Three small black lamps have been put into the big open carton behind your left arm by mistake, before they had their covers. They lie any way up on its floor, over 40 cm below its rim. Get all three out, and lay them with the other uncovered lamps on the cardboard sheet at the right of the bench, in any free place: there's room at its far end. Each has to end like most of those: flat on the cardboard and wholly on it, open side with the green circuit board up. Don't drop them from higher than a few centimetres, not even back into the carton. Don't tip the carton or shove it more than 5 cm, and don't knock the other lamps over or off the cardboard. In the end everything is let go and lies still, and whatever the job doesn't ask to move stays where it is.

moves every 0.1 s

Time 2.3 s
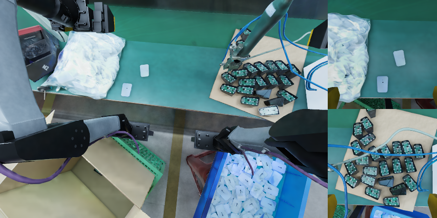C577 R599574308506589546600498490093 L443576327506588546599498490093

L488503491499494500500
L476505482499488500500
L467507475498484501500
L465505469500482501500
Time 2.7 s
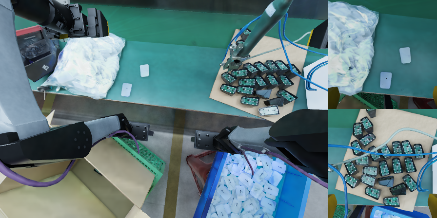C577 R599574308506589546600498490093 L436578324502589545600498501093

L467503466500482501500
L470505467499483501500
L471506466498482501500
L472509463497481501500
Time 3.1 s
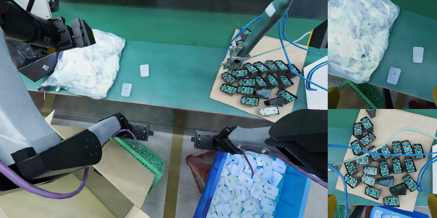C577 R599574308506589546600498490093 L427579316494589545598498518093

L476509464496483501500
L478509461496482500500
L479509459496481500500
L483509462496483500500
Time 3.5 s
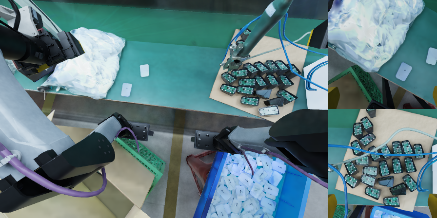C577 R599574308506589546600498490093 L417582305483590541591499541093

L485510461496483500500
L485511459496481499500
L489510465496485499500
L489510464495484499500
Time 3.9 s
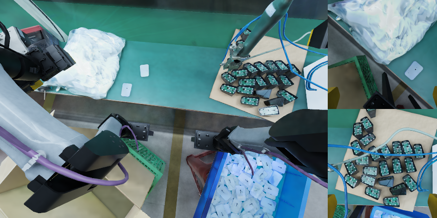C577 R599574308506589546600498490093 L410584295476590535581499558093

L489511462495482499500
L492510467496485499500
L493510466496484498500
L491511464496482498500
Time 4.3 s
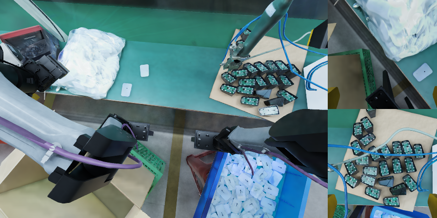C577 R599574308506589546600498490093 L406587288471591529571500571093

L487514458495477498500
L486515457495477498500
L485513458496477498500
L482511458496477499500
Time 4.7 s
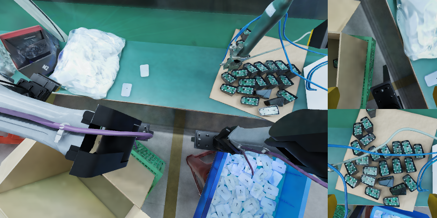C577 R599574308506589546600498490093 L400592272468593516545500589093

L487507472497485500500
L484509473497486500500
L481511469497484499500
L483510471497485499500
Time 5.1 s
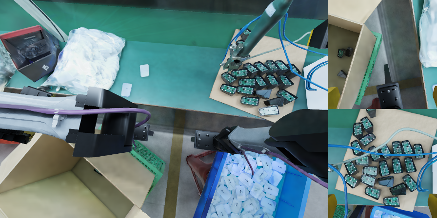C577 R599574308506589546600498490093 L395594263467594508527501596093

L482510469497485500500
L482509466497484500500
L483509466497484500500
L483510464497484499500
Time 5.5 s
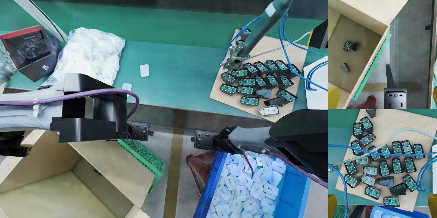C577 R599574308506589546600498490093 L390597253468595501510502599093

L484510462498484499500
L485510460498483499500
L486509458498484499500
L487508458497484499500
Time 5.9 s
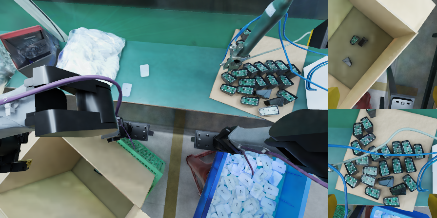C577 R599574308506589546600498490093 L386601241471596496491502600093

L488507455497484499500
L488508455497484500500
L488509454497484501500
L489511454497484501500
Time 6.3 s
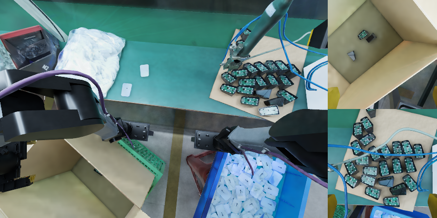C577 R599574308506589546600498490093 L384606228476597491475503597093

L491507466497488501500
L493514470498488501500
L494521472498488501500
L496531469499486500500
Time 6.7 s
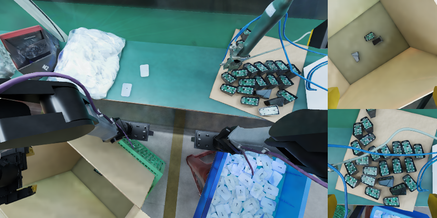C577 R599574308506589546600498490093 L382611219476596487464503593093

L499529476500488498500
L498532482500490499500
L498535485500490500500
L500543486500490499500
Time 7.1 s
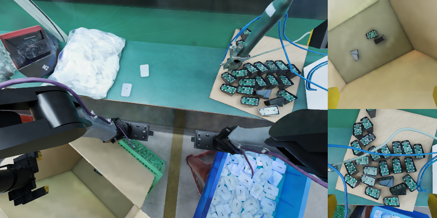C577 R599574308506589546600498490093 L382622215479597487457503590093

L500535487500491499500
L498534488499492500500
L497535488499491501500
L499543489500491500500
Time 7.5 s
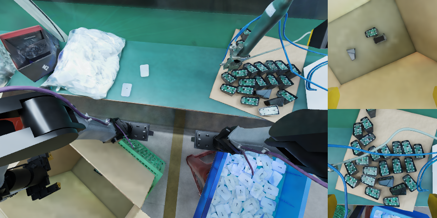C577 R599574308506589546600498490093 L382634213481597488452502587093

L501536490500492499500
L500535489499492500500
L498536488499491501500
L500543489500491500500
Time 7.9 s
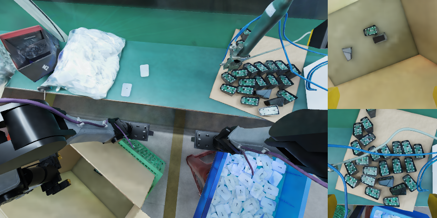C577 R599574308506589546600498490093 L382646212483598488447501585093

L501535491500492499500
L500535490500492500500
L499536489499491501500
L501544490500491500500
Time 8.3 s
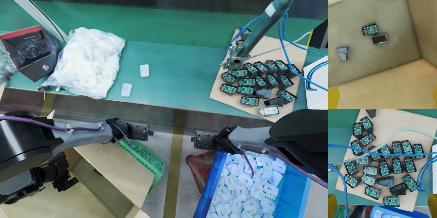C577 R599574308506589546600498490093 L381655211484598489443500582093

L503536492500492499500
L501535491500492500500
L500536490499491500500
L502544491500491499500
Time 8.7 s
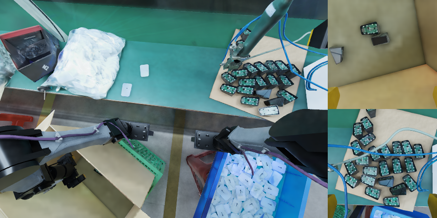C577 R599574308506589546600498490093 L381667209485598489439499579093

L505537493501492498500
L504536492500492499500
L503537491500491500500
L502542491500491499500
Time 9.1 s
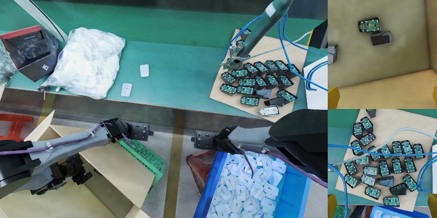C577 R599574308506589546600498490093 L382682209488599491434499575093

L502535492500492499500
L498528489499493500500
L495522487498493502500
L497522488499493501500
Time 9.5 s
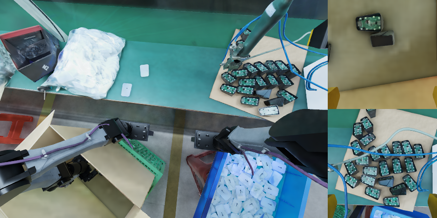C577 R599574308506589546600498490093 L382691208489599492430498572093

L500520491500494500500
L501517493500495499500
L501514494500495499500
L502513495500496499500
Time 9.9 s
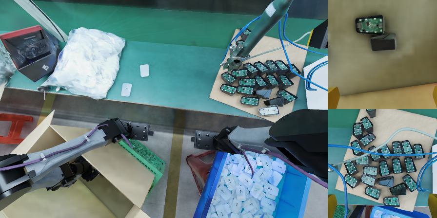C577 R599574308506589546600498490093 L382696207489599492429498570093

L503513496500496499500
L504513496500496499500
L504513496500496499500
L504510496500496499500
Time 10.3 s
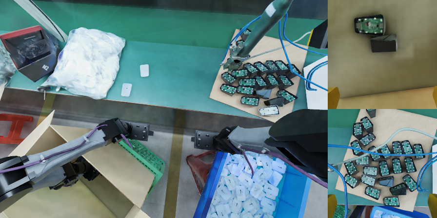C577 R599574308506589546600498490093 L382699207489599491428498569093

L504507496500496498500
L504505496500496498500
L504505496500497498500
L506505498501497498500
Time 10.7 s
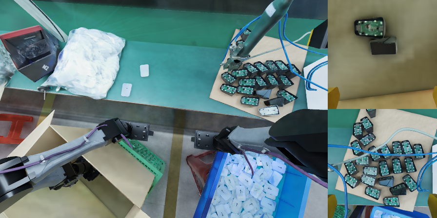C577 R599574308506589546600498490093 L381699206488599491427498569093

L507505499501497498500
L506504499501498498500
L504503499
L502501500
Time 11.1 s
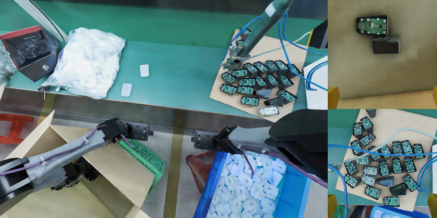C577 R599574308506589546600498490093 L382700206489599491426498567093

hold
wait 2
L496514499499499499500
L492529498498499498500
L488540498497498498500
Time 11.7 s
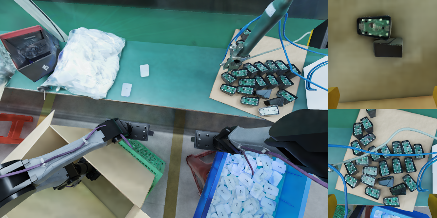C577 R599574308506589546600498490093 L382706205492599491424500565093

L488542499497499499500
L485540500497499500500
L483537499497500501500
L486535500497500502500
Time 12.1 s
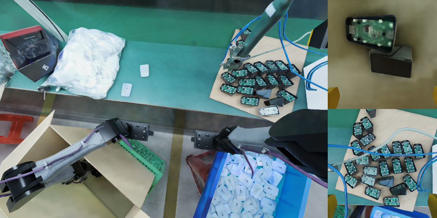C577 R599574308506589546600498490093 L381719204495599490423502564093

L489530501
L492525502
L492520502
L491516502
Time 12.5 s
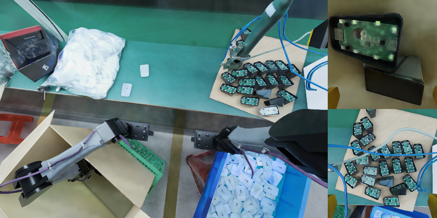C577 R599574308506589546600498490093 L380730204495599489422503563093

L491513502
L492509503
L494508504500502501500
L494507504
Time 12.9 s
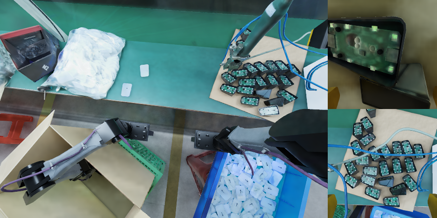C577 R599574308506589546600498490093 L379732204495599489422503563093

L495509505
L497509507502501500500
L498509508
L497506507
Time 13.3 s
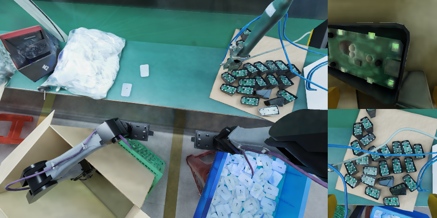C577 R599574308506589546600498490093 L378735203494599489422503562093

L497503507
L498502508
L498502508
L498502508
L498501507
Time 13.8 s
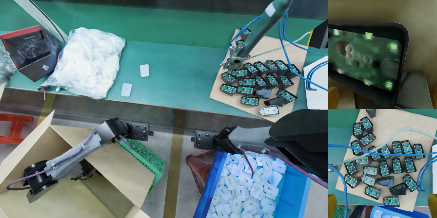C577 R599574308506589546600498490093 L378736204494599489422503562093

L498501506
L499501505
L499500505
L499501504501501501460
L499501505501502501460
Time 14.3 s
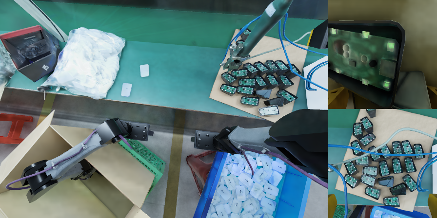C577 R599574308506589546600498490093 L378736204494599489422502563071

L499500504501501501460
L500500503501501500460
L501500503501501500460
L501500502501501500460
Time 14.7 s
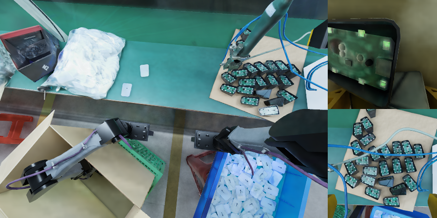C577 R599574308506589546600498490093 L378736204494599489422502563067

L500485502
L500470502
L498471501
L490473493
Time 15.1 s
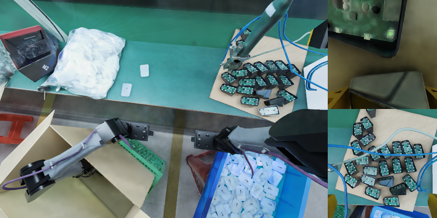C577 R599574308506589546600498490093 L383734209498600493423503563067

L481479485497500504490
L482482486497500504490
L483483487497500504490
L483483487497500504490
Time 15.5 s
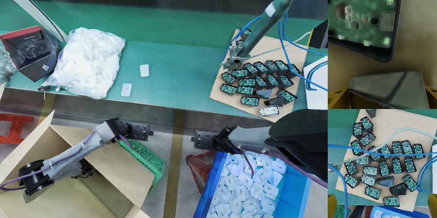C577 R599574308506589546600498490093 L381732207496600492423502563067

L485484488497500503490
L491490492
L499496498
L504501502
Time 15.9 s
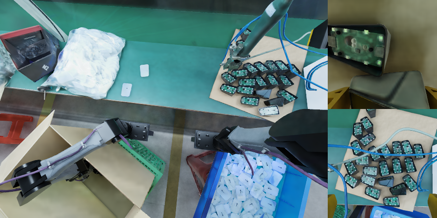C577 R599574308506589546600498490093 L377728205493599490423501563067

L504502502
L503502501
L502502501
L501502501
L501502500
L501501500
L501501500
L501501500
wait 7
L501486501
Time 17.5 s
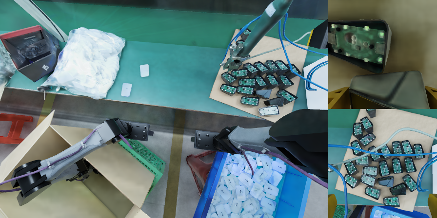C577 R599574308506589546600498490093 L378728205494599490423501563067

L501471501
L501457502
L494459497
L491457495498501504490
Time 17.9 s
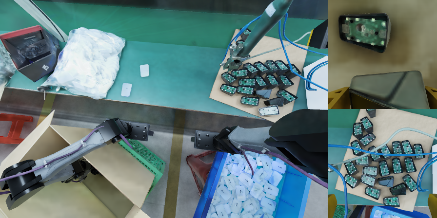C577 R599574308506589546600498490093 L378718205494599490423501563067

L496458500499501503490
L503454505
L500463503
L497461502499501503490
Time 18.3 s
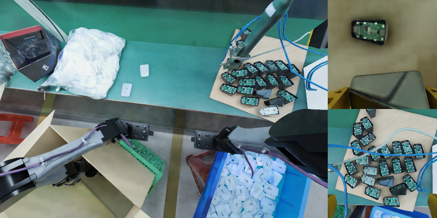C577 R599574308506589546600498490093 L379707206493599489423501563067

L499459504499501503490
L502453508
L498462504
L497461503500502502490
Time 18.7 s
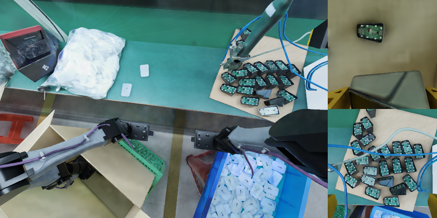C577 R599574308506589546600498490093 L378694206489599487423500564067

L502461506501501501490
L505455509501501501490
L502463507
L501462507
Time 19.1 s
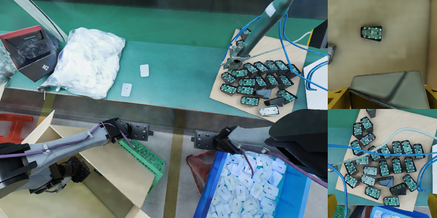C577 R599574308506589546600498490093 L377682206488598486423499564067

L504462509501502501490
L506456510
L504464508
L503464508501502501490
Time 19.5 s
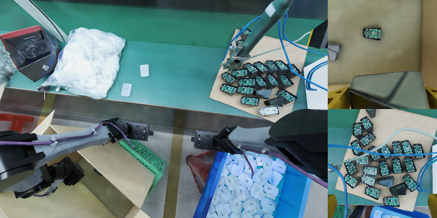C577 R599574308506589546600498490093 L378670207486598485424499565067

L505463509
L504455509501502501490
L501461506
L499460505500502503490
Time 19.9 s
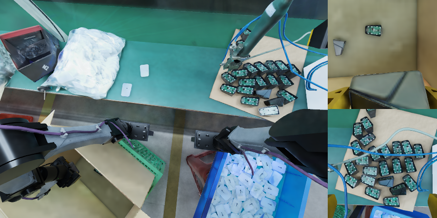C577 R599574308506589546600498490093 L380659209486598485424499565067

L498458505501502503490
L497451506500502503490
L495457504500502504490
L496457505500502504490
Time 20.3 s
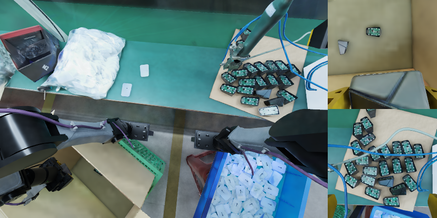C577 R599574308506589546600498490093 L379647209484598484425498566067

L499458506501502502490
L499451507501502503490
L497458505500502504490
L498457507500502504490
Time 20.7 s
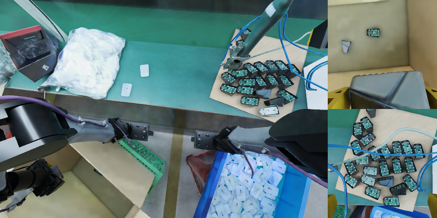C577 R599574308506589546600498490093 L379636210483597484425498566067

L499457510501502503490
L498450511501503504490
L497457509500502505490
L498458514501503505490
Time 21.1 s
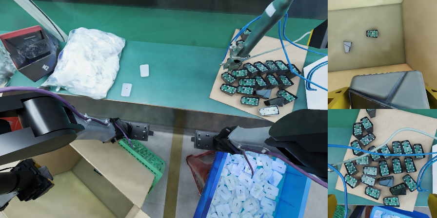C577 R599574308506589546600498490093 L379624212481597484426497568067

L499460520502504505490
L497454524502505507490
L497460518501504507490
R493511493497504501482 L496465524502505508490
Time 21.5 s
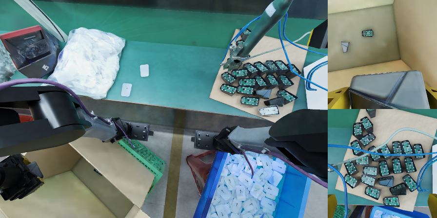C577 R599574308506589546600498490093 L379614217477596485430494571067

R486522485495508503482 L496471532503507509490
R480530478493512503491 L495471540504509510490
R485516483496510500500 L495473532504507510490
R487513484497511498500 L496478534505506511490
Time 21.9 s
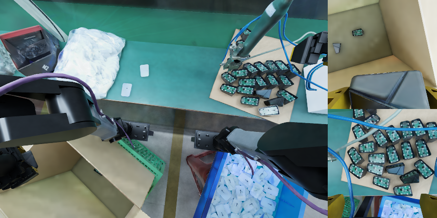C577 R593584302503593537599503484076 L378608227471595489438490578067

R488518484496513499500 L495483537505507511490
R483528479494515501500 L494485546506510513490
R487519484496512500500 L496490537506508510490
R489518484496513499500 L497492535507507510490
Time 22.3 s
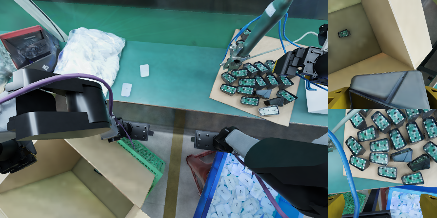C577 R587593296504595530596504472076 L378604239463593497448482584067

R488520483496514499500 L496493537507508511490
R483527479494515500500 L498493544508510513490
R488519483495512500500 L494491535507508513490
R488519483495512499500 L493489533508507514490
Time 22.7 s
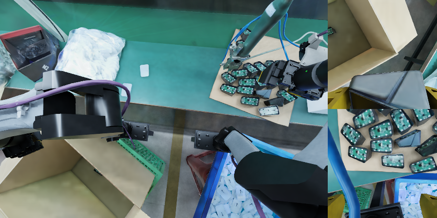C577 R581601291504597523593505463076 L381605250460592505457477587067

R487522482495513500500 L494489534509508513490
R480529478493514501500 L497490541510511514490
R486520482495512500500 L495488533508509513490
R484517485496509499500 L496488533509509513490
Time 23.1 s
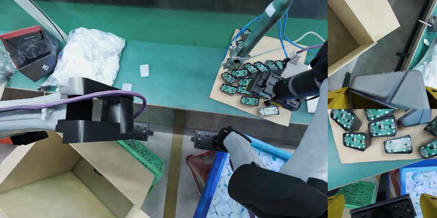C577 R575609285503599515589504454076 L383604261456589515468469590067

R479517485496506499500 L498488534510509512490
R472522481495505500500 L502489540511511512490
R479516484496505500500 L499488532510509512490
R476511487497501500500 L500487532511509512490
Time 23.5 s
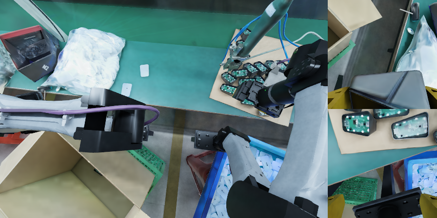C577 R567616280502599511588504453076 L386604270454585525480463591067

R470508489498495500500 L503487534512510511490
R462509488498491501500 L507487539514513511490
R461506488498489501500 L511485542515515511490
R462503489499488501500 L513485543516516511490
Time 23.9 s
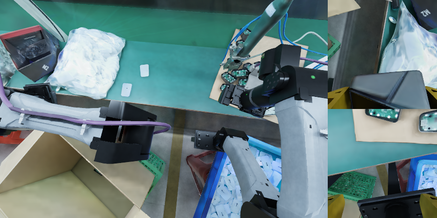C577 R554618280499599513594505468076 L392604281455580539495454589067

R468502489498490500500 L511485539515514510490
R468502488498490500500 L513485539516515509490
R467502489498489500500 L516484540517515509490
R473502490498491499500 L514484536516514508490
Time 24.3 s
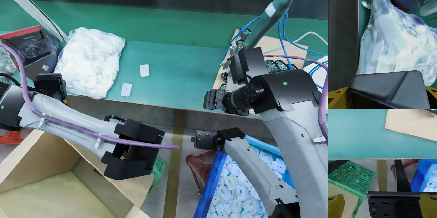C577 R541618278494599512599507487076 L399604291460574553511446583067

R472500493498493501500 L515483533516514507490
R469499496497494502500 L514482531516513507490
R463497498497492503500 L518483533516515506490
R458491505495497507500 L523483534517517506490
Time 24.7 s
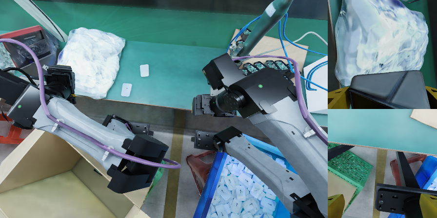C577 R531619275493600506600507500076 L407603299468569565523439576067

R456483512494503512500 L525482533518517505490
R459481514494507514500 L522483530517516504490
R463480513492510516500 L526481530518517503490
R465480511489512516500 L530481531519519503490
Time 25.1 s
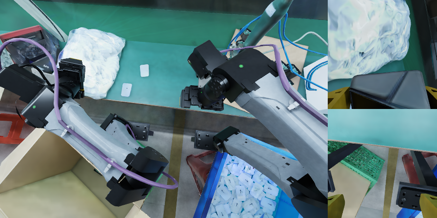C577 R520616279483598498598517495076 L416603306480562576534432565067

R472482509490511513500 L526481526517516503490
R473482511489512514500 L528480525518516502490
R473481513488513515500 L531479525518517501490
R477482511489512513500 L527481522517516501490
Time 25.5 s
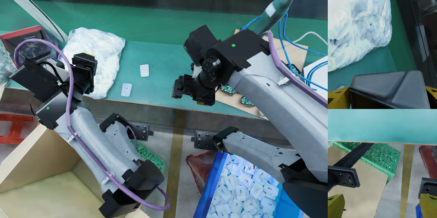C577 R512612284471595491594527482076 L427603312495555583543426552067

R476481513488512513500 L530480520517517500490
R475480514487513514500 L533480519518518500490
R479482513488511512500 L531481517516516500490
R479482514486511513500 L534480515517517499490
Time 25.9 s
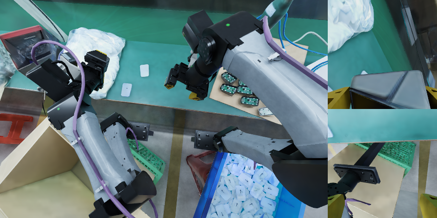C577 R506609289459590485588535469076 L437603315511549586547421539067

R478480516485512515500 L536478515518518498490
R481481513487511513500 L531480513516516499490
R481481514486511513500 L534480510516517498490
R480480516484511514500 L537478509517518497490
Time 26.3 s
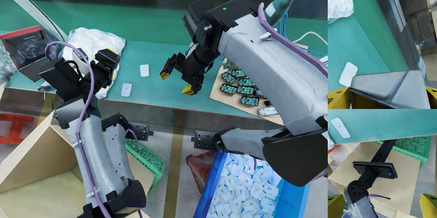C577 R500606295448583481580540456076 L447603318527543586550417526067

R483481516486510513500 L533479507516517497490
R484482517484511513500 L536479504516518496490
R483480518483511514500 L538478502517519495490
R485481516485510513500 L536479501516517496490
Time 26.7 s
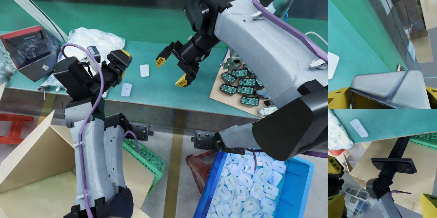C577 R495603303437575478571543444076 L459604318544537582549414513067

R487482517484510513500 L536479499516517495490
R489482516483510513500 L533477499516516495490
R488481518484510514500 L534479497516516494490
R492485510487507510500 L523478499514512495490
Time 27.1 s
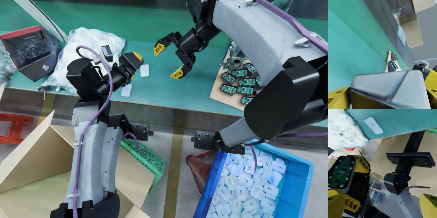C577 R492601309429566476562543434076 L468604316557531576546411502067

R493485507488506509500 L519477499514510496490
R493485508489505509500 L517477499514509496490
R495486509489505509500 L520479497513510496490
R496488507489505508500 L518481497512509496490
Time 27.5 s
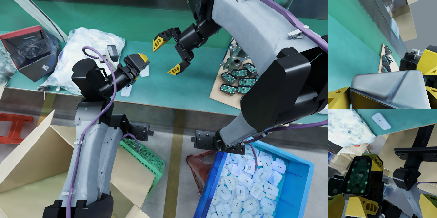C577 R491600313423559476555542428076 L474603315564527572543410494067

R496488505490504507500 L515480498512507496490
R496488504491504506500 L512481499512506496490
R496488505491504506500 L511482500511506496490
R497489505491504506500 L511482500511506496490
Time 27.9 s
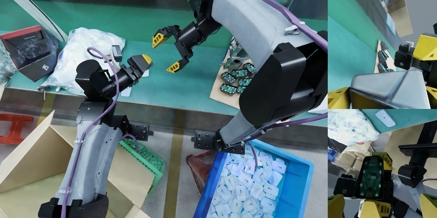C577 R490599314421556475553541426076 L477603314568524569542410491067

R497490505491504506500 L511481500511506497490
R498491503492503505500 L509483500510505497490
R498491501493502504500 L506484501509504497490
R499491501495501504500 L504485501508503497490
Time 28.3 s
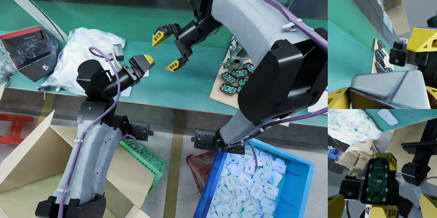C577 R489598316419554475550540423076 L479602314570522568540409487067

R499491500495501503500 L504485501508503498490
R499492499495501503500 L504486501508503498490
R500494498495501502500 L504486501508503498490
R500497496495501501500 L503486501508502498490
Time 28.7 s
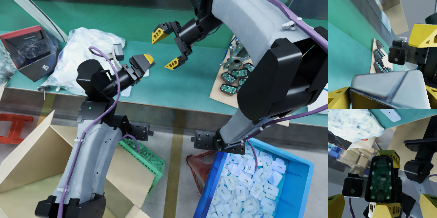C577 R489596316418551475549540422076 L480601314571520567539409485067

R501498497496501501500 L503488501507502498490
L502490501505501499490
L501493501504500499490
L500496501
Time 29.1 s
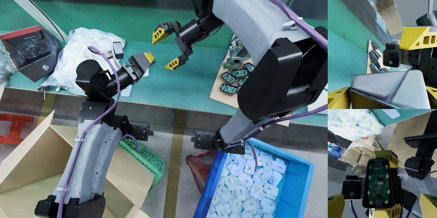C577 R489596316417550474548538421076 L480598314573516567538410480067

hold
hold
hold
L499502500
L499502500
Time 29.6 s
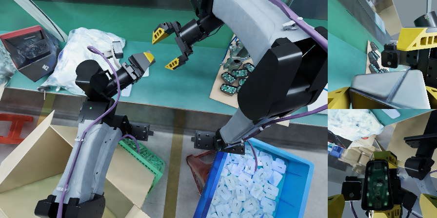C577 R489596316417550474548538421076 L480598314573515567538410479067

hold
hold
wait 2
R494500501500500505500
R488499502499501510500
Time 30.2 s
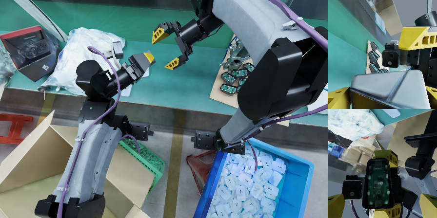C577 R489596316416548474547538420076 L480598314573515567538410480067

R480503499499501509500
R476507497501500506500
R477504497503499504500
R478500497505499503500
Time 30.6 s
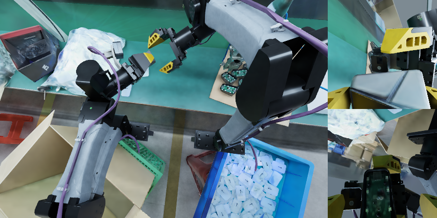C577 R484600314415544472545535418076 L480598314573515567538410480067

R482498499506500503500
R485498498506500503500
R486496498507500503500
R489493498508500503500
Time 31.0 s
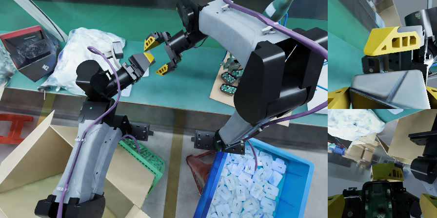C577 R480603314415544472544533417076 L480598314572515567538410480067

R490492498507500502500
R490493498507500502500
R489495498506500502500
R491495497506500501500
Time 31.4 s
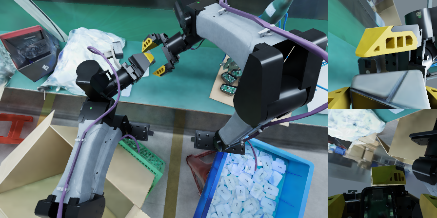C577 R478604314414543472544532416076 L480598314572515567538410480067

R493493498507500501500
R495491499508500502500
R497491499508499501500
R497491498508499501500
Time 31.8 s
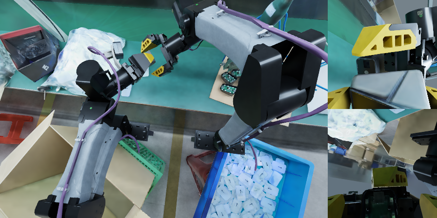C577 R477604314414543472543532416076 L480598314572516567538410480067

R497491498508499501500
R497492499507499501500
R499496500505500501500
hold
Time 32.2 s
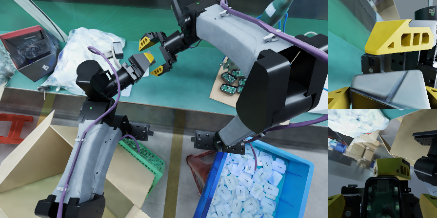C577 R476601313414543474543538418076 L480599314572516567538410480067

R500504501
R500502501
hold
hold
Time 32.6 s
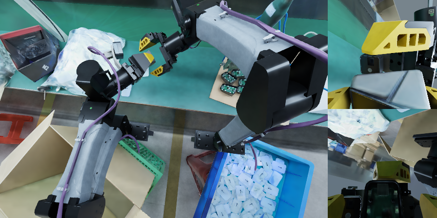C577 R476602313414544475543539418076 L480599314572516567538410480067

hold
R500500500499500500460
R500500500499500500460
R500500500499500500460
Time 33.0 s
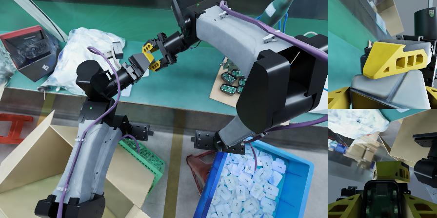C577 R476602313414544475543538418038 L480599314572516568538410480067

R500500500499500500462
R500500500499500500463
R500500500500500500463
R500500500500500500463
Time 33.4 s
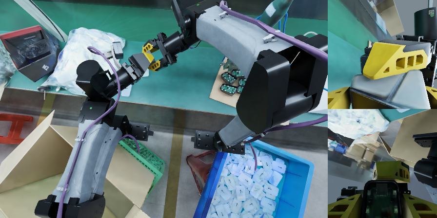C577 R476602313414544475543538418037 L480599314572516568538410480067

L500500500500501500526
L500500500500501500526
L500499500500500500523
hold
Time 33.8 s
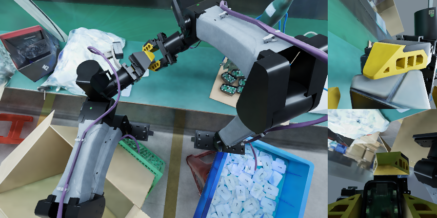C577 R476602313414544475543538418037 L480599314572516568538410480092

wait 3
R513493503 L493498494
R526487507 L486496488
R526486506 L487497487
R532483509 L487496484
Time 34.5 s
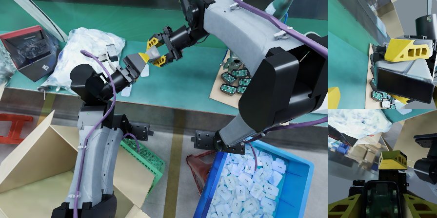C577 R481598316413545477542540419037 L476598312570515570538409481092

R534486504497497500490 L488496480500505501500
R527489502496497500490 L489496484499504501500
R518495498496497501490 L498494487500505501500
R508500492495497501490 L506495489501507501500
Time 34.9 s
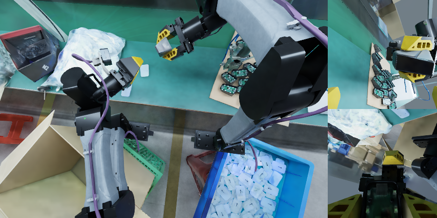C577 R490594319414546478542541419037 L472598309570516570538409483092

R502500493496497502490 L505496492501505501500
R501500497496498502490 L504494495502504501500
R503502483502496497490 L488493497502495504500
R506503470507494491490 L472492500502487507500
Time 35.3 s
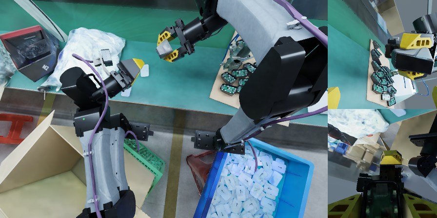C577 R490595317414546477544541420037 L472598308572516568538409482092

R506504470507494491490 L472494501501487507500
R509502462512493488490 L470500499498486507500
R512503459516492486490 L469504496496486508500
R512506467513494487490 L474505497496488506500
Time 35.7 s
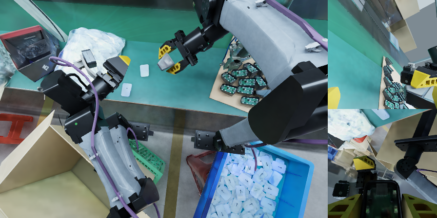C577 R493595305422557476554543427037 L459594308551521583551415490092

R514508469516494486490 L472506496495487506500
R517513469518494484490 L471508493494486506500
R515514476514495487490 L475505495495489504500
R517512477518494487490 L475505491495488505500
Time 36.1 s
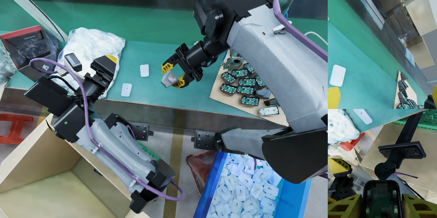C577 R497597295431569480563544436037 L448594307534527590559419502092

R521515478520494485490 L475506488494488506500
R527522472523494482490 L467504484493482508500
R529521473526494482490 L467504482492482508500
R532522480527495482490 L472506480491483508500
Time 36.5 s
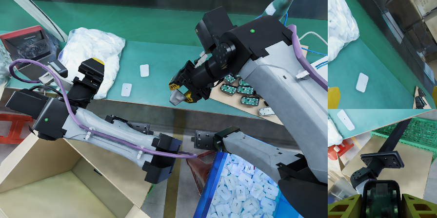C577 R504602283443581489573544448037 L435593303509535593564426522092

R533524486528496482490 L474508478490483507500
R534527492528496482490 L475509476488483507500
R535527496529497482490 L475509475486483506500
R537527501529499482490 L477509474485483505500
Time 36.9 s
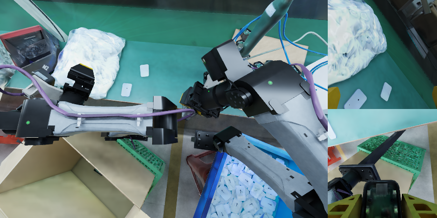C577 R514609275456589505582543462037 L424594295483544588565438543092

R539526505530500482490 L477510473484483503500
R543523510527505483490 L478510473484483501500
R546519513523510484490 L479511474485483499500
R540513516519511486490 L484510478488486498500
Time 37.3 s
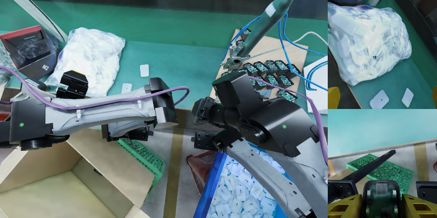C577 R526616273467591526586541469037 L417595288465554577559449563092

R543509515512516487490 L480510475486484498500
R547507513506519487490 L475508470484482499500
R539505510504516489490 L478506475488485500500
R538505505501515490490 L475506470486482499500
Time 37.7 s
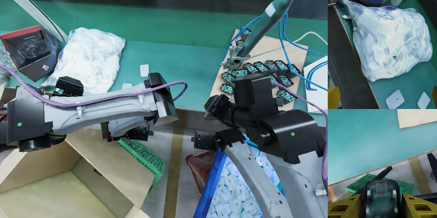C577 R537617276480591537580537453037 L412597281455563564551459576092

R539504502498515490490 L472507466485480498500
R546504502497520491490 L467507459482478497500
R545502501495520491490 L465507454481477496500
R531501501496511493490 L471507462485481496500
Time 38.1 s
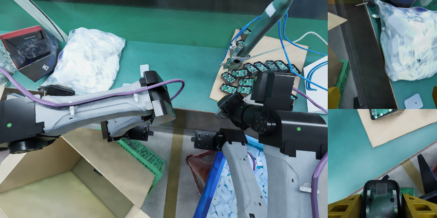C577 R550619276495594535568529432037 L405598272448572546538471588092

R529499502497510494490 L473507459485482496500
R532496503498512493490 L474506455484482496500
R531494504499512493490 L476504458485483496500
R535493508498511493490 L477504455485484495500
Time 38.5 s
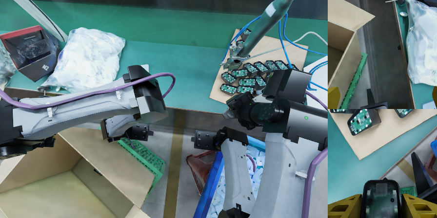C577 R557620276501595531558524422037 L400599263447579530525481595092

R540492513498512492490 L478504452484484494500
R545492515498513491490 L479504450485485494500
R548491523500508489490 L481505449485486493500
R550490529502504488490 L485504447485488493500
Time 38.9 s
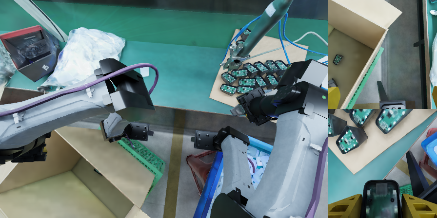C577 R566620278504597522547518413037 L395601250451586513510491599092

R553488534502503487490 L486503445485488492500
R545489529503501488490 L489502456487491494500
R543488531503499487490 L492504456488492493500
R544488532503497487490 L496503453488492492500
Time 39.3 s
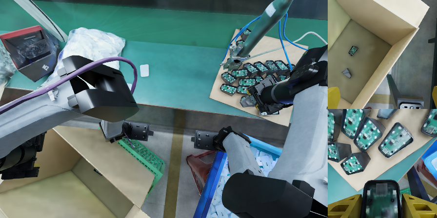C577 R576620286507598520546515413037 L392602238458591501501500600092

R548487537503496488490 L496503445488491490500
R542489531503496488490 L497504455490493491500
R541489531503495488490 L499510457490494490500
R541489533502494488490 L500514456491495490500
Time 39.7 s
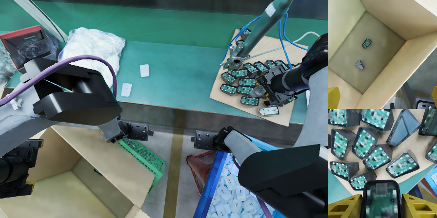C577 R584619295508598520551513415037 L391603226466594492496507600092

R546489538501493489490 L499517449490495489500
R541490531502495489490 L499514457491496491500
R538491532502493489490 L498520462492499492500
R536491534502491489490 L497527465493501493500
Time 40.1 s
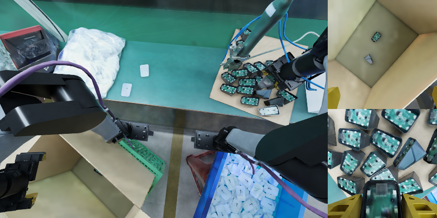C577 R592618305509597521557512419037 L390608215473596487495512599092

R540491541502489488490 L497536462493502492500
R534493534502491489490 L499533469495501492500
R529493534502489489490 L499539476496503492500
R525494536502487489490 L498543481496505493500
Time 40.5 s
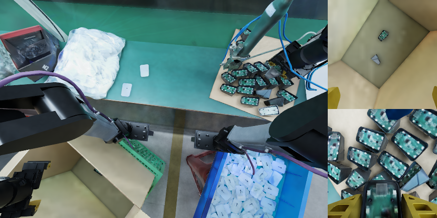C577 R598617315510597523565511424037 L388616208477596485500515599092

R525494543502484488490 L498552482497506493500
R521496536502487489490 L500544484498504494500
R518496535502486489490 L498543484497504495500
R517495535503486490490 L496544484496505496500
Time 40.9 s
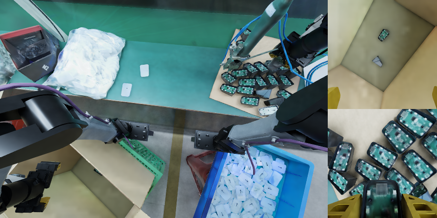C577 R601617324511596524575509434037 L386628205479597486507516598092

R516495540503484489490 L497552485497506495500
R514497534503486490490 L500545487498505494500
R514500536503486491490 L499544487498505495500
R515502539504485491490 L498545486497506496500
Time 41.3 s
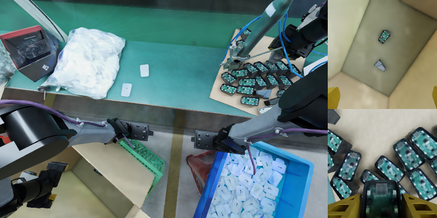C577 R602618331511596526582506444037 L384638203480597487514516598092

R517504546504484491490 L499553487498507494500
R514503539504486491490 L503546489498505494500
R515508540504488492490 L502545489498505495500
R516512541505489493490 L501546488497505495500
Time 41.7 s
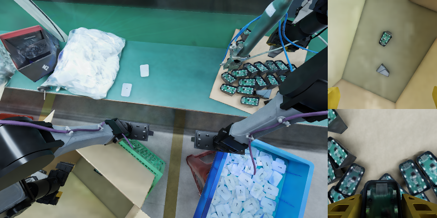C577 R605621342510596528590503456037 L381651200481597488523516596092

R520517547505489493490 L501553488498506494500
R517515540505491494490 L505546491499505494500
R517517538505493494490 L505545491498505494500
R518519538505495494490 L503545489498506495500
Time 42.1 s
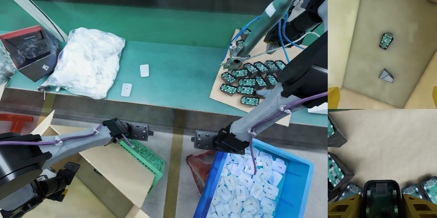C577 R608628351509595528593502462037 L379664199482598490531516594092

R520522541506496494490 L503551489498506494500
R518521536505496495490 L503543490498505494500
R513512526505497495490 L501535488497504496500
R510501519505498495490 L499529487497503497500
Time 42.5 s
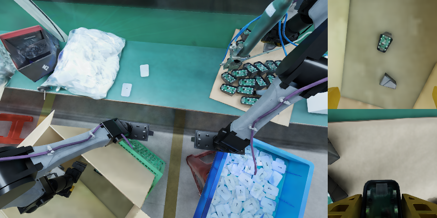C577 R611636357509595528593502464037 L377675197484598491538514591092

R509495516506498495490 L501529489497503496500
R508494515505498495490 L505529492498502495500
R508495515505498495490 L508526495499502495500
R508495514505499495490 L508523495499501495500
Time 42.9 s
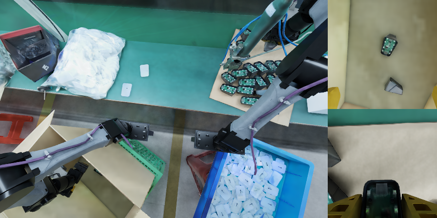C577 R611635359510595531594501465037 L376681195484598491542515589092

R507497512504499496490 L508521496499500495500
R505501508502499497490 L509521496499500495500
R503502504 L510521497500500495500
R502502501 L511522498500500495500
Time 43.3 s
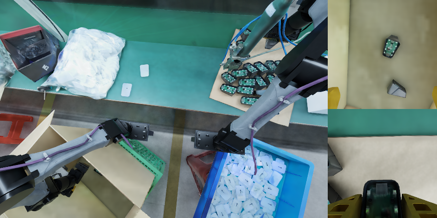C577 R612634361512593534594500466037 L375683194484598490544516588092

R501501499 L511519498500499495500
R501501498 L512516498500499495500
L512514498500498495500
R500501498 L513513499500498495500
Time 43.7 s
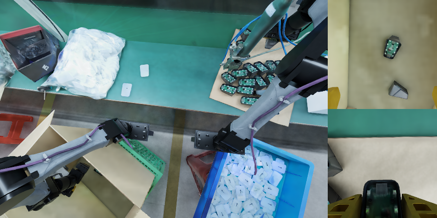C577 R612634362512593534594500467037 L374684194484598490545516588092

R500501498 L514514499500498495500
R500501498 L514514500500498494500
R500501498 L513512501500498495500
L509507501500498496500
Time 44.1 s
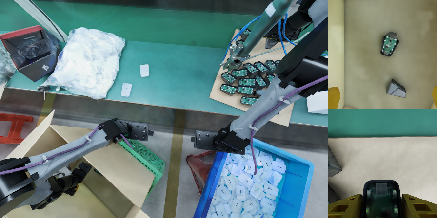C577 R613634362512593534594500466037 L376687194487599490545515588092

L505503500
L503502501
L502501501
L501501502
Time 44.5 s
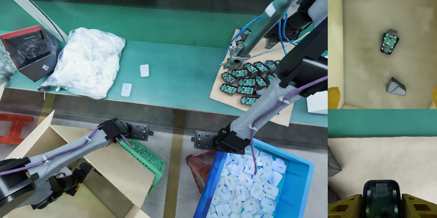C577 R613634362512593534594500466037 L377688194488599489545515588092

hold
hold
hold
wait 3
L501515501503505498482
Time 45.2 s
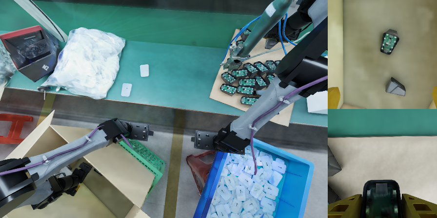C577 R613634361512593534594500466037 L377688194488599490544514589088

L502530502505510495482
L502538502505513493490
R502510500502501498490 L501539500505516493500
R503520501504501496490 L500537499505518494500
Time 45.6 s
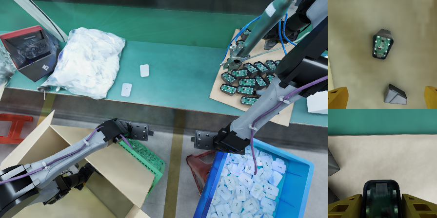C577 R612638360512594533594500466037 L378701194494600495553508585074

R505522502505501494490 L499534498505517494500
R507511508507501494490 L502536501505516493500
R510501514509501494490 L505538503505515493500
R509498515509501495490 L506539504505514493500
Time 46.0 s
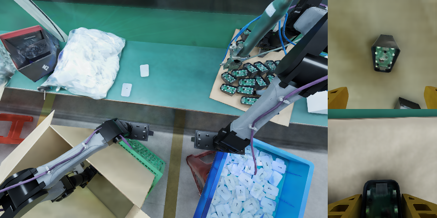C577 R612646359514594533594498466037 L376713192497600497562504578074

R505501510506500497490 L506537505504511494500
R503502506504500498490 L505531504503509495500
R502502505 L504524503502507497500
R501502504502500499490 L502519502502506498500
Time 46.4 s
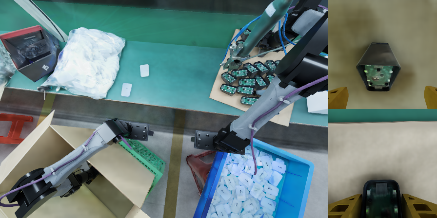C577 R612647360515592535594498466037 L377725193500600500567500574074

R501504504 L501515501501505498500
R500505503 L499513500501504499500
R500505503 L500509500500504499500
R501505503 L500508500500504499500
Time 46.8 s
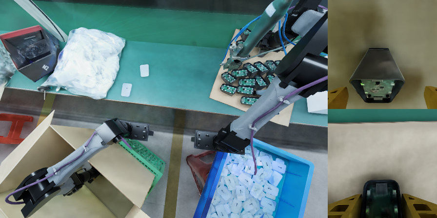C577 R612647360515592536594498466037 L377730193501600501568499573074

R500505503 L499508500500504499500
R500505503 L497508499500504500500
R500505503 L497509499500504500500
R501505503 L498507500501504500500
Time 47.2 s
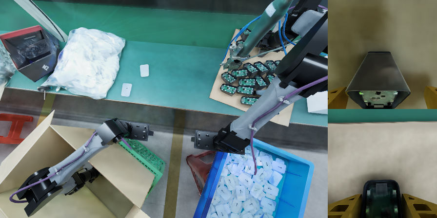C577 R612647360515592536594498466037 L377732192501600500569499573074

R500505503 L498504501501503500500
R500505503 L499501501501503500500
R500505503 L499500501500503500500
R500505503 L500500501500503500500
R500505503 L500500501500503500500
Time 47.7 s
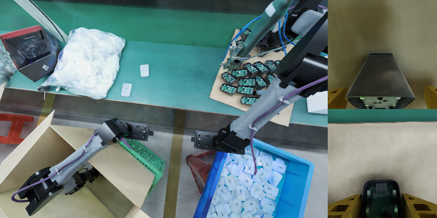C577 R612647360515592536594498466037 L377733192500600500569500572074

R500505503
R501505503
R500505503
R500505503
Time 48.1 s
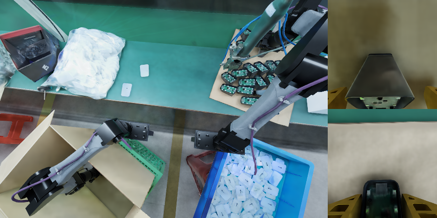C577 R612647360515592536594498466037 L377733192500600500570500571074

R500505503501500500522 L500500501501500500460
R500505503501500500522 L500500501501500500460
R500505503501500500520 L500500501500500500460
R500504503 L500500501501500499460
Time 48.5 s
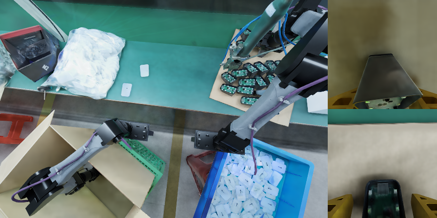C577 R613648360516592537594497466057 L376733192500600500571500571039

R500504502 L501500501501500499461
R500504501 L501500501501500500461
R498495496 L501485501
R497483492 L500470501
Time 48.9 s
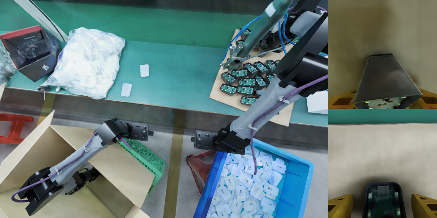C577 R612649360516592536594497466057 L377733193501600501571499571039

R495468488 L500471502
R494455486 L495473496
R494444485 L487477490498500503490
R495448488 L488479490498500503490
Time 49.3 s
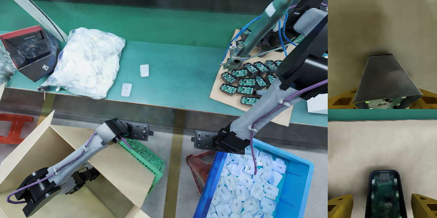C577 R611643358516592536594497466057 L379731195503600502571496571039

R496454488 L489481491
R496461487 L489481492
R496461488 L490483492
R498458490 L494488495
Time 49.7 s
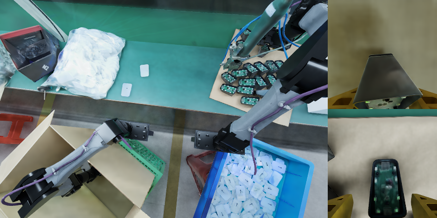C577 R610639356514593534594498466057 L376726192500600500571500571039

R499456492 L499496500
R500456494503500499500 L503501504
R501457495504500499500 L504503504
R501458495504500499500 L502503503
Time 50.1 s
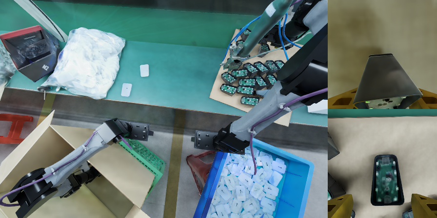C577 R609636355514593534594498466057 L376725192500600500571500571039

R501459494503500498500 L501502502
R500460495503500498500 L501502501
R501462496504500498500 L501502501
R502465497504500498500 L500502501
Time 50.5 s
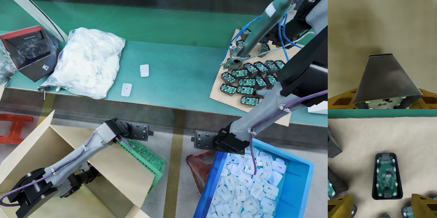C577 R609634354514593534594498466057 L377725192501600500571499571039

R502467497504500498500 L500502501
R502468497503500499500 L500502501
R502468497503500499500
R502471498503500498500 L500502500
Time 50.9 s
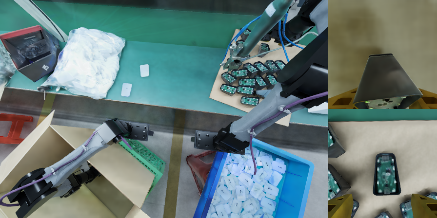C577 R609630354515593534594498466057 L376725192500600501571499571039

R500481498
R500494498
R500504498
R501506499
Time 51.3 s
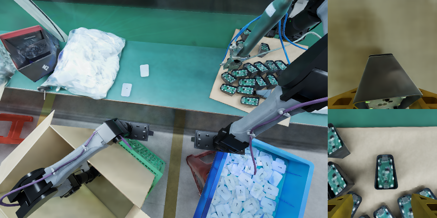C577 R609624353516592537594497466057 L376725192500600501571499571039

R501506500
R502505501
R502505501
R502505501
R501505501
R501505501
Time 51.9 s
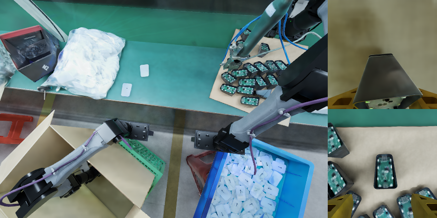C577 R609624353516592537594497466057 L376725192500600500571500571039

R500505501 L501502501
R500505501 L502502501
R500504501 L502502501
R500503501 L502502501
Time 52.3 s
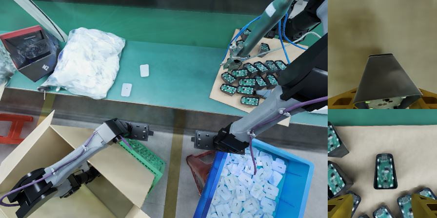C577 R609625353516592536594497466057 L376725192500600500571500571039

L502502501
L501501501
hold
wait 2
L501485501
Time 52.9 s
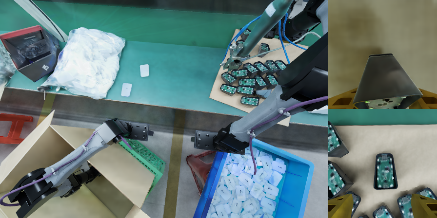C577 R609625353516592536594497466057 L377726192500600501571499571039

L502470502
L503456502499500501490
L493453494497500503490
L487445489495500505490
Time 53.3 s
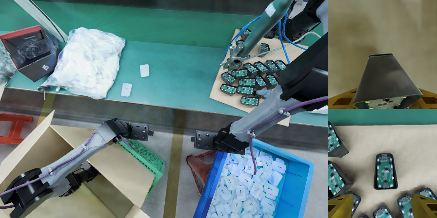C577 R609625353516592536594497466057 L380719196502600502571497571039

L490444491494500505490
L499441499496500504490
L498452498496500504490
L496452497496500504490
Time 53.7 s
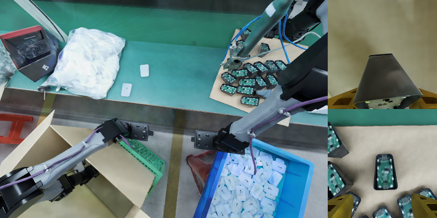C577 R609625353516592536594497466057 L380706196499600500571501571039

L498450499496500504490
L502444502496500504490
L499451500496500503490
L499451500496500504490
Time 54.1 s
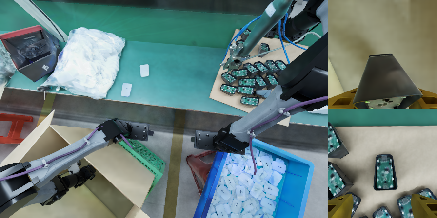C577 R609625354516592536594497466057 L381694196496600497571505571039

L501451502497500503490
L507446507497500502490
L503454504497500502490
L503453504497500503490
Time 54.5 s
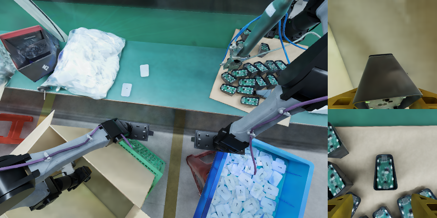C577 R609625354516592536594497466057 L382682197493600494570509570039

L505453505497500502490
L509447508498500502490
L505454506497500502490
L506454506497500503490
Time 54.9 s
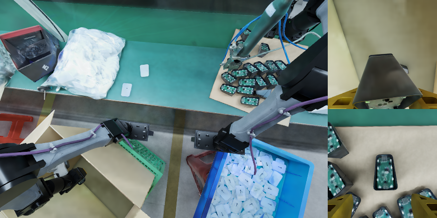C577 R609625354516592536594497466057 L382669198490599492570513570039

L508455509
L511450511498500502490
L508457508
L509456509498500502490
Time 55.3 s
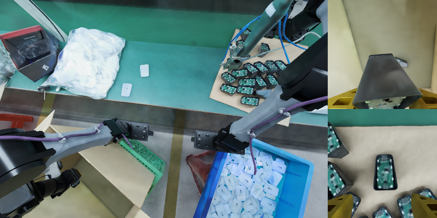C577 R609625354516592536594497466057 L384658199488599489570516570039

L510456511498500501490
L511450512498500502490
L508457508497500502490
L508455507497500502490
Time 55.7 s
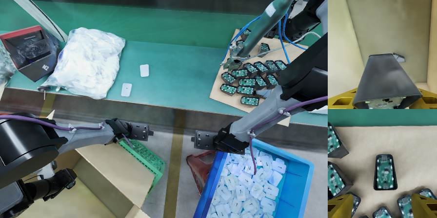C577 R609625354516592536594497466057 L386648201487598488570517570039

L507453507497500502490
L506444506496500504490
L503450504495500505490
L504451506496500504490
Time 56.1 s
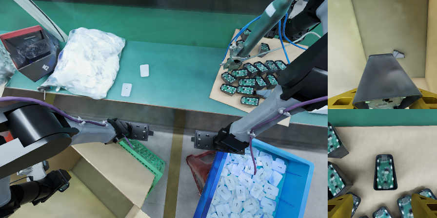C577 R609625354516592536594497466058 L388635203485598487569520569039

L507452510497500503490
L507446511497500504490
L505452509496500505490
L505453515497500505490
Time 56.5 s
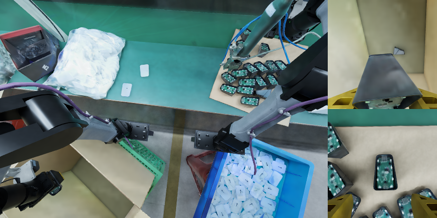C577 R609625354516592536594497466058 L390624205483597485569522569039

L505455523498501504490
L505451528498501505490
L503457523498499505490
L505463528499498505490
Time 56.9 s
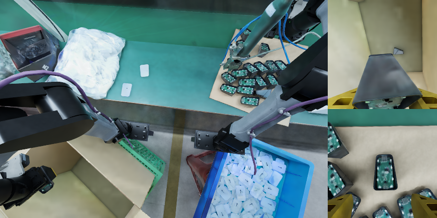C577 R609625354516592536594497466058 L390614211481597485570524567039

L505470536501498504490
L505470544502498505490
L504472534501497506490
L505476534501496506490
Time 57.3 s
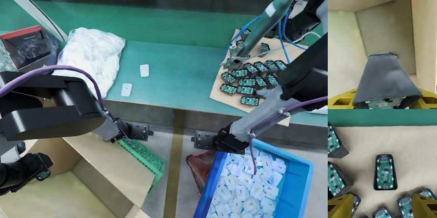C577 R609625354516592536594497466058 L391609221480597488572523566039

L505482537502496505490
L506485545503497505490
L507487535503496505490
L512492535504495504490
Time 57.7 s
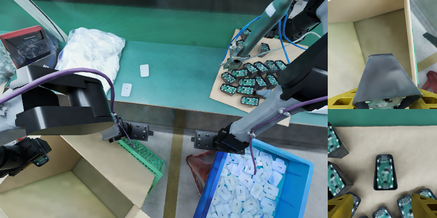C577 R609625354516592536594497466058 L390605234477597491572523566039

L514496538505495502490
L516498546505497502490
L514497535504496502490
L516497533504494502490
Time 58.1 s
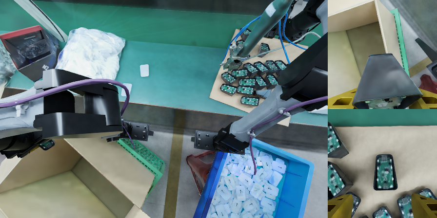C577 R609625354516592536594497466058 L393606246478597496574520565039

L518498534505494502490
L520499541506496502490
L518498530505495502490
R495495487500501501517 L519498529505494501490
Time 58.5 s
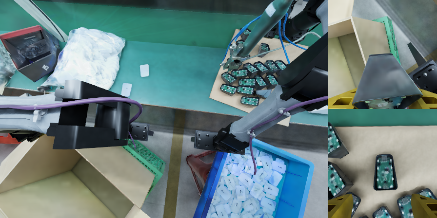C577 R609625353516592536594497466062 L397606258479598501574516565039

R491489474499502501517 L520499532505493500490
R486481463499503501508 L524500539506495500490
R491469472503503499500 L520499527505494501490
R494464469503504498500 L521499525504492500490
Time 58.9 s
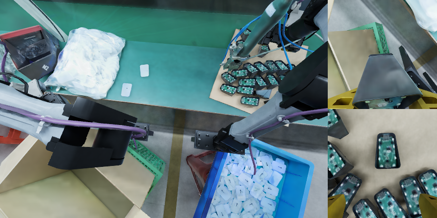C577 R605625345515593534594498466074 L402607270482598506576511565039

R495471463501506499500 L522499527505492500490
R492478453498508501500 L525500534505494499490
R493482461497507502500 L520500523504493500490
R493483460497507502500 L519499522504492500490
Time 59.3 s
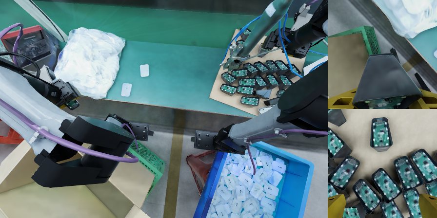C577 R604620336516593533592498462074 L408607280485598509577506563039

R492486456496508501500 L521500525504492499490
R489488447494509502500 L525501532504494498490
R492487456495507501500 L518501523503493499490
R490487458496506501500 L517501523503491499490
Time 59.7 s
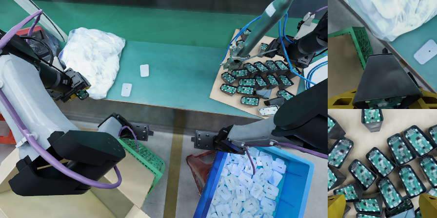C577 R602618324516594530590498456074 L416608290490599511577501564039

R486492455496505501500 L519500526503492499490
R482495448494505501500 L523500534504494499490
R486492458495504501500 L515498527504493500490
R483492461496502500500 L515495528506492501490
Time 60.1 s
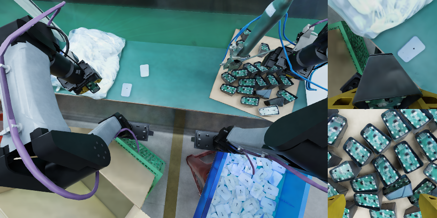C577 R598617313516595526588498453074 L425611297496600507577499564039

R479495461497500500500 L517492533507493502490
R472498454496498500500 L524492540508495501490
R479495463497498499500 L516492534508494502490
R477496465497496499500 L518492532508493501490
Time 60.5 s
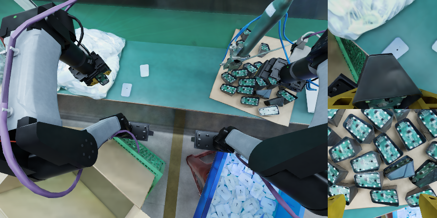C577 R592617303517595526589497454074 L432612305498600507577497564039

R474499464496495499500 L522491532508493501490
R468501459496493499500 L530492536508495500490
R473499466496494499500 L522492530508494500490
R471499468497492500500 L524493529508494500490
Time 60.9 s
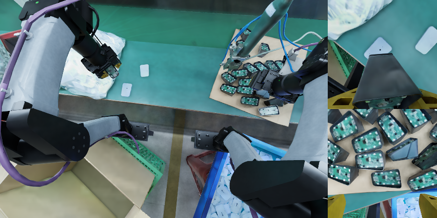C577 R585617294517595526590496456074 L441612312499600506577497564039

R467501469497490500500 L528492529508494499490
R461503464497488500500 L536493531507497499490
R467501470497490501500 L527493526507496499490
R466501474497489502500 L528498521507498499490
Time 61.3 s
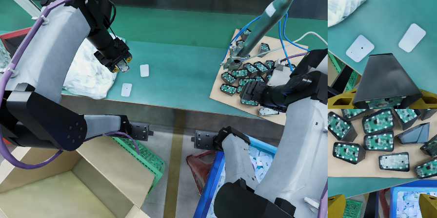C577 R576617286517594529593494465074 L451613318501600506577496564039

R463503478498486503500 L532502517506501500490
R456504476499484503500 L540506516505504500490
R464502479499487503500 L530504515505503500490
R466502484499488504500 L528507512505504500490
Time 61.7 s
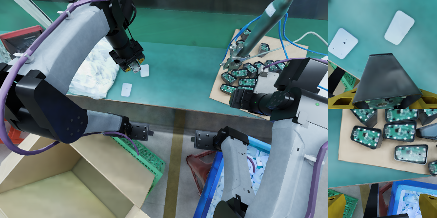C577 R567617282513593533597494478074 L461617320501600503581497558039

R468503488500488505500 L530510508505507501490
R464504490500486506500 L537516504503511501490
R472502490500491506500 L528514503503508501490
R472500491502491505500 L526517502502507501490
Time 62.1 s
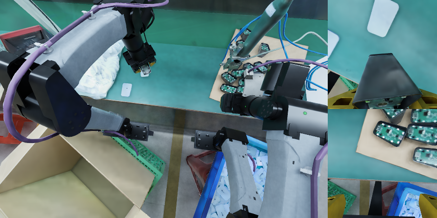C577 R558618282506593537600496494074 L471622320501600501588498548039

R471501492502490506500 L529518501502509501490
R467502493502487506500 L536523499501512502490
R476501493501492505500 L529518500502509501490
R474500497501492505500 L525521502503508501490
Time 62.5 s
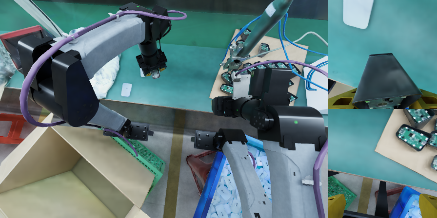C577 R549618282497592540600499509074 L481629318499600498593502536039

R470499501502491505500 L524524502503507500490
R467498504503490504500 L527530501502509501490
R476497506504494503500 L523525501502507500490
R482497512504499502500 L516522504504504499490
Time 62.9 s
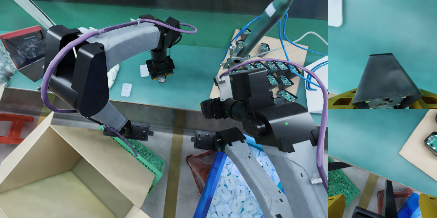C577 R539618281487591539597504524074 L487637317497600495596504528039

R485497515503501501500 L509519505505502499490
R485497516503501501500 L507520504504501499490
R486495516504501501500 L506519504504501499490
R489493515505502501500 L506515504504501499490
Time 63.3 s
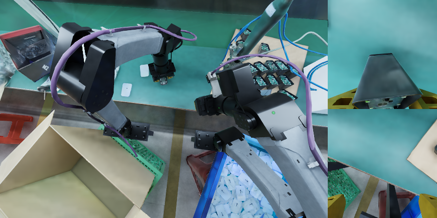C577 R534619284486592537596504527074 L488644317497600495596504527039

R491491514505502501500 L506511504505501499490
R492491513505502501500 L506510504504501499490
R492489512505501502500 L506510503504501499490
R492488512506501502500 L505510503504501500490
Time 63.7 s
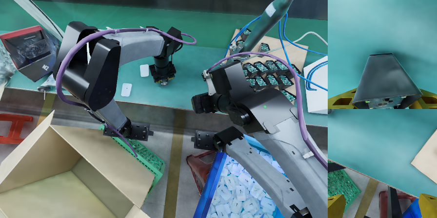C577 R532620286486592536596504527074 L489647317498600496596503527039

R492487512506500502500 L505509502504501500490
R493487511506501502500 L504506502503501500490
R495486510506501502500 L503504502503501500490
R497486509506502502500 L503502502503501500490
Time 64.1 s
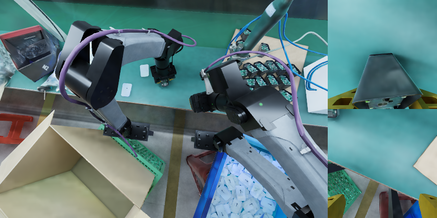C577 R530621287485592536596505528074 L489649317498600496596503526039

R498486508506501501500 L503502502503500500490
R498486508506501501500 L503502502503500500490
R498486508506501501500 L503502502503500500490
R498488507505501501500 L503502502503501500490
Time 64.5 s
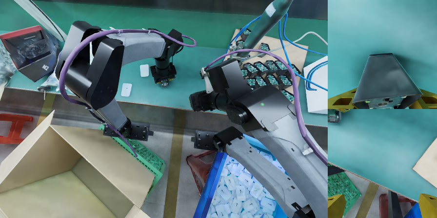C577 R530619288485591538596504528074 L489649317498600496597503526039

R499493504503501501500 L502502501
R500497502 L502502501
L502501501
L502501502
L502501501502500499539
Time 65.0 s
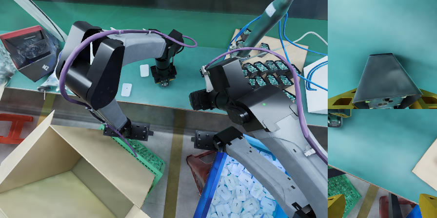C577 R529618289485590540596504527074 L489649317497600497597504525039

L502501501502500499539
L502501501502500499533
L500498501
L499497501
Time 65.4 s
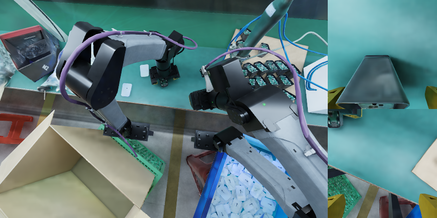C577 R529618289485590541596504527074 L490650318498600499597502525077

L498497500
L498498500
L498483500
L498468500
L489456500500496500516
L481448502502493500516
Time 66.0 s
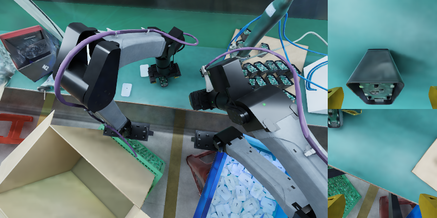C577 R529618289485590541596504527074 L490645318499600499597501525088

L474449500502492500508
R488501509499500500500 L464458499501489501500
R477502519498500499500 L459465498500488502500
R468503528 L456469498500487502500
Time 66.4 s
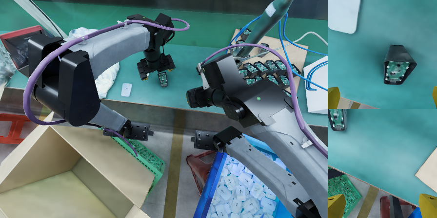C577 R525618292484591539596504529074 L481633319500600502594499535092

R476504524 L466476497500491502500
R477504523501503500500 L465479496501491502500
R475503524502503500500 L462480495501491503500
R467507528500503498500 L454479496502488503500
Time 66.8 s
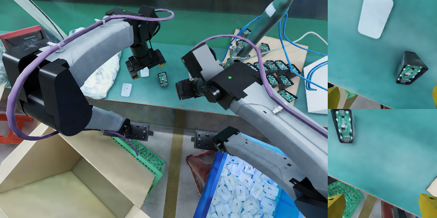C577 R516620299486592536595503530074 L472628320501600504588497547092

R476508522500503499500 L462484494501492503500
R476510520501504499500 L462485493500493503500
R475513518501504499500 L461485492500493503500
R467517520500503498500 L455482493500490503500
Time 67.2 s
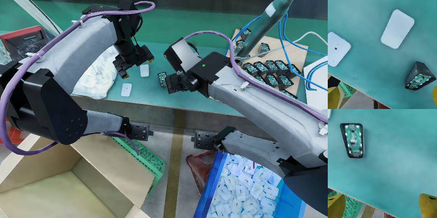C577 R508623304487593536596502529074 L463624320500600506583497555092

R476515515500503498500 L465484492500493503500
R477515515501504498500 L465484492500494503500
R475517515501504498500 L463482494501493502500
R468522516500504497500 L456478496502491502500
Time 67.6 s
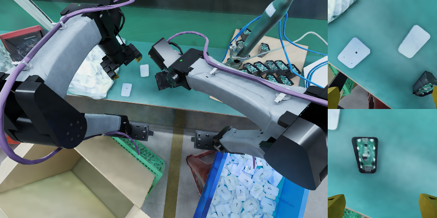C577 R497629310489593535596501528074 L450621319499600506575497566092

R477519511500503497500 L467479497503494502500
R490511506501503498500 L468477498503494502500
R500504502501503499500 L465476498503493502500
R502502501501503499500 L459474498504491502500
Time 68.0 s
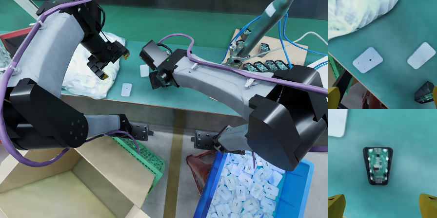C577 R492632312490593535596500527074 L440617319498600508567496574092

R503503500 L469477497503494502500
R504503499 L476480496503497501500
R504503499500502498500 L479481496502497501500
R504503498 L478481497502496501500
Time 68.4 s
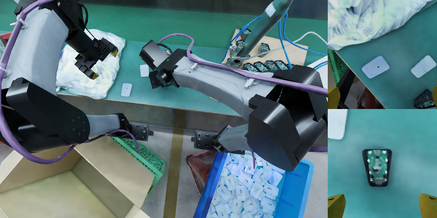C577 R492632313490593536597500526074 L431614319496599509561495579092

R503503498 L481482498503497501500
R502503497 L485485498
R502503497 L488487497501499500500
R502503497 L489487498501499500500
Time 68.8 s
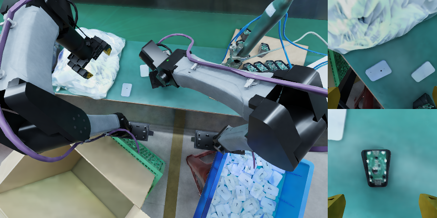C577 R492632313491593537597500525074 L427612319495599511559494581092

R502503497 L489488498501499500500
R502503497 L489489498501499500500
R502503497 L490490498501499500500
R502503498 L493491499
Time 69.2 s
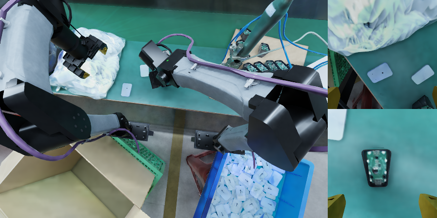C577 R492632313491593537597500525074 L424610318494599512556494582092

R502503498 L496492499
R502503498 L497493499
R502503498 L497493499
R502503498 L497493499
R502502498 L497493499
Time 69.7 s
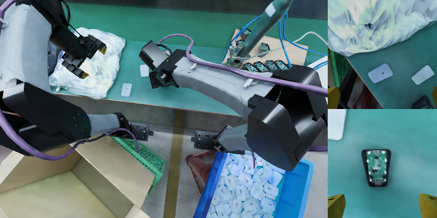C577 R492632313491593536597500525074 L424609318494599512556493582092

R502502498 L498494500
R502502498 L500497499
R502502498
R501501499
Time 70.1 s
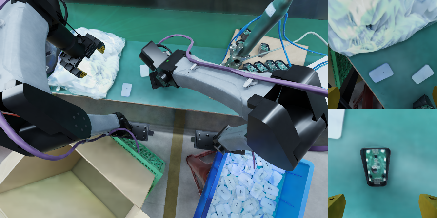C577 R493633312491593536597499525074 L423608318494599512557494582092

hold
hold
hold
R491507507
R482514514501498501500
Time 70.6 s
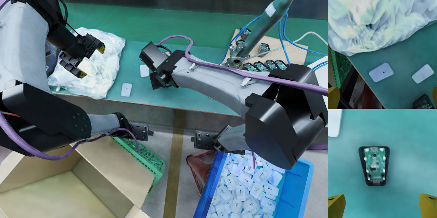C577 R493635312494594534597498525074 L423608318494599512557493582092

R482512515
R482508519504499505500
R484502522506500507500
R485503523506500507500
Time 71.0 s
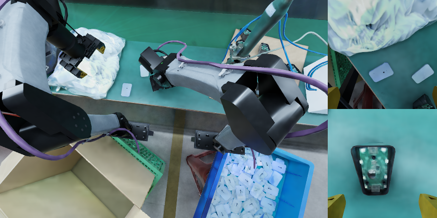C577 R492641313496595531597496525074 L423608318494599512557493582092

R487507521505500506500
R488506519505499506500
R490505518504499506500
R491504516504499505500
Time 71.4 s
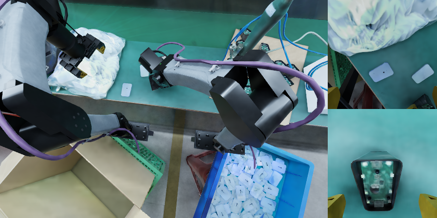C577 R490645315495594533597497525074 L423608318494599512557493582092

R492504513503499505500
R492505512503498504500
R492505511503498503500
R492506511503497503500
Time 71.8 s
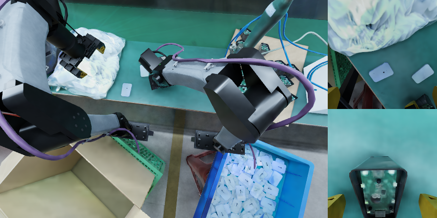C577 R490648317495594533597497524074 L423608318494599512557493582092

R493504510503498503500
R493500510503498503500
R494498509503498503500
R495498509503498503500
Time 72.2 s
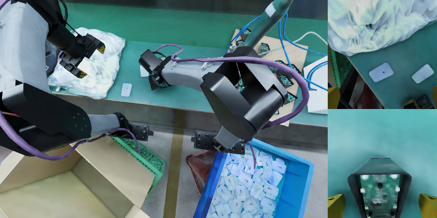C577 R489649317495594533597497525074 L423608318494599512557493582092

R494498509503498503500
R494498509503498503500
R496498507502499503500
R497498506502499502500
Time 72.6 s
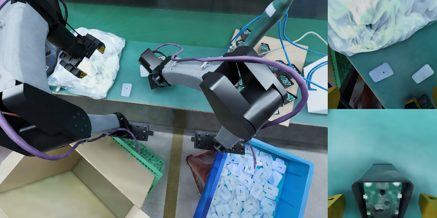C577 R489649318493594535597497526074 L423608318494599512557493582092

R498498503
R498499501
hold
hold
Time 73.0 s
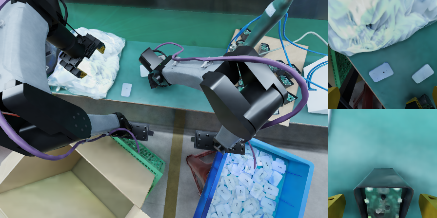C577 R488648319492593536596498526074 L423608318494599512557493582092

hold
hold
R500500499499500501460
R500500499499500500460
R500500499499500500460
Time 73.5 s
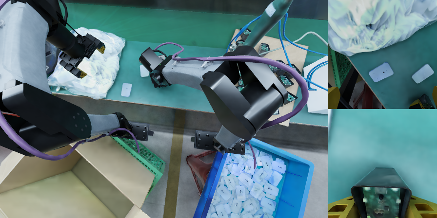C577 R488648319492593535596499526039 L423608318494599512557493582092

R500500499500500500461
R500500499500500500461
R500500499500500500461
R500487499 L492500488500496500500
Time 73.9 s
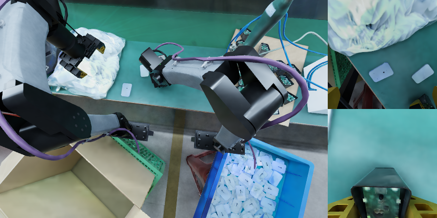C577 R488648319492593535596499526039 L423608318494599512556493582092

R500474499 L484499475500492501500
R500462499 L479499463500489502500
R499461501 L487498467500494502500
R509457497 L489498464500495502500
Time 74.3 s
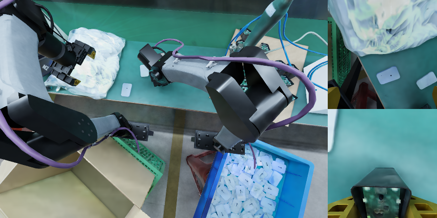C577 R488644319492594534596498527039 L416607311492599514546492588092

R520458491502499502490 L489500460498494502500
R530457486 L487502452497491502500
R528468486 L493501461497494501500
R529474482500498499490 L495501461497494501500
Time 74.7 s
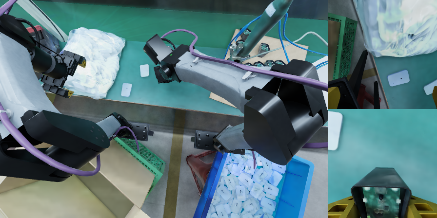C577 R494632318489592537597501526039 L411606300488598514535491593092

R531478478499497499490 L495502458496493501500
R536475474499497499490 L493503450496491501500
R528476481 L498502460497494501500
R527478479501497500490 L500502461496494501500
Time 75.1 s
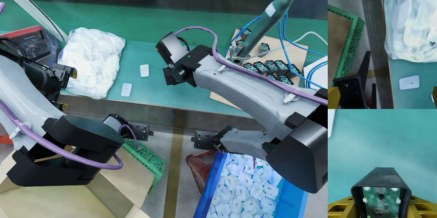C577 R503626313488592538596501527039 L406605289484598512523492597092

R530483475500496500490 L500502459496493501500
R536482469500496500490 L497503452496489501500
R528483476 L501503462496493500500
R526485474500496500490 L502503465496494500500
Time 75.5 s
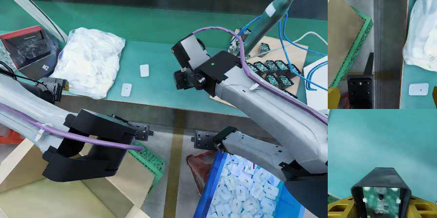C577 R512620307486591540596502529039 L403605276480598508509494599092

R527491470500496499490 L500503464495494500500
R534492464500496499490 L497503456496490500500
R526491471500497499490 L501503468496494500500
R525493471 L501503469496495500500
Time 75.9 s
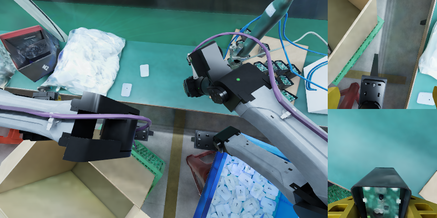C577 R521617299485590542595502531039 L400604264477597503495496600092

R526498468499497499490 L499502467496494500500
R532501462500498499490 L495501459496490500500
R525499469 L496501470497494500500
R526500471499500499490 L493500472497495500500
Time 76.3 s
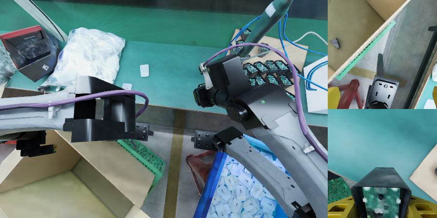C577 R529616291485588544595501531039 L399605252479598497482499598092

R529504472497502498490 L489498468497495502500
R536506468496504498490 L485496460496491503500
R526504472497502498490 L485495470496495504500
R524503477495503498490 L485495470496496504500
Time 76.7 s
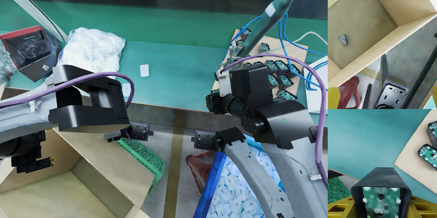C577 R540617285489589545597500523039 L397605241480598493471501596092

R525505480494505497490 L485495465496495504500
R531505482493510497490 L485494456495492504500
R522503484495506498490 L486495467496496504500
R518501487495505499490 L488497467495498504500
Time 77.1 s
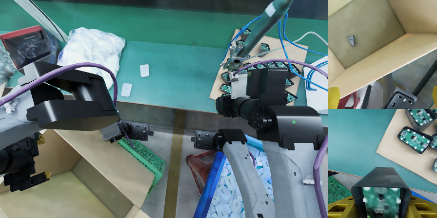C577 R550618282498591540600498510039 L395605230481598489461503592092

R518500489496506499490 L490499463495497503500
R523499491495509498490 L490500455495495503500
R516498493496506499490 L490499465496498503500
R517496496496505499490 L492506468495501503500
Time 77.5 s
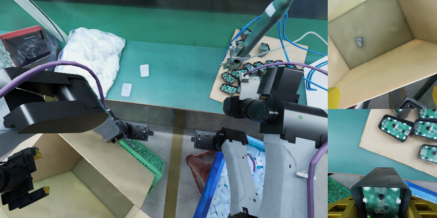C577 R557620280504594535600496498039 L395606218482597486454505589092

R520493498497507498490 L496512468495503502500
R526492499497511497490 L498520462495503501500
R519490501499507498490 L498519472497503500500
R523489507500507497490 L500527478498507499500
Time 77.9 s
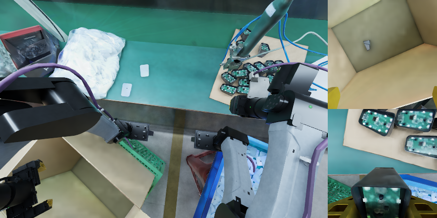C577 R563621279508595529599496487039 L396610209483597483453507588092

R531488513500509496490 L501532481498510499500
R538487518500511495490 L504540480498511498500
R532487518502508495490 L501532484498509499500
R533486523504507494490 L500532486497511500500
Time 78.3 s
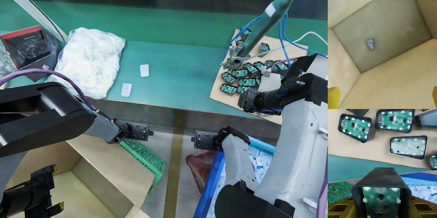C577 R571621281508597521597497477039 L399620204486598484458509590092

R535484528505507494490 L501534486497512500500
R541483533504508493490 L504543485498513499500
R534484528505506493490 L502535489499511499500
R533486529505507494490 L501534488498512500500
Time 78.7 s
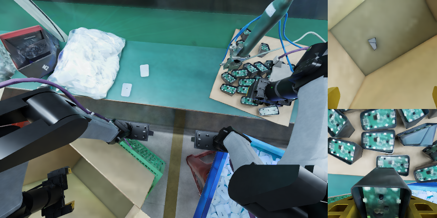C577 R580620289511597520596496471039 L401632200487598485467510594092

R534484531505507494490 L501535487497512500500
R539484537505509495490 L504543486498513499500
R532485530505508495490 L503535490499511499500
R531485530506508495490 L503534489498512500500
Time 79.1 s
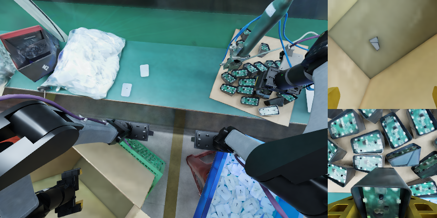C577 R588620298512597520594495467039 L404643196488598486476511596092

R532485531505508496490 L503535487497512500500
R536485537505508496490 L506543487498513499500
R530487530505507496490 L504535491499511499500
R528487530505506496490 L503533490498512499500
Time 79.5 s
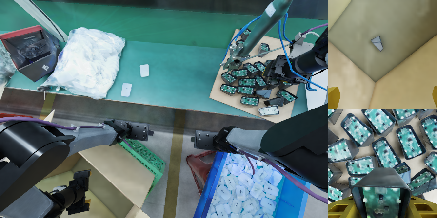C577 R596619307513597521593496463039 L406654193490599487485511598092

R529487532505506497490 L503535488497512499500
R533488539505505497490 L507543488498513498500
R527489530505505497490 L507536494499510498500
R524490531505504498490 L507534492498511498500
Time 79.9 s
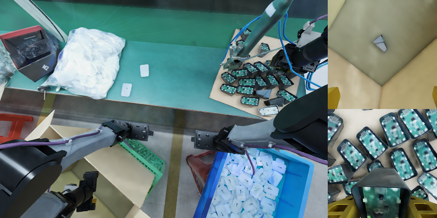C577 R603619317514597522592496461039 L408665189491599488494512599092

R525489534505503498490 L506535490497512499500
R529489541506502498490 L510543488498513497500
R521492531505502499490 L508534492498510498500
R518493531505501499490 L507533491498511498500
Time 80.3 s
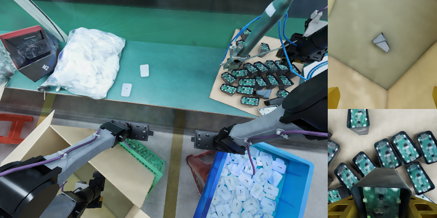C577 R610619326515596524592495461039 L411676187492599489503511599092

R518492535506499500490 L506533486496512498500
R522492544506498500490 L509541485497513497500
R515494534505498501490 L507532488497510497500
R512498531504498501490 L506530486496511497500
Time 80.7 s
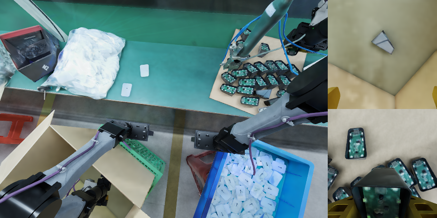C577 R617619338516595528592496461039 L414688184493599490512511599092

R511501531503497502490 L506532483496511497500
R516502539504496501490 L509540482497512496500
R511503530503497502490 L510532488498510496500
R508508526501497502490 L507518495498507497500
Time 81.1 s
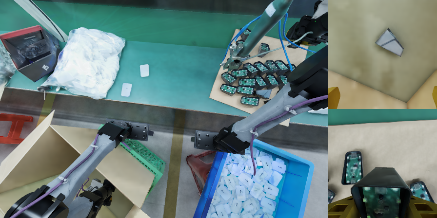C577 R623621347516594531593497462039 L416698180493599489520513597092

R509511527501497502490 L503506498498505498500
R512512533502496501490 L502503499498503498500
R507512526501496502490 L502503501499502498500
R503512520500497502490 L503503503
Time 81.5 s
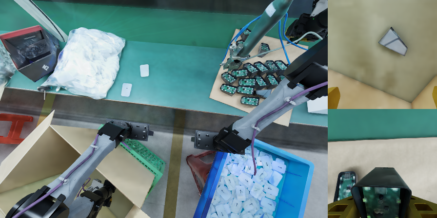C577 R629627356515593533593498463039 L416698178493599486523515596092

R501509517500497502490 L503503503
R501508517 L503503504
R500508515 L502503504
R497508512500498502490 L502503505
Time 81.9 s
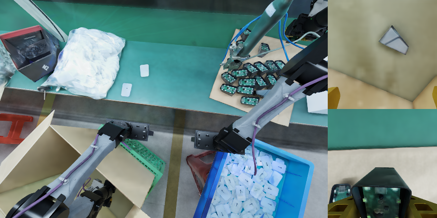C577 R632631360515593533593498464039 L416698178494599486524515596092

R496506511 L501503505
R496504510 L501502504
R496503511 L501501503
R495503510 L501501503
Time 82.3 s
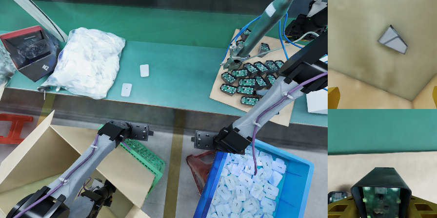C577 R633633362515593533593498464039 L416699178495599486524515596092

R495504510500498502490 L500500503
R493503508500498502490 L500500502
R492501507500498502490
R491499505500498502490
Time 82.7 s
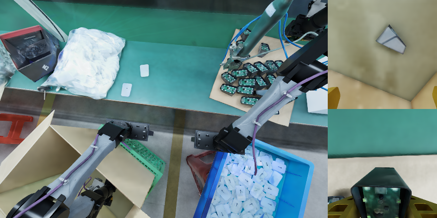C577 R634634363515593533593498464039 L417699179495599487524514596092

R491499505
R492499505
R492499505
R493499505
R495500503
R497501501
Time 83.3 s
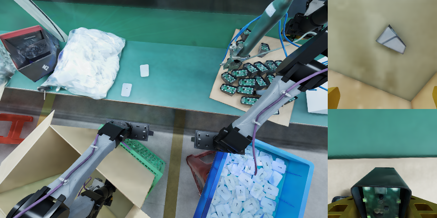C577 R632634364513593534594499466039 L417699179495599487524514596092

hold
hold
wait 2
L500508500499506494500
L500516499497512488500
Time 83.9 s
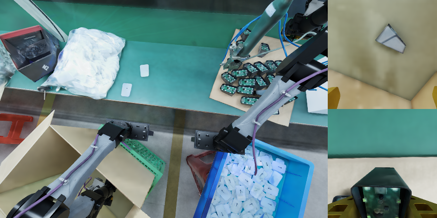C577 R632634364512593533594500466039 L417699179495599487524514596092

L500522498496517484500
L496522493494520483500
R500515497500499507490 L496520489493520483500
R499529495500499513490 L497518486492520483500
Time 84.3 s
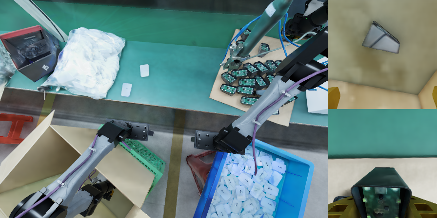C577 R631636365510593534594502466039 L417708181510598485545509589092

R500534499501499511490 L498527488493519484500
R503531499502499506490 L499535490494519484500
R505516501503499502490 L499529491495514488500
R504509503504499499490 L499526491495510491500
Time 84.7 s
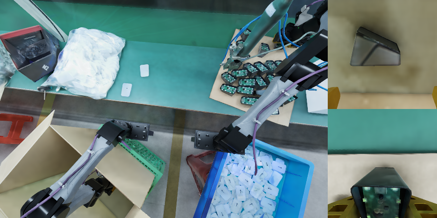C577 R630646363502595532594510466039 L417718181520596481559503581092

R504504505504499498490 L497522489495506495500
R503506502502499498490 L495523487495505497500
R503500502502499497490 L496521491496504497500
R503501502502499497490 L496517494497504497500
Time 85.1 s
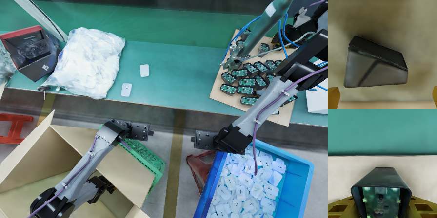C577 R630648364501595532594510466039 L418726180523595478563503578092

R503501501501499497490 L496514494497503498500
R503500501501499497490 L496509494497503498500
R503500500 L497507494498502499500
R504499500 L497507495
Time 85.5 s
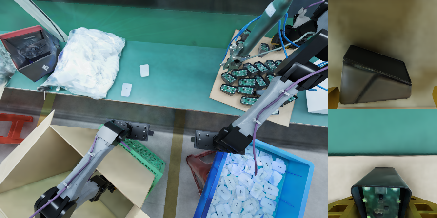C577 R630649364501595532594510466039 L417730180524594477564503577092

R504499500 L497509496499501500500
R504500500 L498510498
R504500500 L498510498501501500500
R504500500 L497507498
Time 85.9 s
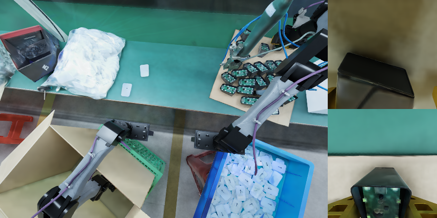C577 R630649364502594533594510467039 L417732179524594477564503577092

R504499500 L497505497
R504499500 L498503499
R504499500 L499503500
R504499500 L499503501
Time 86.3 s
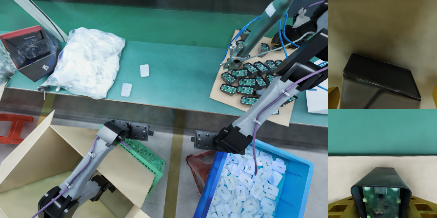C577 R630649364502594533594510467039 L417732179523594477564503577092

R503500500 L499503501
R503500500 L500502501
R503499501
R503500500 L500501502
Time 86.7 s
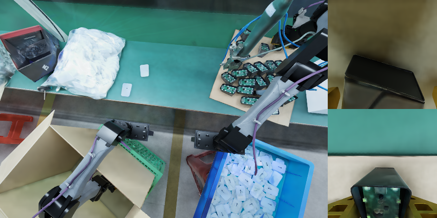C577 R630649364502594533594510467039 L417733178523594476564503577092

R503499500 L500501502
R503499500 L501501503
R503500500 L501500503
R503499500 L501500503
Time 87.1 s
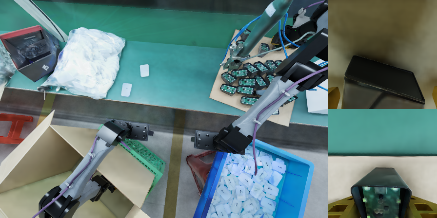C577 R630649364502594533594510467039 L417733178523594477564503577092

R503500500 L501500502
R503499500
R503499500
R503499500
R503499500
R503500500500501499520 L500500500500500500460
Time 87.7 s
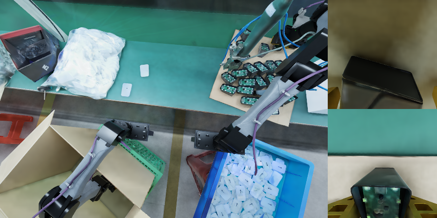C577 R630649364502594533594509468039 L417733179524594477564502577083

R503499501501501499520 L500500501500500500460
R502499501501501499519 L500500501500500500460
L500500501500500500460
R501496500 L500500501500500500460
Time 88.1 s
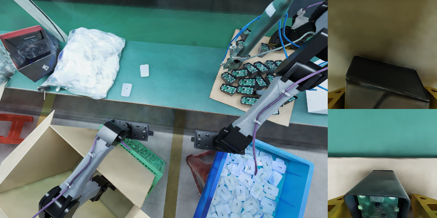C577 R631650364503594534594509468058 L417733179524594477564502576067

R501495500 L500500501500500500460
R500486496 L500485501
R499477493 L500470500
R499463489 L498470498
R499451486501500499500 L492473487496500502490
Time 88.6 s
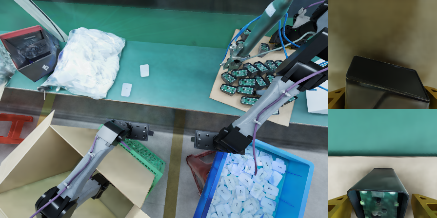C577 R630647364503594534594509467058 L420730185526595483564496576067

R498446485502500498500 L486481478494500503490
R499454486 L487484479494500503490
R498462486 L488485480494500503490
R496473485 L488485480494500503490
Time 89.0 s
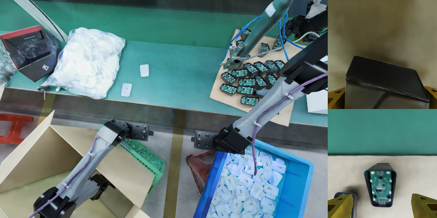C577 R631635363507592538594507468058 L419728183525595481564498576067

R496478485498500502500 L489487482495500503490
R497475486 L492491487496500502490
R499471489 L497497494
R499468491 L499500498
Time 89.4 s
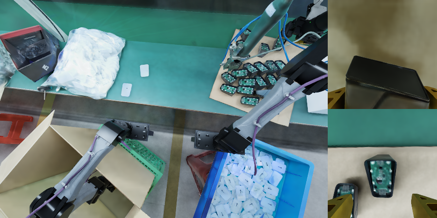C577 R631634360505594535594508467058 L417726179524595478564502576067

R499468492
R499469493
R498470492
R499471492
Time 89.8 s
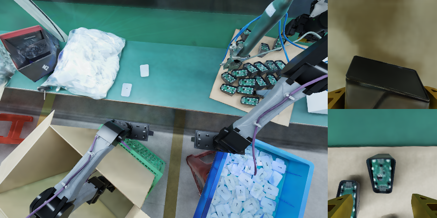C577 R631631359505593535594508467058 L417726179524595478564502576067

R499474492
R499476493
R499478494
R498479494
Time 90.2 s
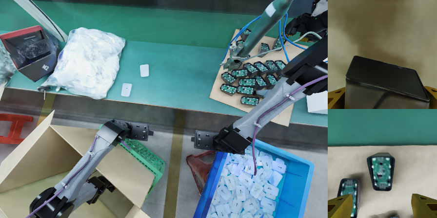C577 R631630359505594535594508467058 L417726179523595478564502576067

R499479494
R499479495
R499481496
R499486498
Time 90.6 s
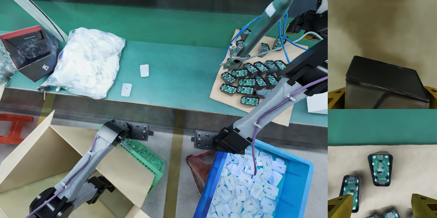C577 R631625358506593536594507467058 L417725179523595477564502576067

R498495499
R498502500
R499505500
R499505501
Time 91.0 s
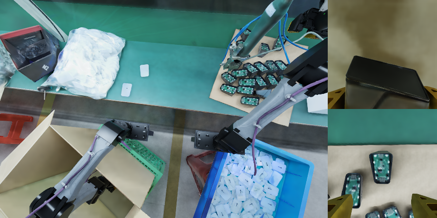C577 R630623357506593536594507467058 L417725179523595477564503576067

R499504501
R499504501
R499504501
R500504501
R500504501
R500504500
R500504500
R500504500
R501504500
R501504500
R500504500
R500504500
R500504500
R492499489499499499505 L499486502501499501490
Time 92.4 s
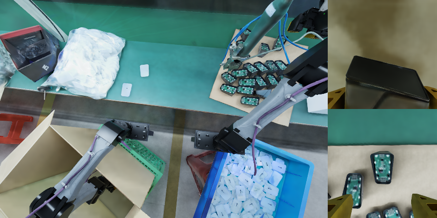C577 R630624357505593536594508467059 L417725179523595477564503576067

R484495477499498498505 L498471504501498502490
R478485468499498497500 L497457506501497502490
R488467480505498493500 L494460503500497503490
R493459483507497489500 L492460505501495505490
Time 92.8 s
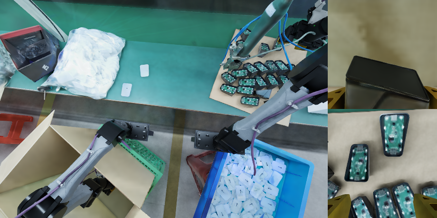C577 R622627347499596529594510468062 L416716178522594475564505577067

R491467478505496488500 L494462514503494505490
R484478469500495490500 L497458522505493505490
R490482475500496491500 L495466519505494505490
R491482475500495489500 L493465518505493507490
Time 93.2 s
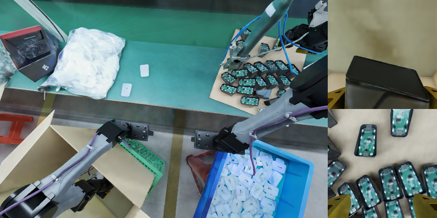C577 R616621338502595531596506473062 L413703179519595474560510580067

R490484472498493488500 L494464520506492507490
R485485464496492487500 L495459525507492508490
R490484473498493488500 L494466521506493507490
R489485472498492487500 L494466522506493507490
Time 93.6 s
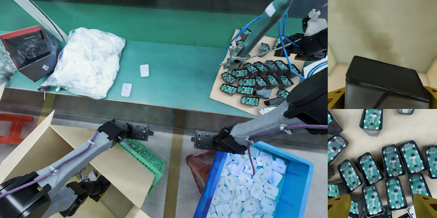C577 R610619328506596527598500480062 L411691181515595474554514583067

R487488470497490487500 L495466525507492507490
R483492464495488487500 L495460528508492507490
R488490472496490488500 L495467523507493506490
R489491473497489488500 L495467523507493507490
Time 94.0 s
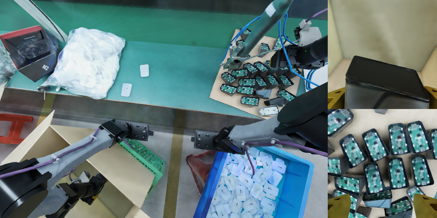C577 R605618318509596525599494489062 L408680184510596475550517585067

R486493471496487488500 L497467527508492506490
R481496465495485488500 L497461530508492507490
R486494474497487489500 L497468525507493506490
R487494476497486490500 L497468525507493507490
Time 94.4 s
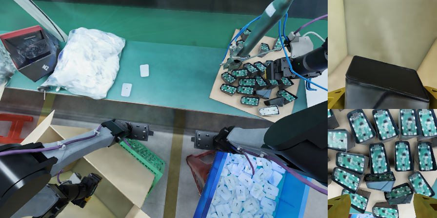C577 R599617308513596523599486502062 L405667187505597475543521588067

R486497476496485491500 L499469527509492506490
R482500471495484491500 L497462529509492507490
R485499476496486492500 L497468525508493506490
R485499475496486492500 L495466524507493507490
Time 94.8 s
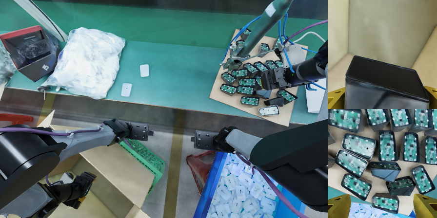C577 R594617301515596524597480516062 L404657191502597477537521591067

R483501473495485493500 L493464522507492507490
R480503468494483493500 L491456522506492509490
R484501473495486494500 L490462517505493508490
R483501474495486494500 L492462518505492508490
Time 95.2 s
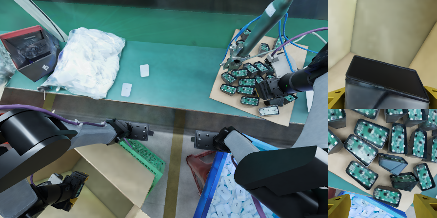C577 R589616295517595526592475530062 L402646194497597477530523593067

R481504472494485495500 L493463520507492507490
R478505469493483495500 L492457522507492508490
R482503473494486495500 L492462518505493508490
R481504476494486496500 L492462520505493508490
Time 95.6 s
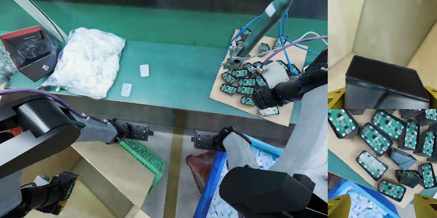C577 R584617289518595527586471543062 L399634197493597477524524594067

R480505477494485496500 L493462523506492508490
R477506476495484496500 L492456524507492509490
R480505480495486497500 L493462520506493509490
R478505484496485498500 L493463524506493508490
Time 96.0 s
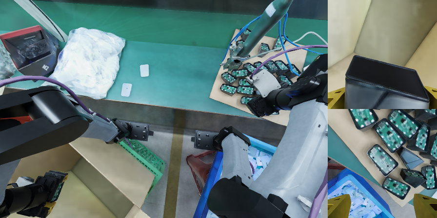C577 R580617284518594528579469553062 L396624200489597477517524595067

R477505487496484498500 L493465529507494508490
R473506488497482498500 L491460533508494509490
R478505489498486499500 L493465527507494509490
R478505492498486500500 L495470533508494508490
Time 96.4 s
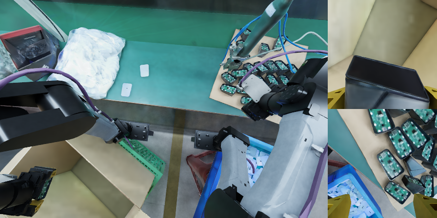C577 R573617282517594531568466565062 L393613207484596479512523597067

R476506494499485500500 L496475540509496507490
R472505497500483500500 L495474548510497507490
R477504496500487501500 L496476538508497507490
R478504497500487501500 L498481539509497507490
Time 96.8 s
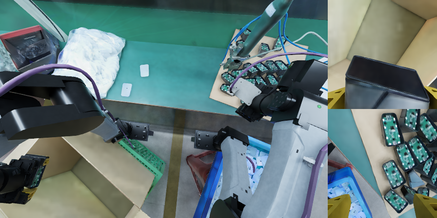C577 R567617283513593535557464574062 L391607218480596483511520597067

R477506496499487501500 L500487543510497505490
R473506497500484500500 L500488551512499505490
R479505496500488501500 L501490543511499505490
R481504496500489500500 L506494542511498503490
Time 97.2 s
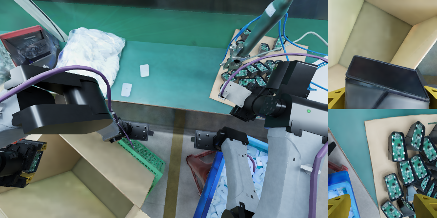C577 R561617284508592538545463581062 L390605228477597488513515598067

R480504497500488500500 L508497545512499502490
R476505497500485500500 L510499552513501501490
R482505496500489500500 L511501543512500500490
R483505497501491500500 L514502542512499499490
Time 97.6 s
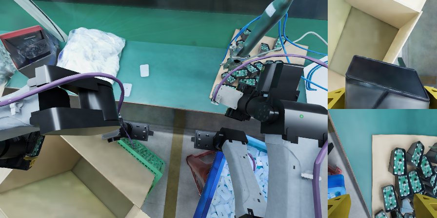C577 R554617284501591541530460587062 L391603242475597495516509598067

R482505498501490500500 L517503543513499498490
R478504499502487500500 L519503549514500497490
R485503500502492500500 L518502540513499498490
R486502501503492499500 L520502539512499496490
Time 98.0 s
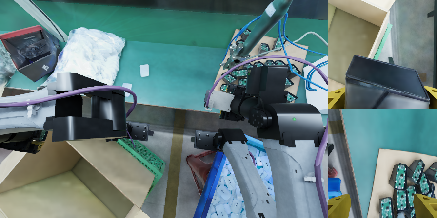C577 R547617284494591541516460590062 L394603254475597503520502598067

R485502503504491499500 L524503540513499495490
R481501505505489499500 L527502546513501494490
R487500506505493499500 L524502537512500494490
R486499510507493499500 L526502535511499492490
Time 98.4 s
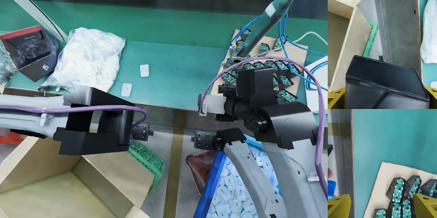C577 R541618283488591541504460591062 L398603265478597510525496597067

R484500513508492500500 L529503536511499491490
R480500515508490501500 L534503541512501490490
R485500514507493501500 L530502532511499491490
R483499517508493502500 L531501530510498489490
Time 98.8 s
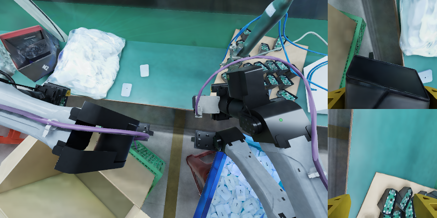C577 R535618285482589543493455589062 L405604276484597518529487595067

R479498520510491503500 L533502532508499488490
R474498523511488504500 L538502537508501486490
R478497520510490504500 L532502528507499487490
R476496522511490506500 L533502525506497486490
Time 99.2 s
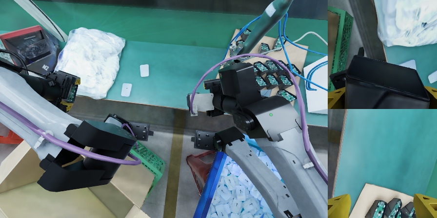C577 R530618290476586546486450586062 L413604286492597523533481592067

R474494524513490508500 L536502526505498485490
R470493527514488509500 L543502531504501484490
R475493523512490508500 L535502523503499485490
R474491524514490508500 L534502521501498485490
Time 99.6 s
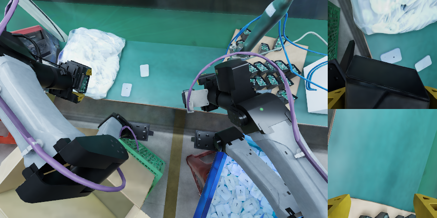C577 R524618294468581549483444581062 L422604294501597525537476590067

R473489524515489509500 L536502522500498485490
R471489526516488510500 L543501527499500484490
R475488522514490509500 L534499522500498486490
R475486521515490509500 L533497521500497487490
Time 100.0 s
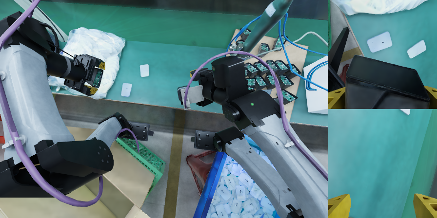C577 R518618300459574552479436574062 L433605300513597521538476589067

R475485520516490509500 L536495522500497488490
R474484521518489510500 L543494526499500487490
R478485518515490508500 L534494523500498488490
R477483516516490508500 L534494521500497489490
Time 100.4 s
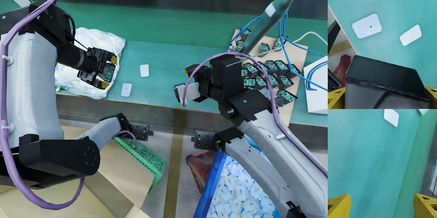C577 R513617305449566555478428565062 L444606306522596516538477589067

R477481516517489509500 L538493519499498489490
R476482516518488509500 L546493520498500488490
R479484513516490508500 L537493517498498489490
R480481512517490508500 L538494515497498490490
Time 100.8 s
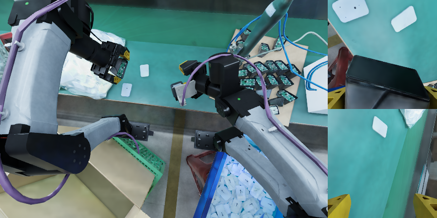C577 R508615308440557557476420555062 L456606309528596511540478589067

R480479511518490508500 L541493512496498490490
R479479511519489509500 L549493512495500490490
R483481508516491507500 L539494510496498490490
R484480507517491507500 L539494509495498491490
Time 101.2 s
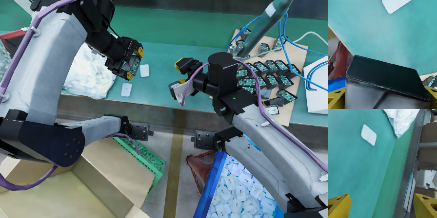C577 R503613310433547557477414544062 L467605312532595505543481588067

R483477506518490507500 L542494507494498491490
R482479505519489508500 L551493506493500490490
R485481503517491507500 L541494505494499491490
R484478501520489508500 L525494505496497492490
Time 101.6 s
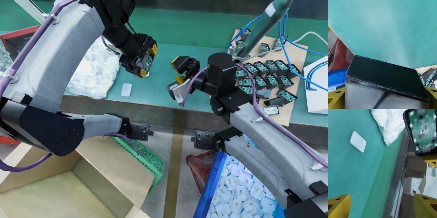C577 R500611311426538555478408532062 L479605313535594499545484588067

R482473500524487508500 L513494504498496493490
R481472497527485509500 L509495503499497494490
R481470493530484509500 L508495503499498494490
R482467490532483509500 L508495502499499495490
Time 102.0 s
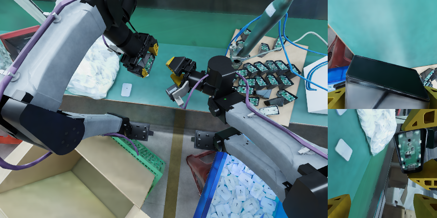C577 R495608310417524550480403513062 L480605313536593499543485589067

R483465488533483509500 L508495502499499495490
R482468493527488507500 L507496502499499496490
R483474497519492506500 L505497502500499497490
R485479500513496505500 L503499501
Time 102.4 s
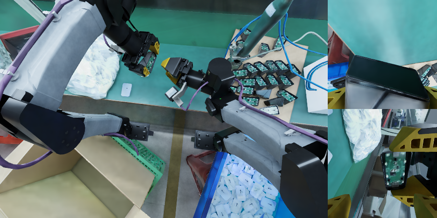C577 R492604309411512544484401494062 L481604314539592499541484590067

R486482501510498504500
R487481503509499504500
R488481506509500504500
R489480509508501504500
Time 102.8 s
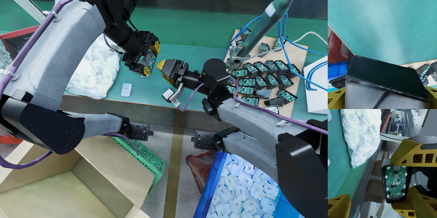C577 R488605308409511540485402492062 L482604314540592499541483590067

R489480509508502504500
R492479508508503504500
R494480507508503504500
R497481507507503504500
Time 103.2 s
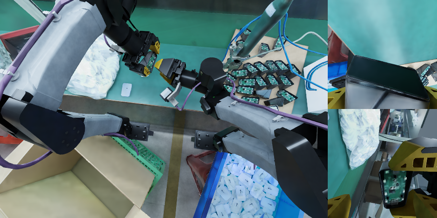C577 R486605309409510540485402491062 L482604314540592499541483590067

R497481507507503503500
R497481506507502503500
R497481506507502503500
R498484504505502503500
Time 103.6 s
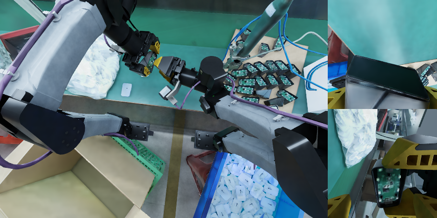C577 R485602310409508542486402488062 L482604314540592499541483590067

R499489502504502502500
R500494501
R500495501
R500497500
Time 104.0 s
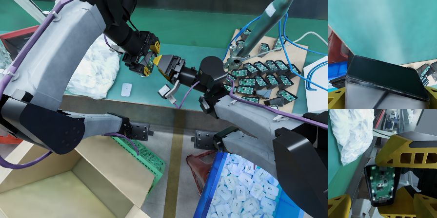C577 R485601311410506543487402486062 L482604314540592499541483590067

R500498499
R500498499
hold
hold
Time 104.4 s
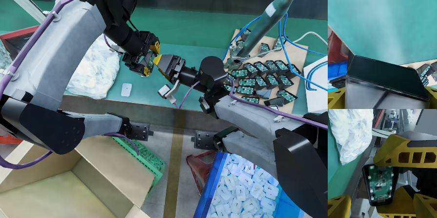C577 R485600311410505543487402485062 L482604314540592499541483590067

hold
hold
hold
R494502504499497500500
R490503508498495501500
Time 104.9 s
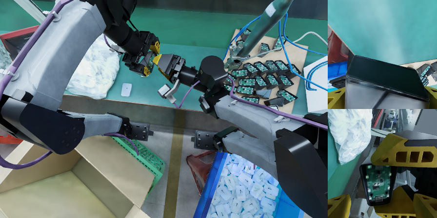C577 R485599311410504543488402484062 L482604314540592499541483590067

R487505510497494501500
R488509507496494500500
R489507503497495500500
R490505501497496500500
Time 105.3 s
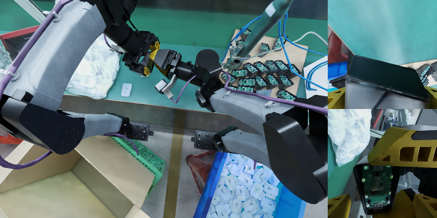C577 R482600315409505541488402484062 L482604314540592499541483590067

R489506501497497500500
R489508501497497500500
R490510503496498500500
R493509503496499500500
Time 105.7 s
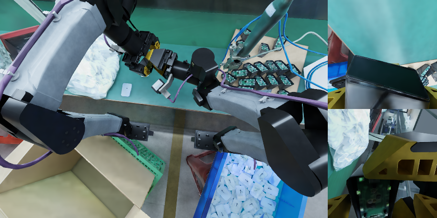C577 R478600315408504538489402483062 L482604314540592499541483590067

R496508503497500500500
R498507502497500500500
R498508503496500500500
R498509503496500499500
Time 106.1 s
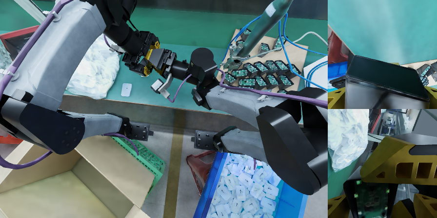C577 R478599315408504538489402483062 L482604314540592499541483590067

R499509502496500499500
R499508501497500499500
R500506501
R500505500
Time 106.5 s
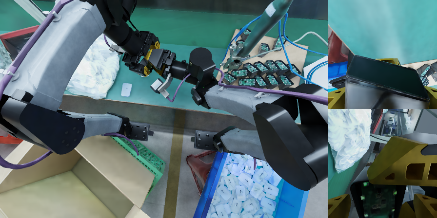C577 R478601315408505538489402485062 L482604314540592499541483590067

R500502500
hold
hold
R500501500500500500460
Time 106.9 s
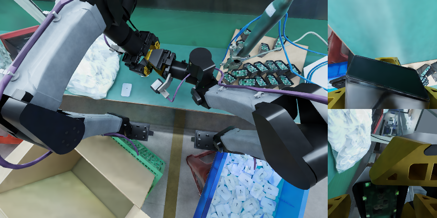C577 R478601315408505538489402486053 L482604314540592499541483590067

R500501500500500500460
R500501500500500500460
R500500500500500500462
R500500500500500500462
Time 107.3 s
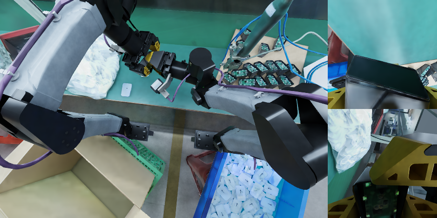C577 R478601315408505538489402486039 L482604314540592499541483590067

R500500500500500500462
L500500500500500500526
L500500500499500500526
L499500500500500500522
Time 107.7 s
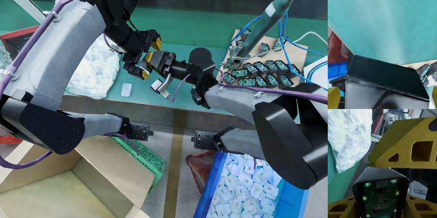C577 R478601315408505538489402486039 L482604314540592499541483590091

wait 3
R514500494 L496492500
R528499488 L492483500
R528499486 L492482501
R534497481 L490477499
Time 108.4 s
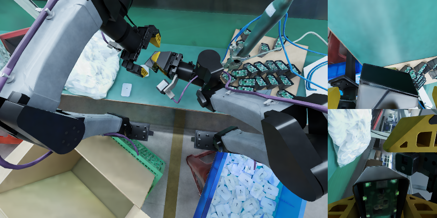C577 R484600314409504540489402484039 L481600315541591502541480589092

R534500477499497499490 L487477496497501500500
R529507478497497498490 L488481494496501500500
R519512487489500497490 L491490494495501501500
R510519495482504496490 L496499492494501501500
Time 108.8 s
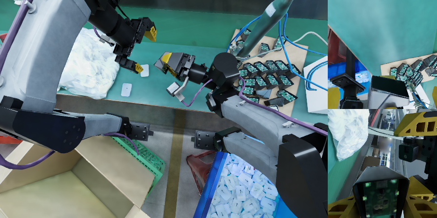C577 R492597312409502542490402484039 L479595315541591504541478589092

R511524500475508495490 L497501494494501500500
R513522503473512494490 L498500496495500500500
R516520505473515493490 L498500496496500500500
R518519505473517493490 L499499497497500500500
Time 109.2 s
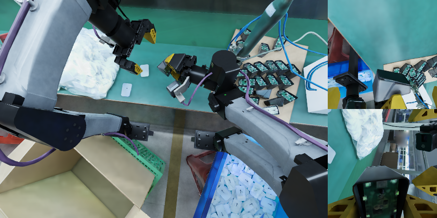C577 R495602312414518549484402509039 L478595314540592500542482589092

R521522501473518492490 L499498498
R522524497472518491490
R524524491473517491490
R525523488474517490490
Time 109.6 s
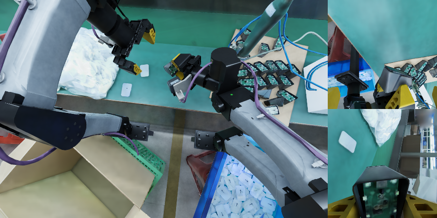C577 R501607313426536557481408534039 L478595314540592499541483589092

R528523482474517490490
R529522478474517489490
R532521473475518488490
R534520470476518487490
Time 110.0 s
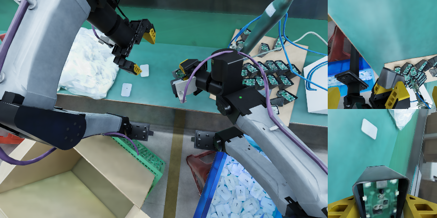C577 R508611309440555558480419555039 L478595314540592499541483589092

R538520465476518486490
R541519461476518485490
R531515468482513489490
R532514466483512489490
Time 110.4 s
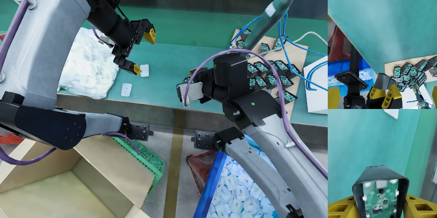C577 R518615302457571556481432571039 L478595314540592499541483589092

R534513463483513488490
R530509467485511489490
R534507466486513490490
R538508465485516490490
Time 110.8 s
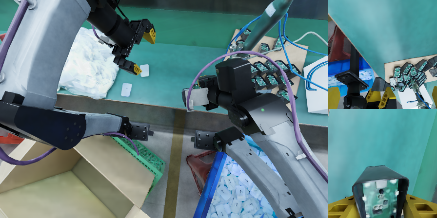C577 R524616296468579552484441579039 L478595314540592499541483589092

R534507468487514492490
R538505470487517493490
R542505471487521494490
R545504473487525496490
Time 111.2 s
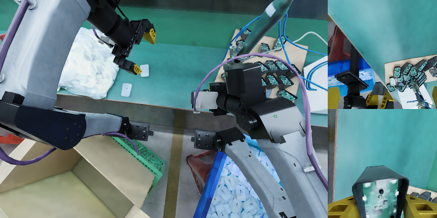C577 R536617289484586548497451587039 L478595314540592499541483589092

R544503475488526498490
R541503477489525499490
R538502478490524500490
R536502479491523501490
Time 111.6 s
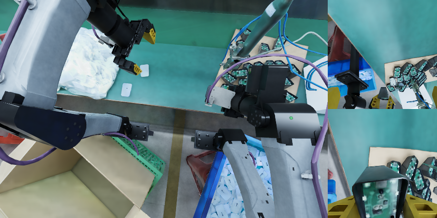C577 R549617287498589546522456587039 L478595314540592499541483589092

R534502480491522502490
R531503481491521502490
R528503482490519504490
R526502483491519504490
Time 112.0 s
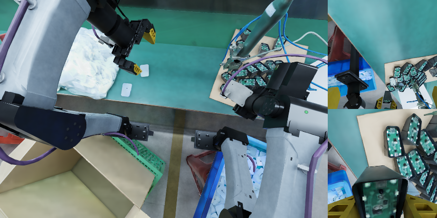C577 R565618284513592538551461577039 L478595314540592499541483589092

R527501484492519504490
R526501488493519505490
R527500492494520505490
R528498502496521505490
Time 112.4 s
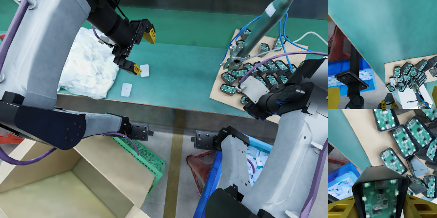C577 R574618282517594529568468566039 L478595314540592499541483589092

R530496510499523505490
R532494520502525504490
R533493526503526504490
R524493521504520502490
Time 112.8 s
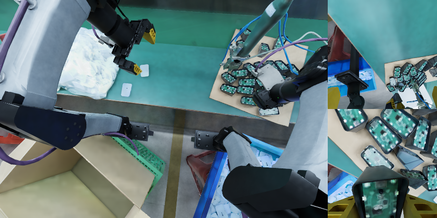C577 R585619289517596522584475548039 L478595314540592499541483589092

R523493523504520503490
R522493524505520504490
R522494524504519504490
R523494526504519504490
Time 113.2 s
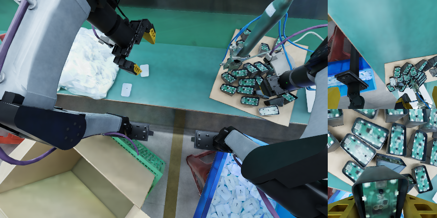C577 R592617298517596522592476530039 L478595314540592499541483589092

R523494528504520504490
R522494526504519504490
R524495526504519504490
R526496525504519504490
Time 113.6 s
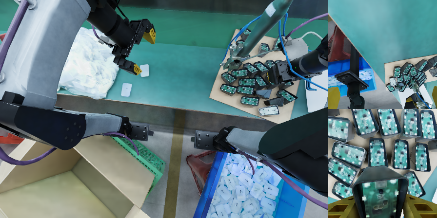C577 R599616308518596523597479512039 L478595314540592499541483589092

R529496528505519503490
R520498518503514502490
R521498517503513502490
R525498518503513502490
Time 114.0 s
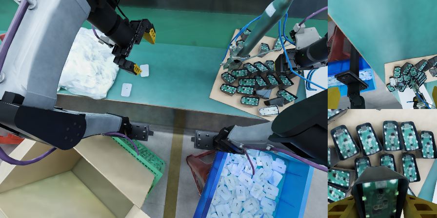C577 R607616317520595524598480497039 L478595314540592499541483589092

R533498524504515501490
R527500516503512501490
R529501515503512500490
R531500516503512500490
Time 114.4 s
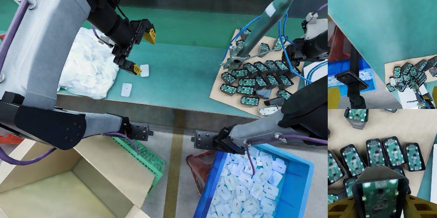C577 R615616325522594526597481485039 L478595314540592499541483589092

R538500521503513499490
R531501515502511499490
R530505514502510500490
R531507515502510500490
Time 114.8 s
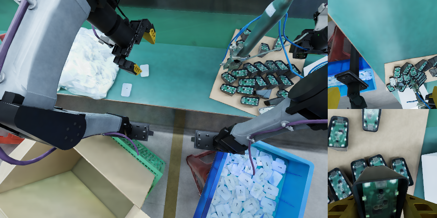C577 R623617332525593527595481476039 L478595314540592499541483589092

R535509518502511499490
R530509513501509500490
R525510509501507500490
R522509507501506500490
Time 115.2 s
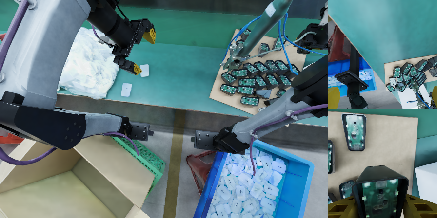C577 R632620340528592527593481468039 L478595314540592499541483589092

R520509506500505500490
R519510506500504500490
R516509504499504500490
R514508501499503500490
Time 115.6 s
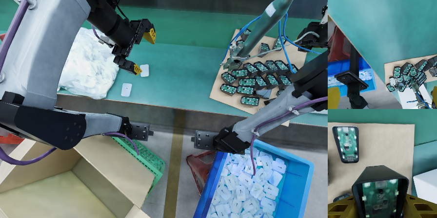C577 R636623344529592528592482465039 L478595314540592499541483589092

R513506499499503500490
R512506499
R512506499499503500490
R512507498499503500490
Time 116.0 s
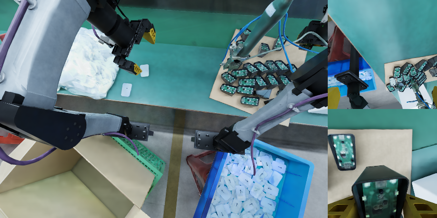C577 R638624346530591528591481463039 L478595314540592499541483589092

R510507496
R509505495
R508503495
R508502494
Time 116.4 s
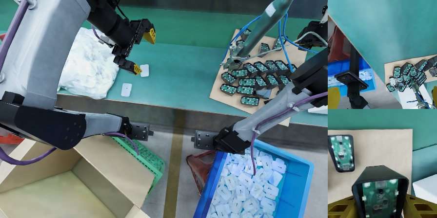C577 R639625346530591528591482462039 L478595314540592499541483589092

R508502494
R506503495
R503503496
R500502498
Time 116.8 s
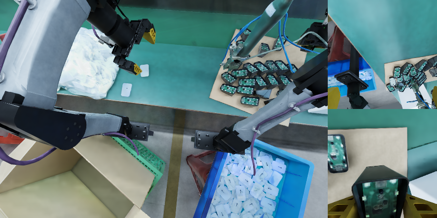C577 R641625345531591527590481461039 L478595314540592499541483589092

R498501500
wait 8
R507511507
R516521514499501500490
R522530519
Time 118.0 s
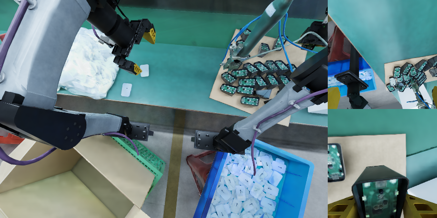C577 R644628348532591527590481460039 L478595314540592499541483589092

R515527513
R508526506502500502490
R504521501505500502490
R505518501507499502490
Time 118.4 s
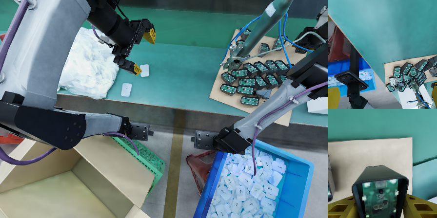C577 R647637351531592526590481461039 L478595314540592499541483589092

R505518502506499501490
R505513505506499500490
R502513506505499500490
R499514505504498501490
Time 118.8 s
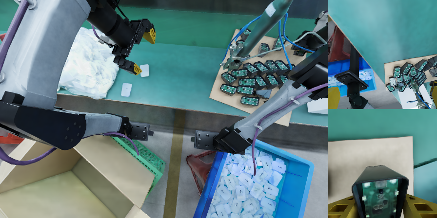C577 R649641350531591528590482459039 L478595314540592499541483589092

R497515503503498501490
R496516502502499502490
R495516501501499502490
R495515501
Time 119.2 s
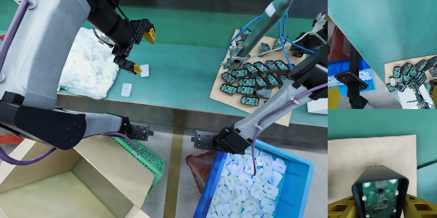C577 R648643350531591528590482459039 L478595314540592499541483589092

R495516500500499501490
R495515500
R497510501
R497509501
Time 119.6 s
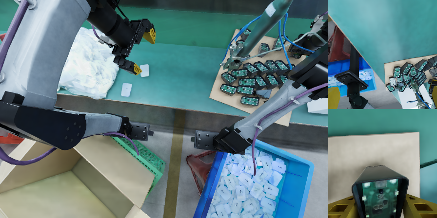C577 R648645350531591528590482459039 L478595314540592499541483589092

R497510500
R497510500
R497507500
R499503502
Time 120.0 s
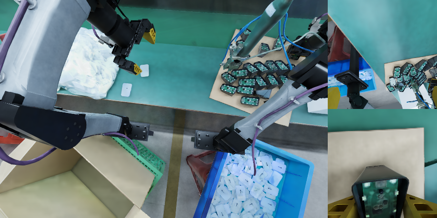C577 R648647349530591527590482459039 L478595314540592499541483589092

R500501502
hold
hold
R498501500
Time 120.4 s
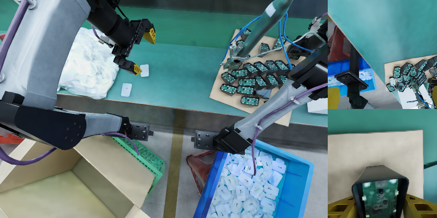C577 R648647350531591528590482459039 L478595314540592499541483589092

R498501500
R498501500
hold
R499501500500499501521
R499501500500499501521
R499501500500499501519
hold
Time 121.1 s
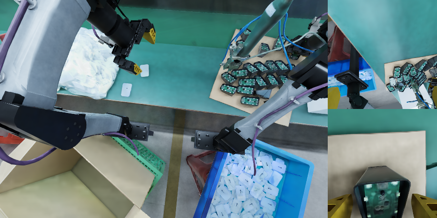C577 R647647350530591529590483460058 L478595314540592499541483589092

hold
hold
R497491496
R494481493
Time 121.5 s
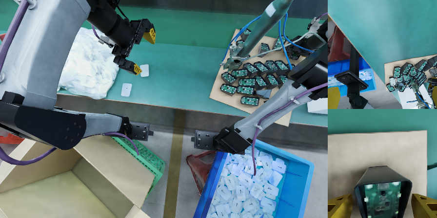C577 R647648350529591528590483460058 L478595314540592499541483589092

R489461491
R485440489501501501500
R476421489503501501500
R480427493504501500500
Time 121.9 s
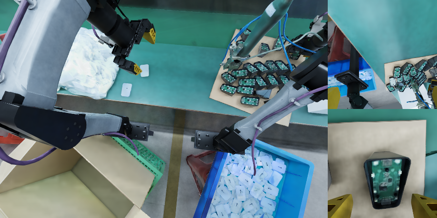C577 R644640347527593527591485461058 L478595314540592499541483589092

R473426494506502501500
R459438494507502504500
R445442492507503507500
R446450492507503507500
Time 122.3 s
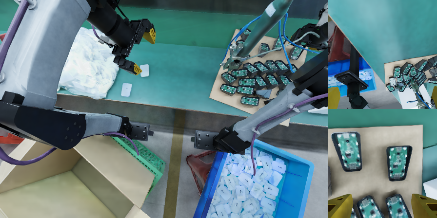C577 R636628346525592530591488461058 L478595314540592499541483589092

R457458495507504506500
R470469495506504505500
R477477492504505505500
R480479492503504504500
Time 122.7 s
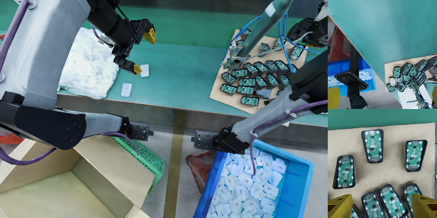C577 R626621346520592534591495460058 L478595314540592499541483589092

R481476494503503503500
R482473495504503502500
R482473495504503502500
R482474494504503502500
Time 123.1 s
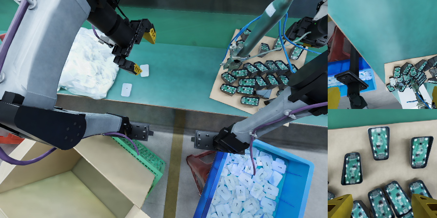C577 R623620346519592535591497459058 L478595314540592499541483589092

R483475494503503501500
R486477494503502501500
R489478494503502501500
R491479494502502500500
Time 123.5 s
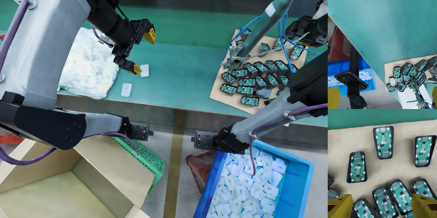C577 R621619346518592536591498459058 L478595314540592499541483589092

R491479494502503500500
R491479493502503500500
R492479494502503500500
R493481495
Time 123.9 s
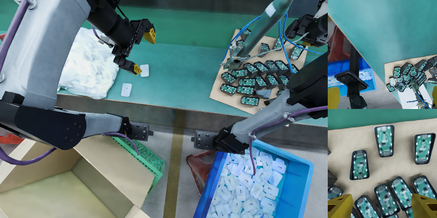C577 R620617345518591536591499458058 L478595314540592499541483589092

R496487497
R498496498
R500502499
R501503499
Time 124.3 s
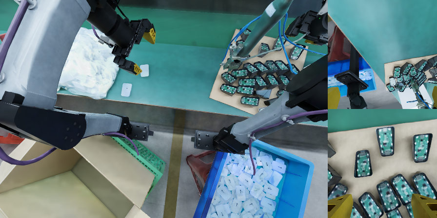C577 R619613344519591538590500456058 L478595314540592499541483589092

R501503500
R501502500
R501502500
R501502500
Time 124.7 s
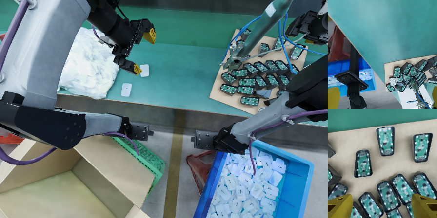C577 R619613344519591538590500456058 L478595314540592499541483589092

R501502500
R501502500
R501502500
R501502500
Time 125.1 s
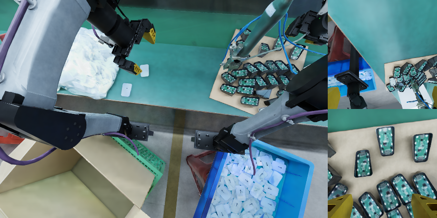C577 R619613344519591538590500456058 L478595314540592499541483589092

R501502500
R501502501
R500502501
hold
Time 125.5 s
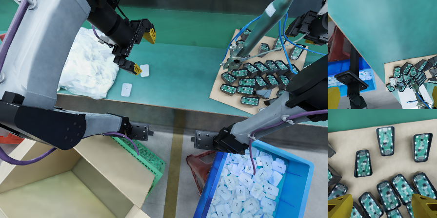C577 R619613344519591538590500456058 L478595314540592499541483589092

hold
hold
hold
hold
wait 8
done
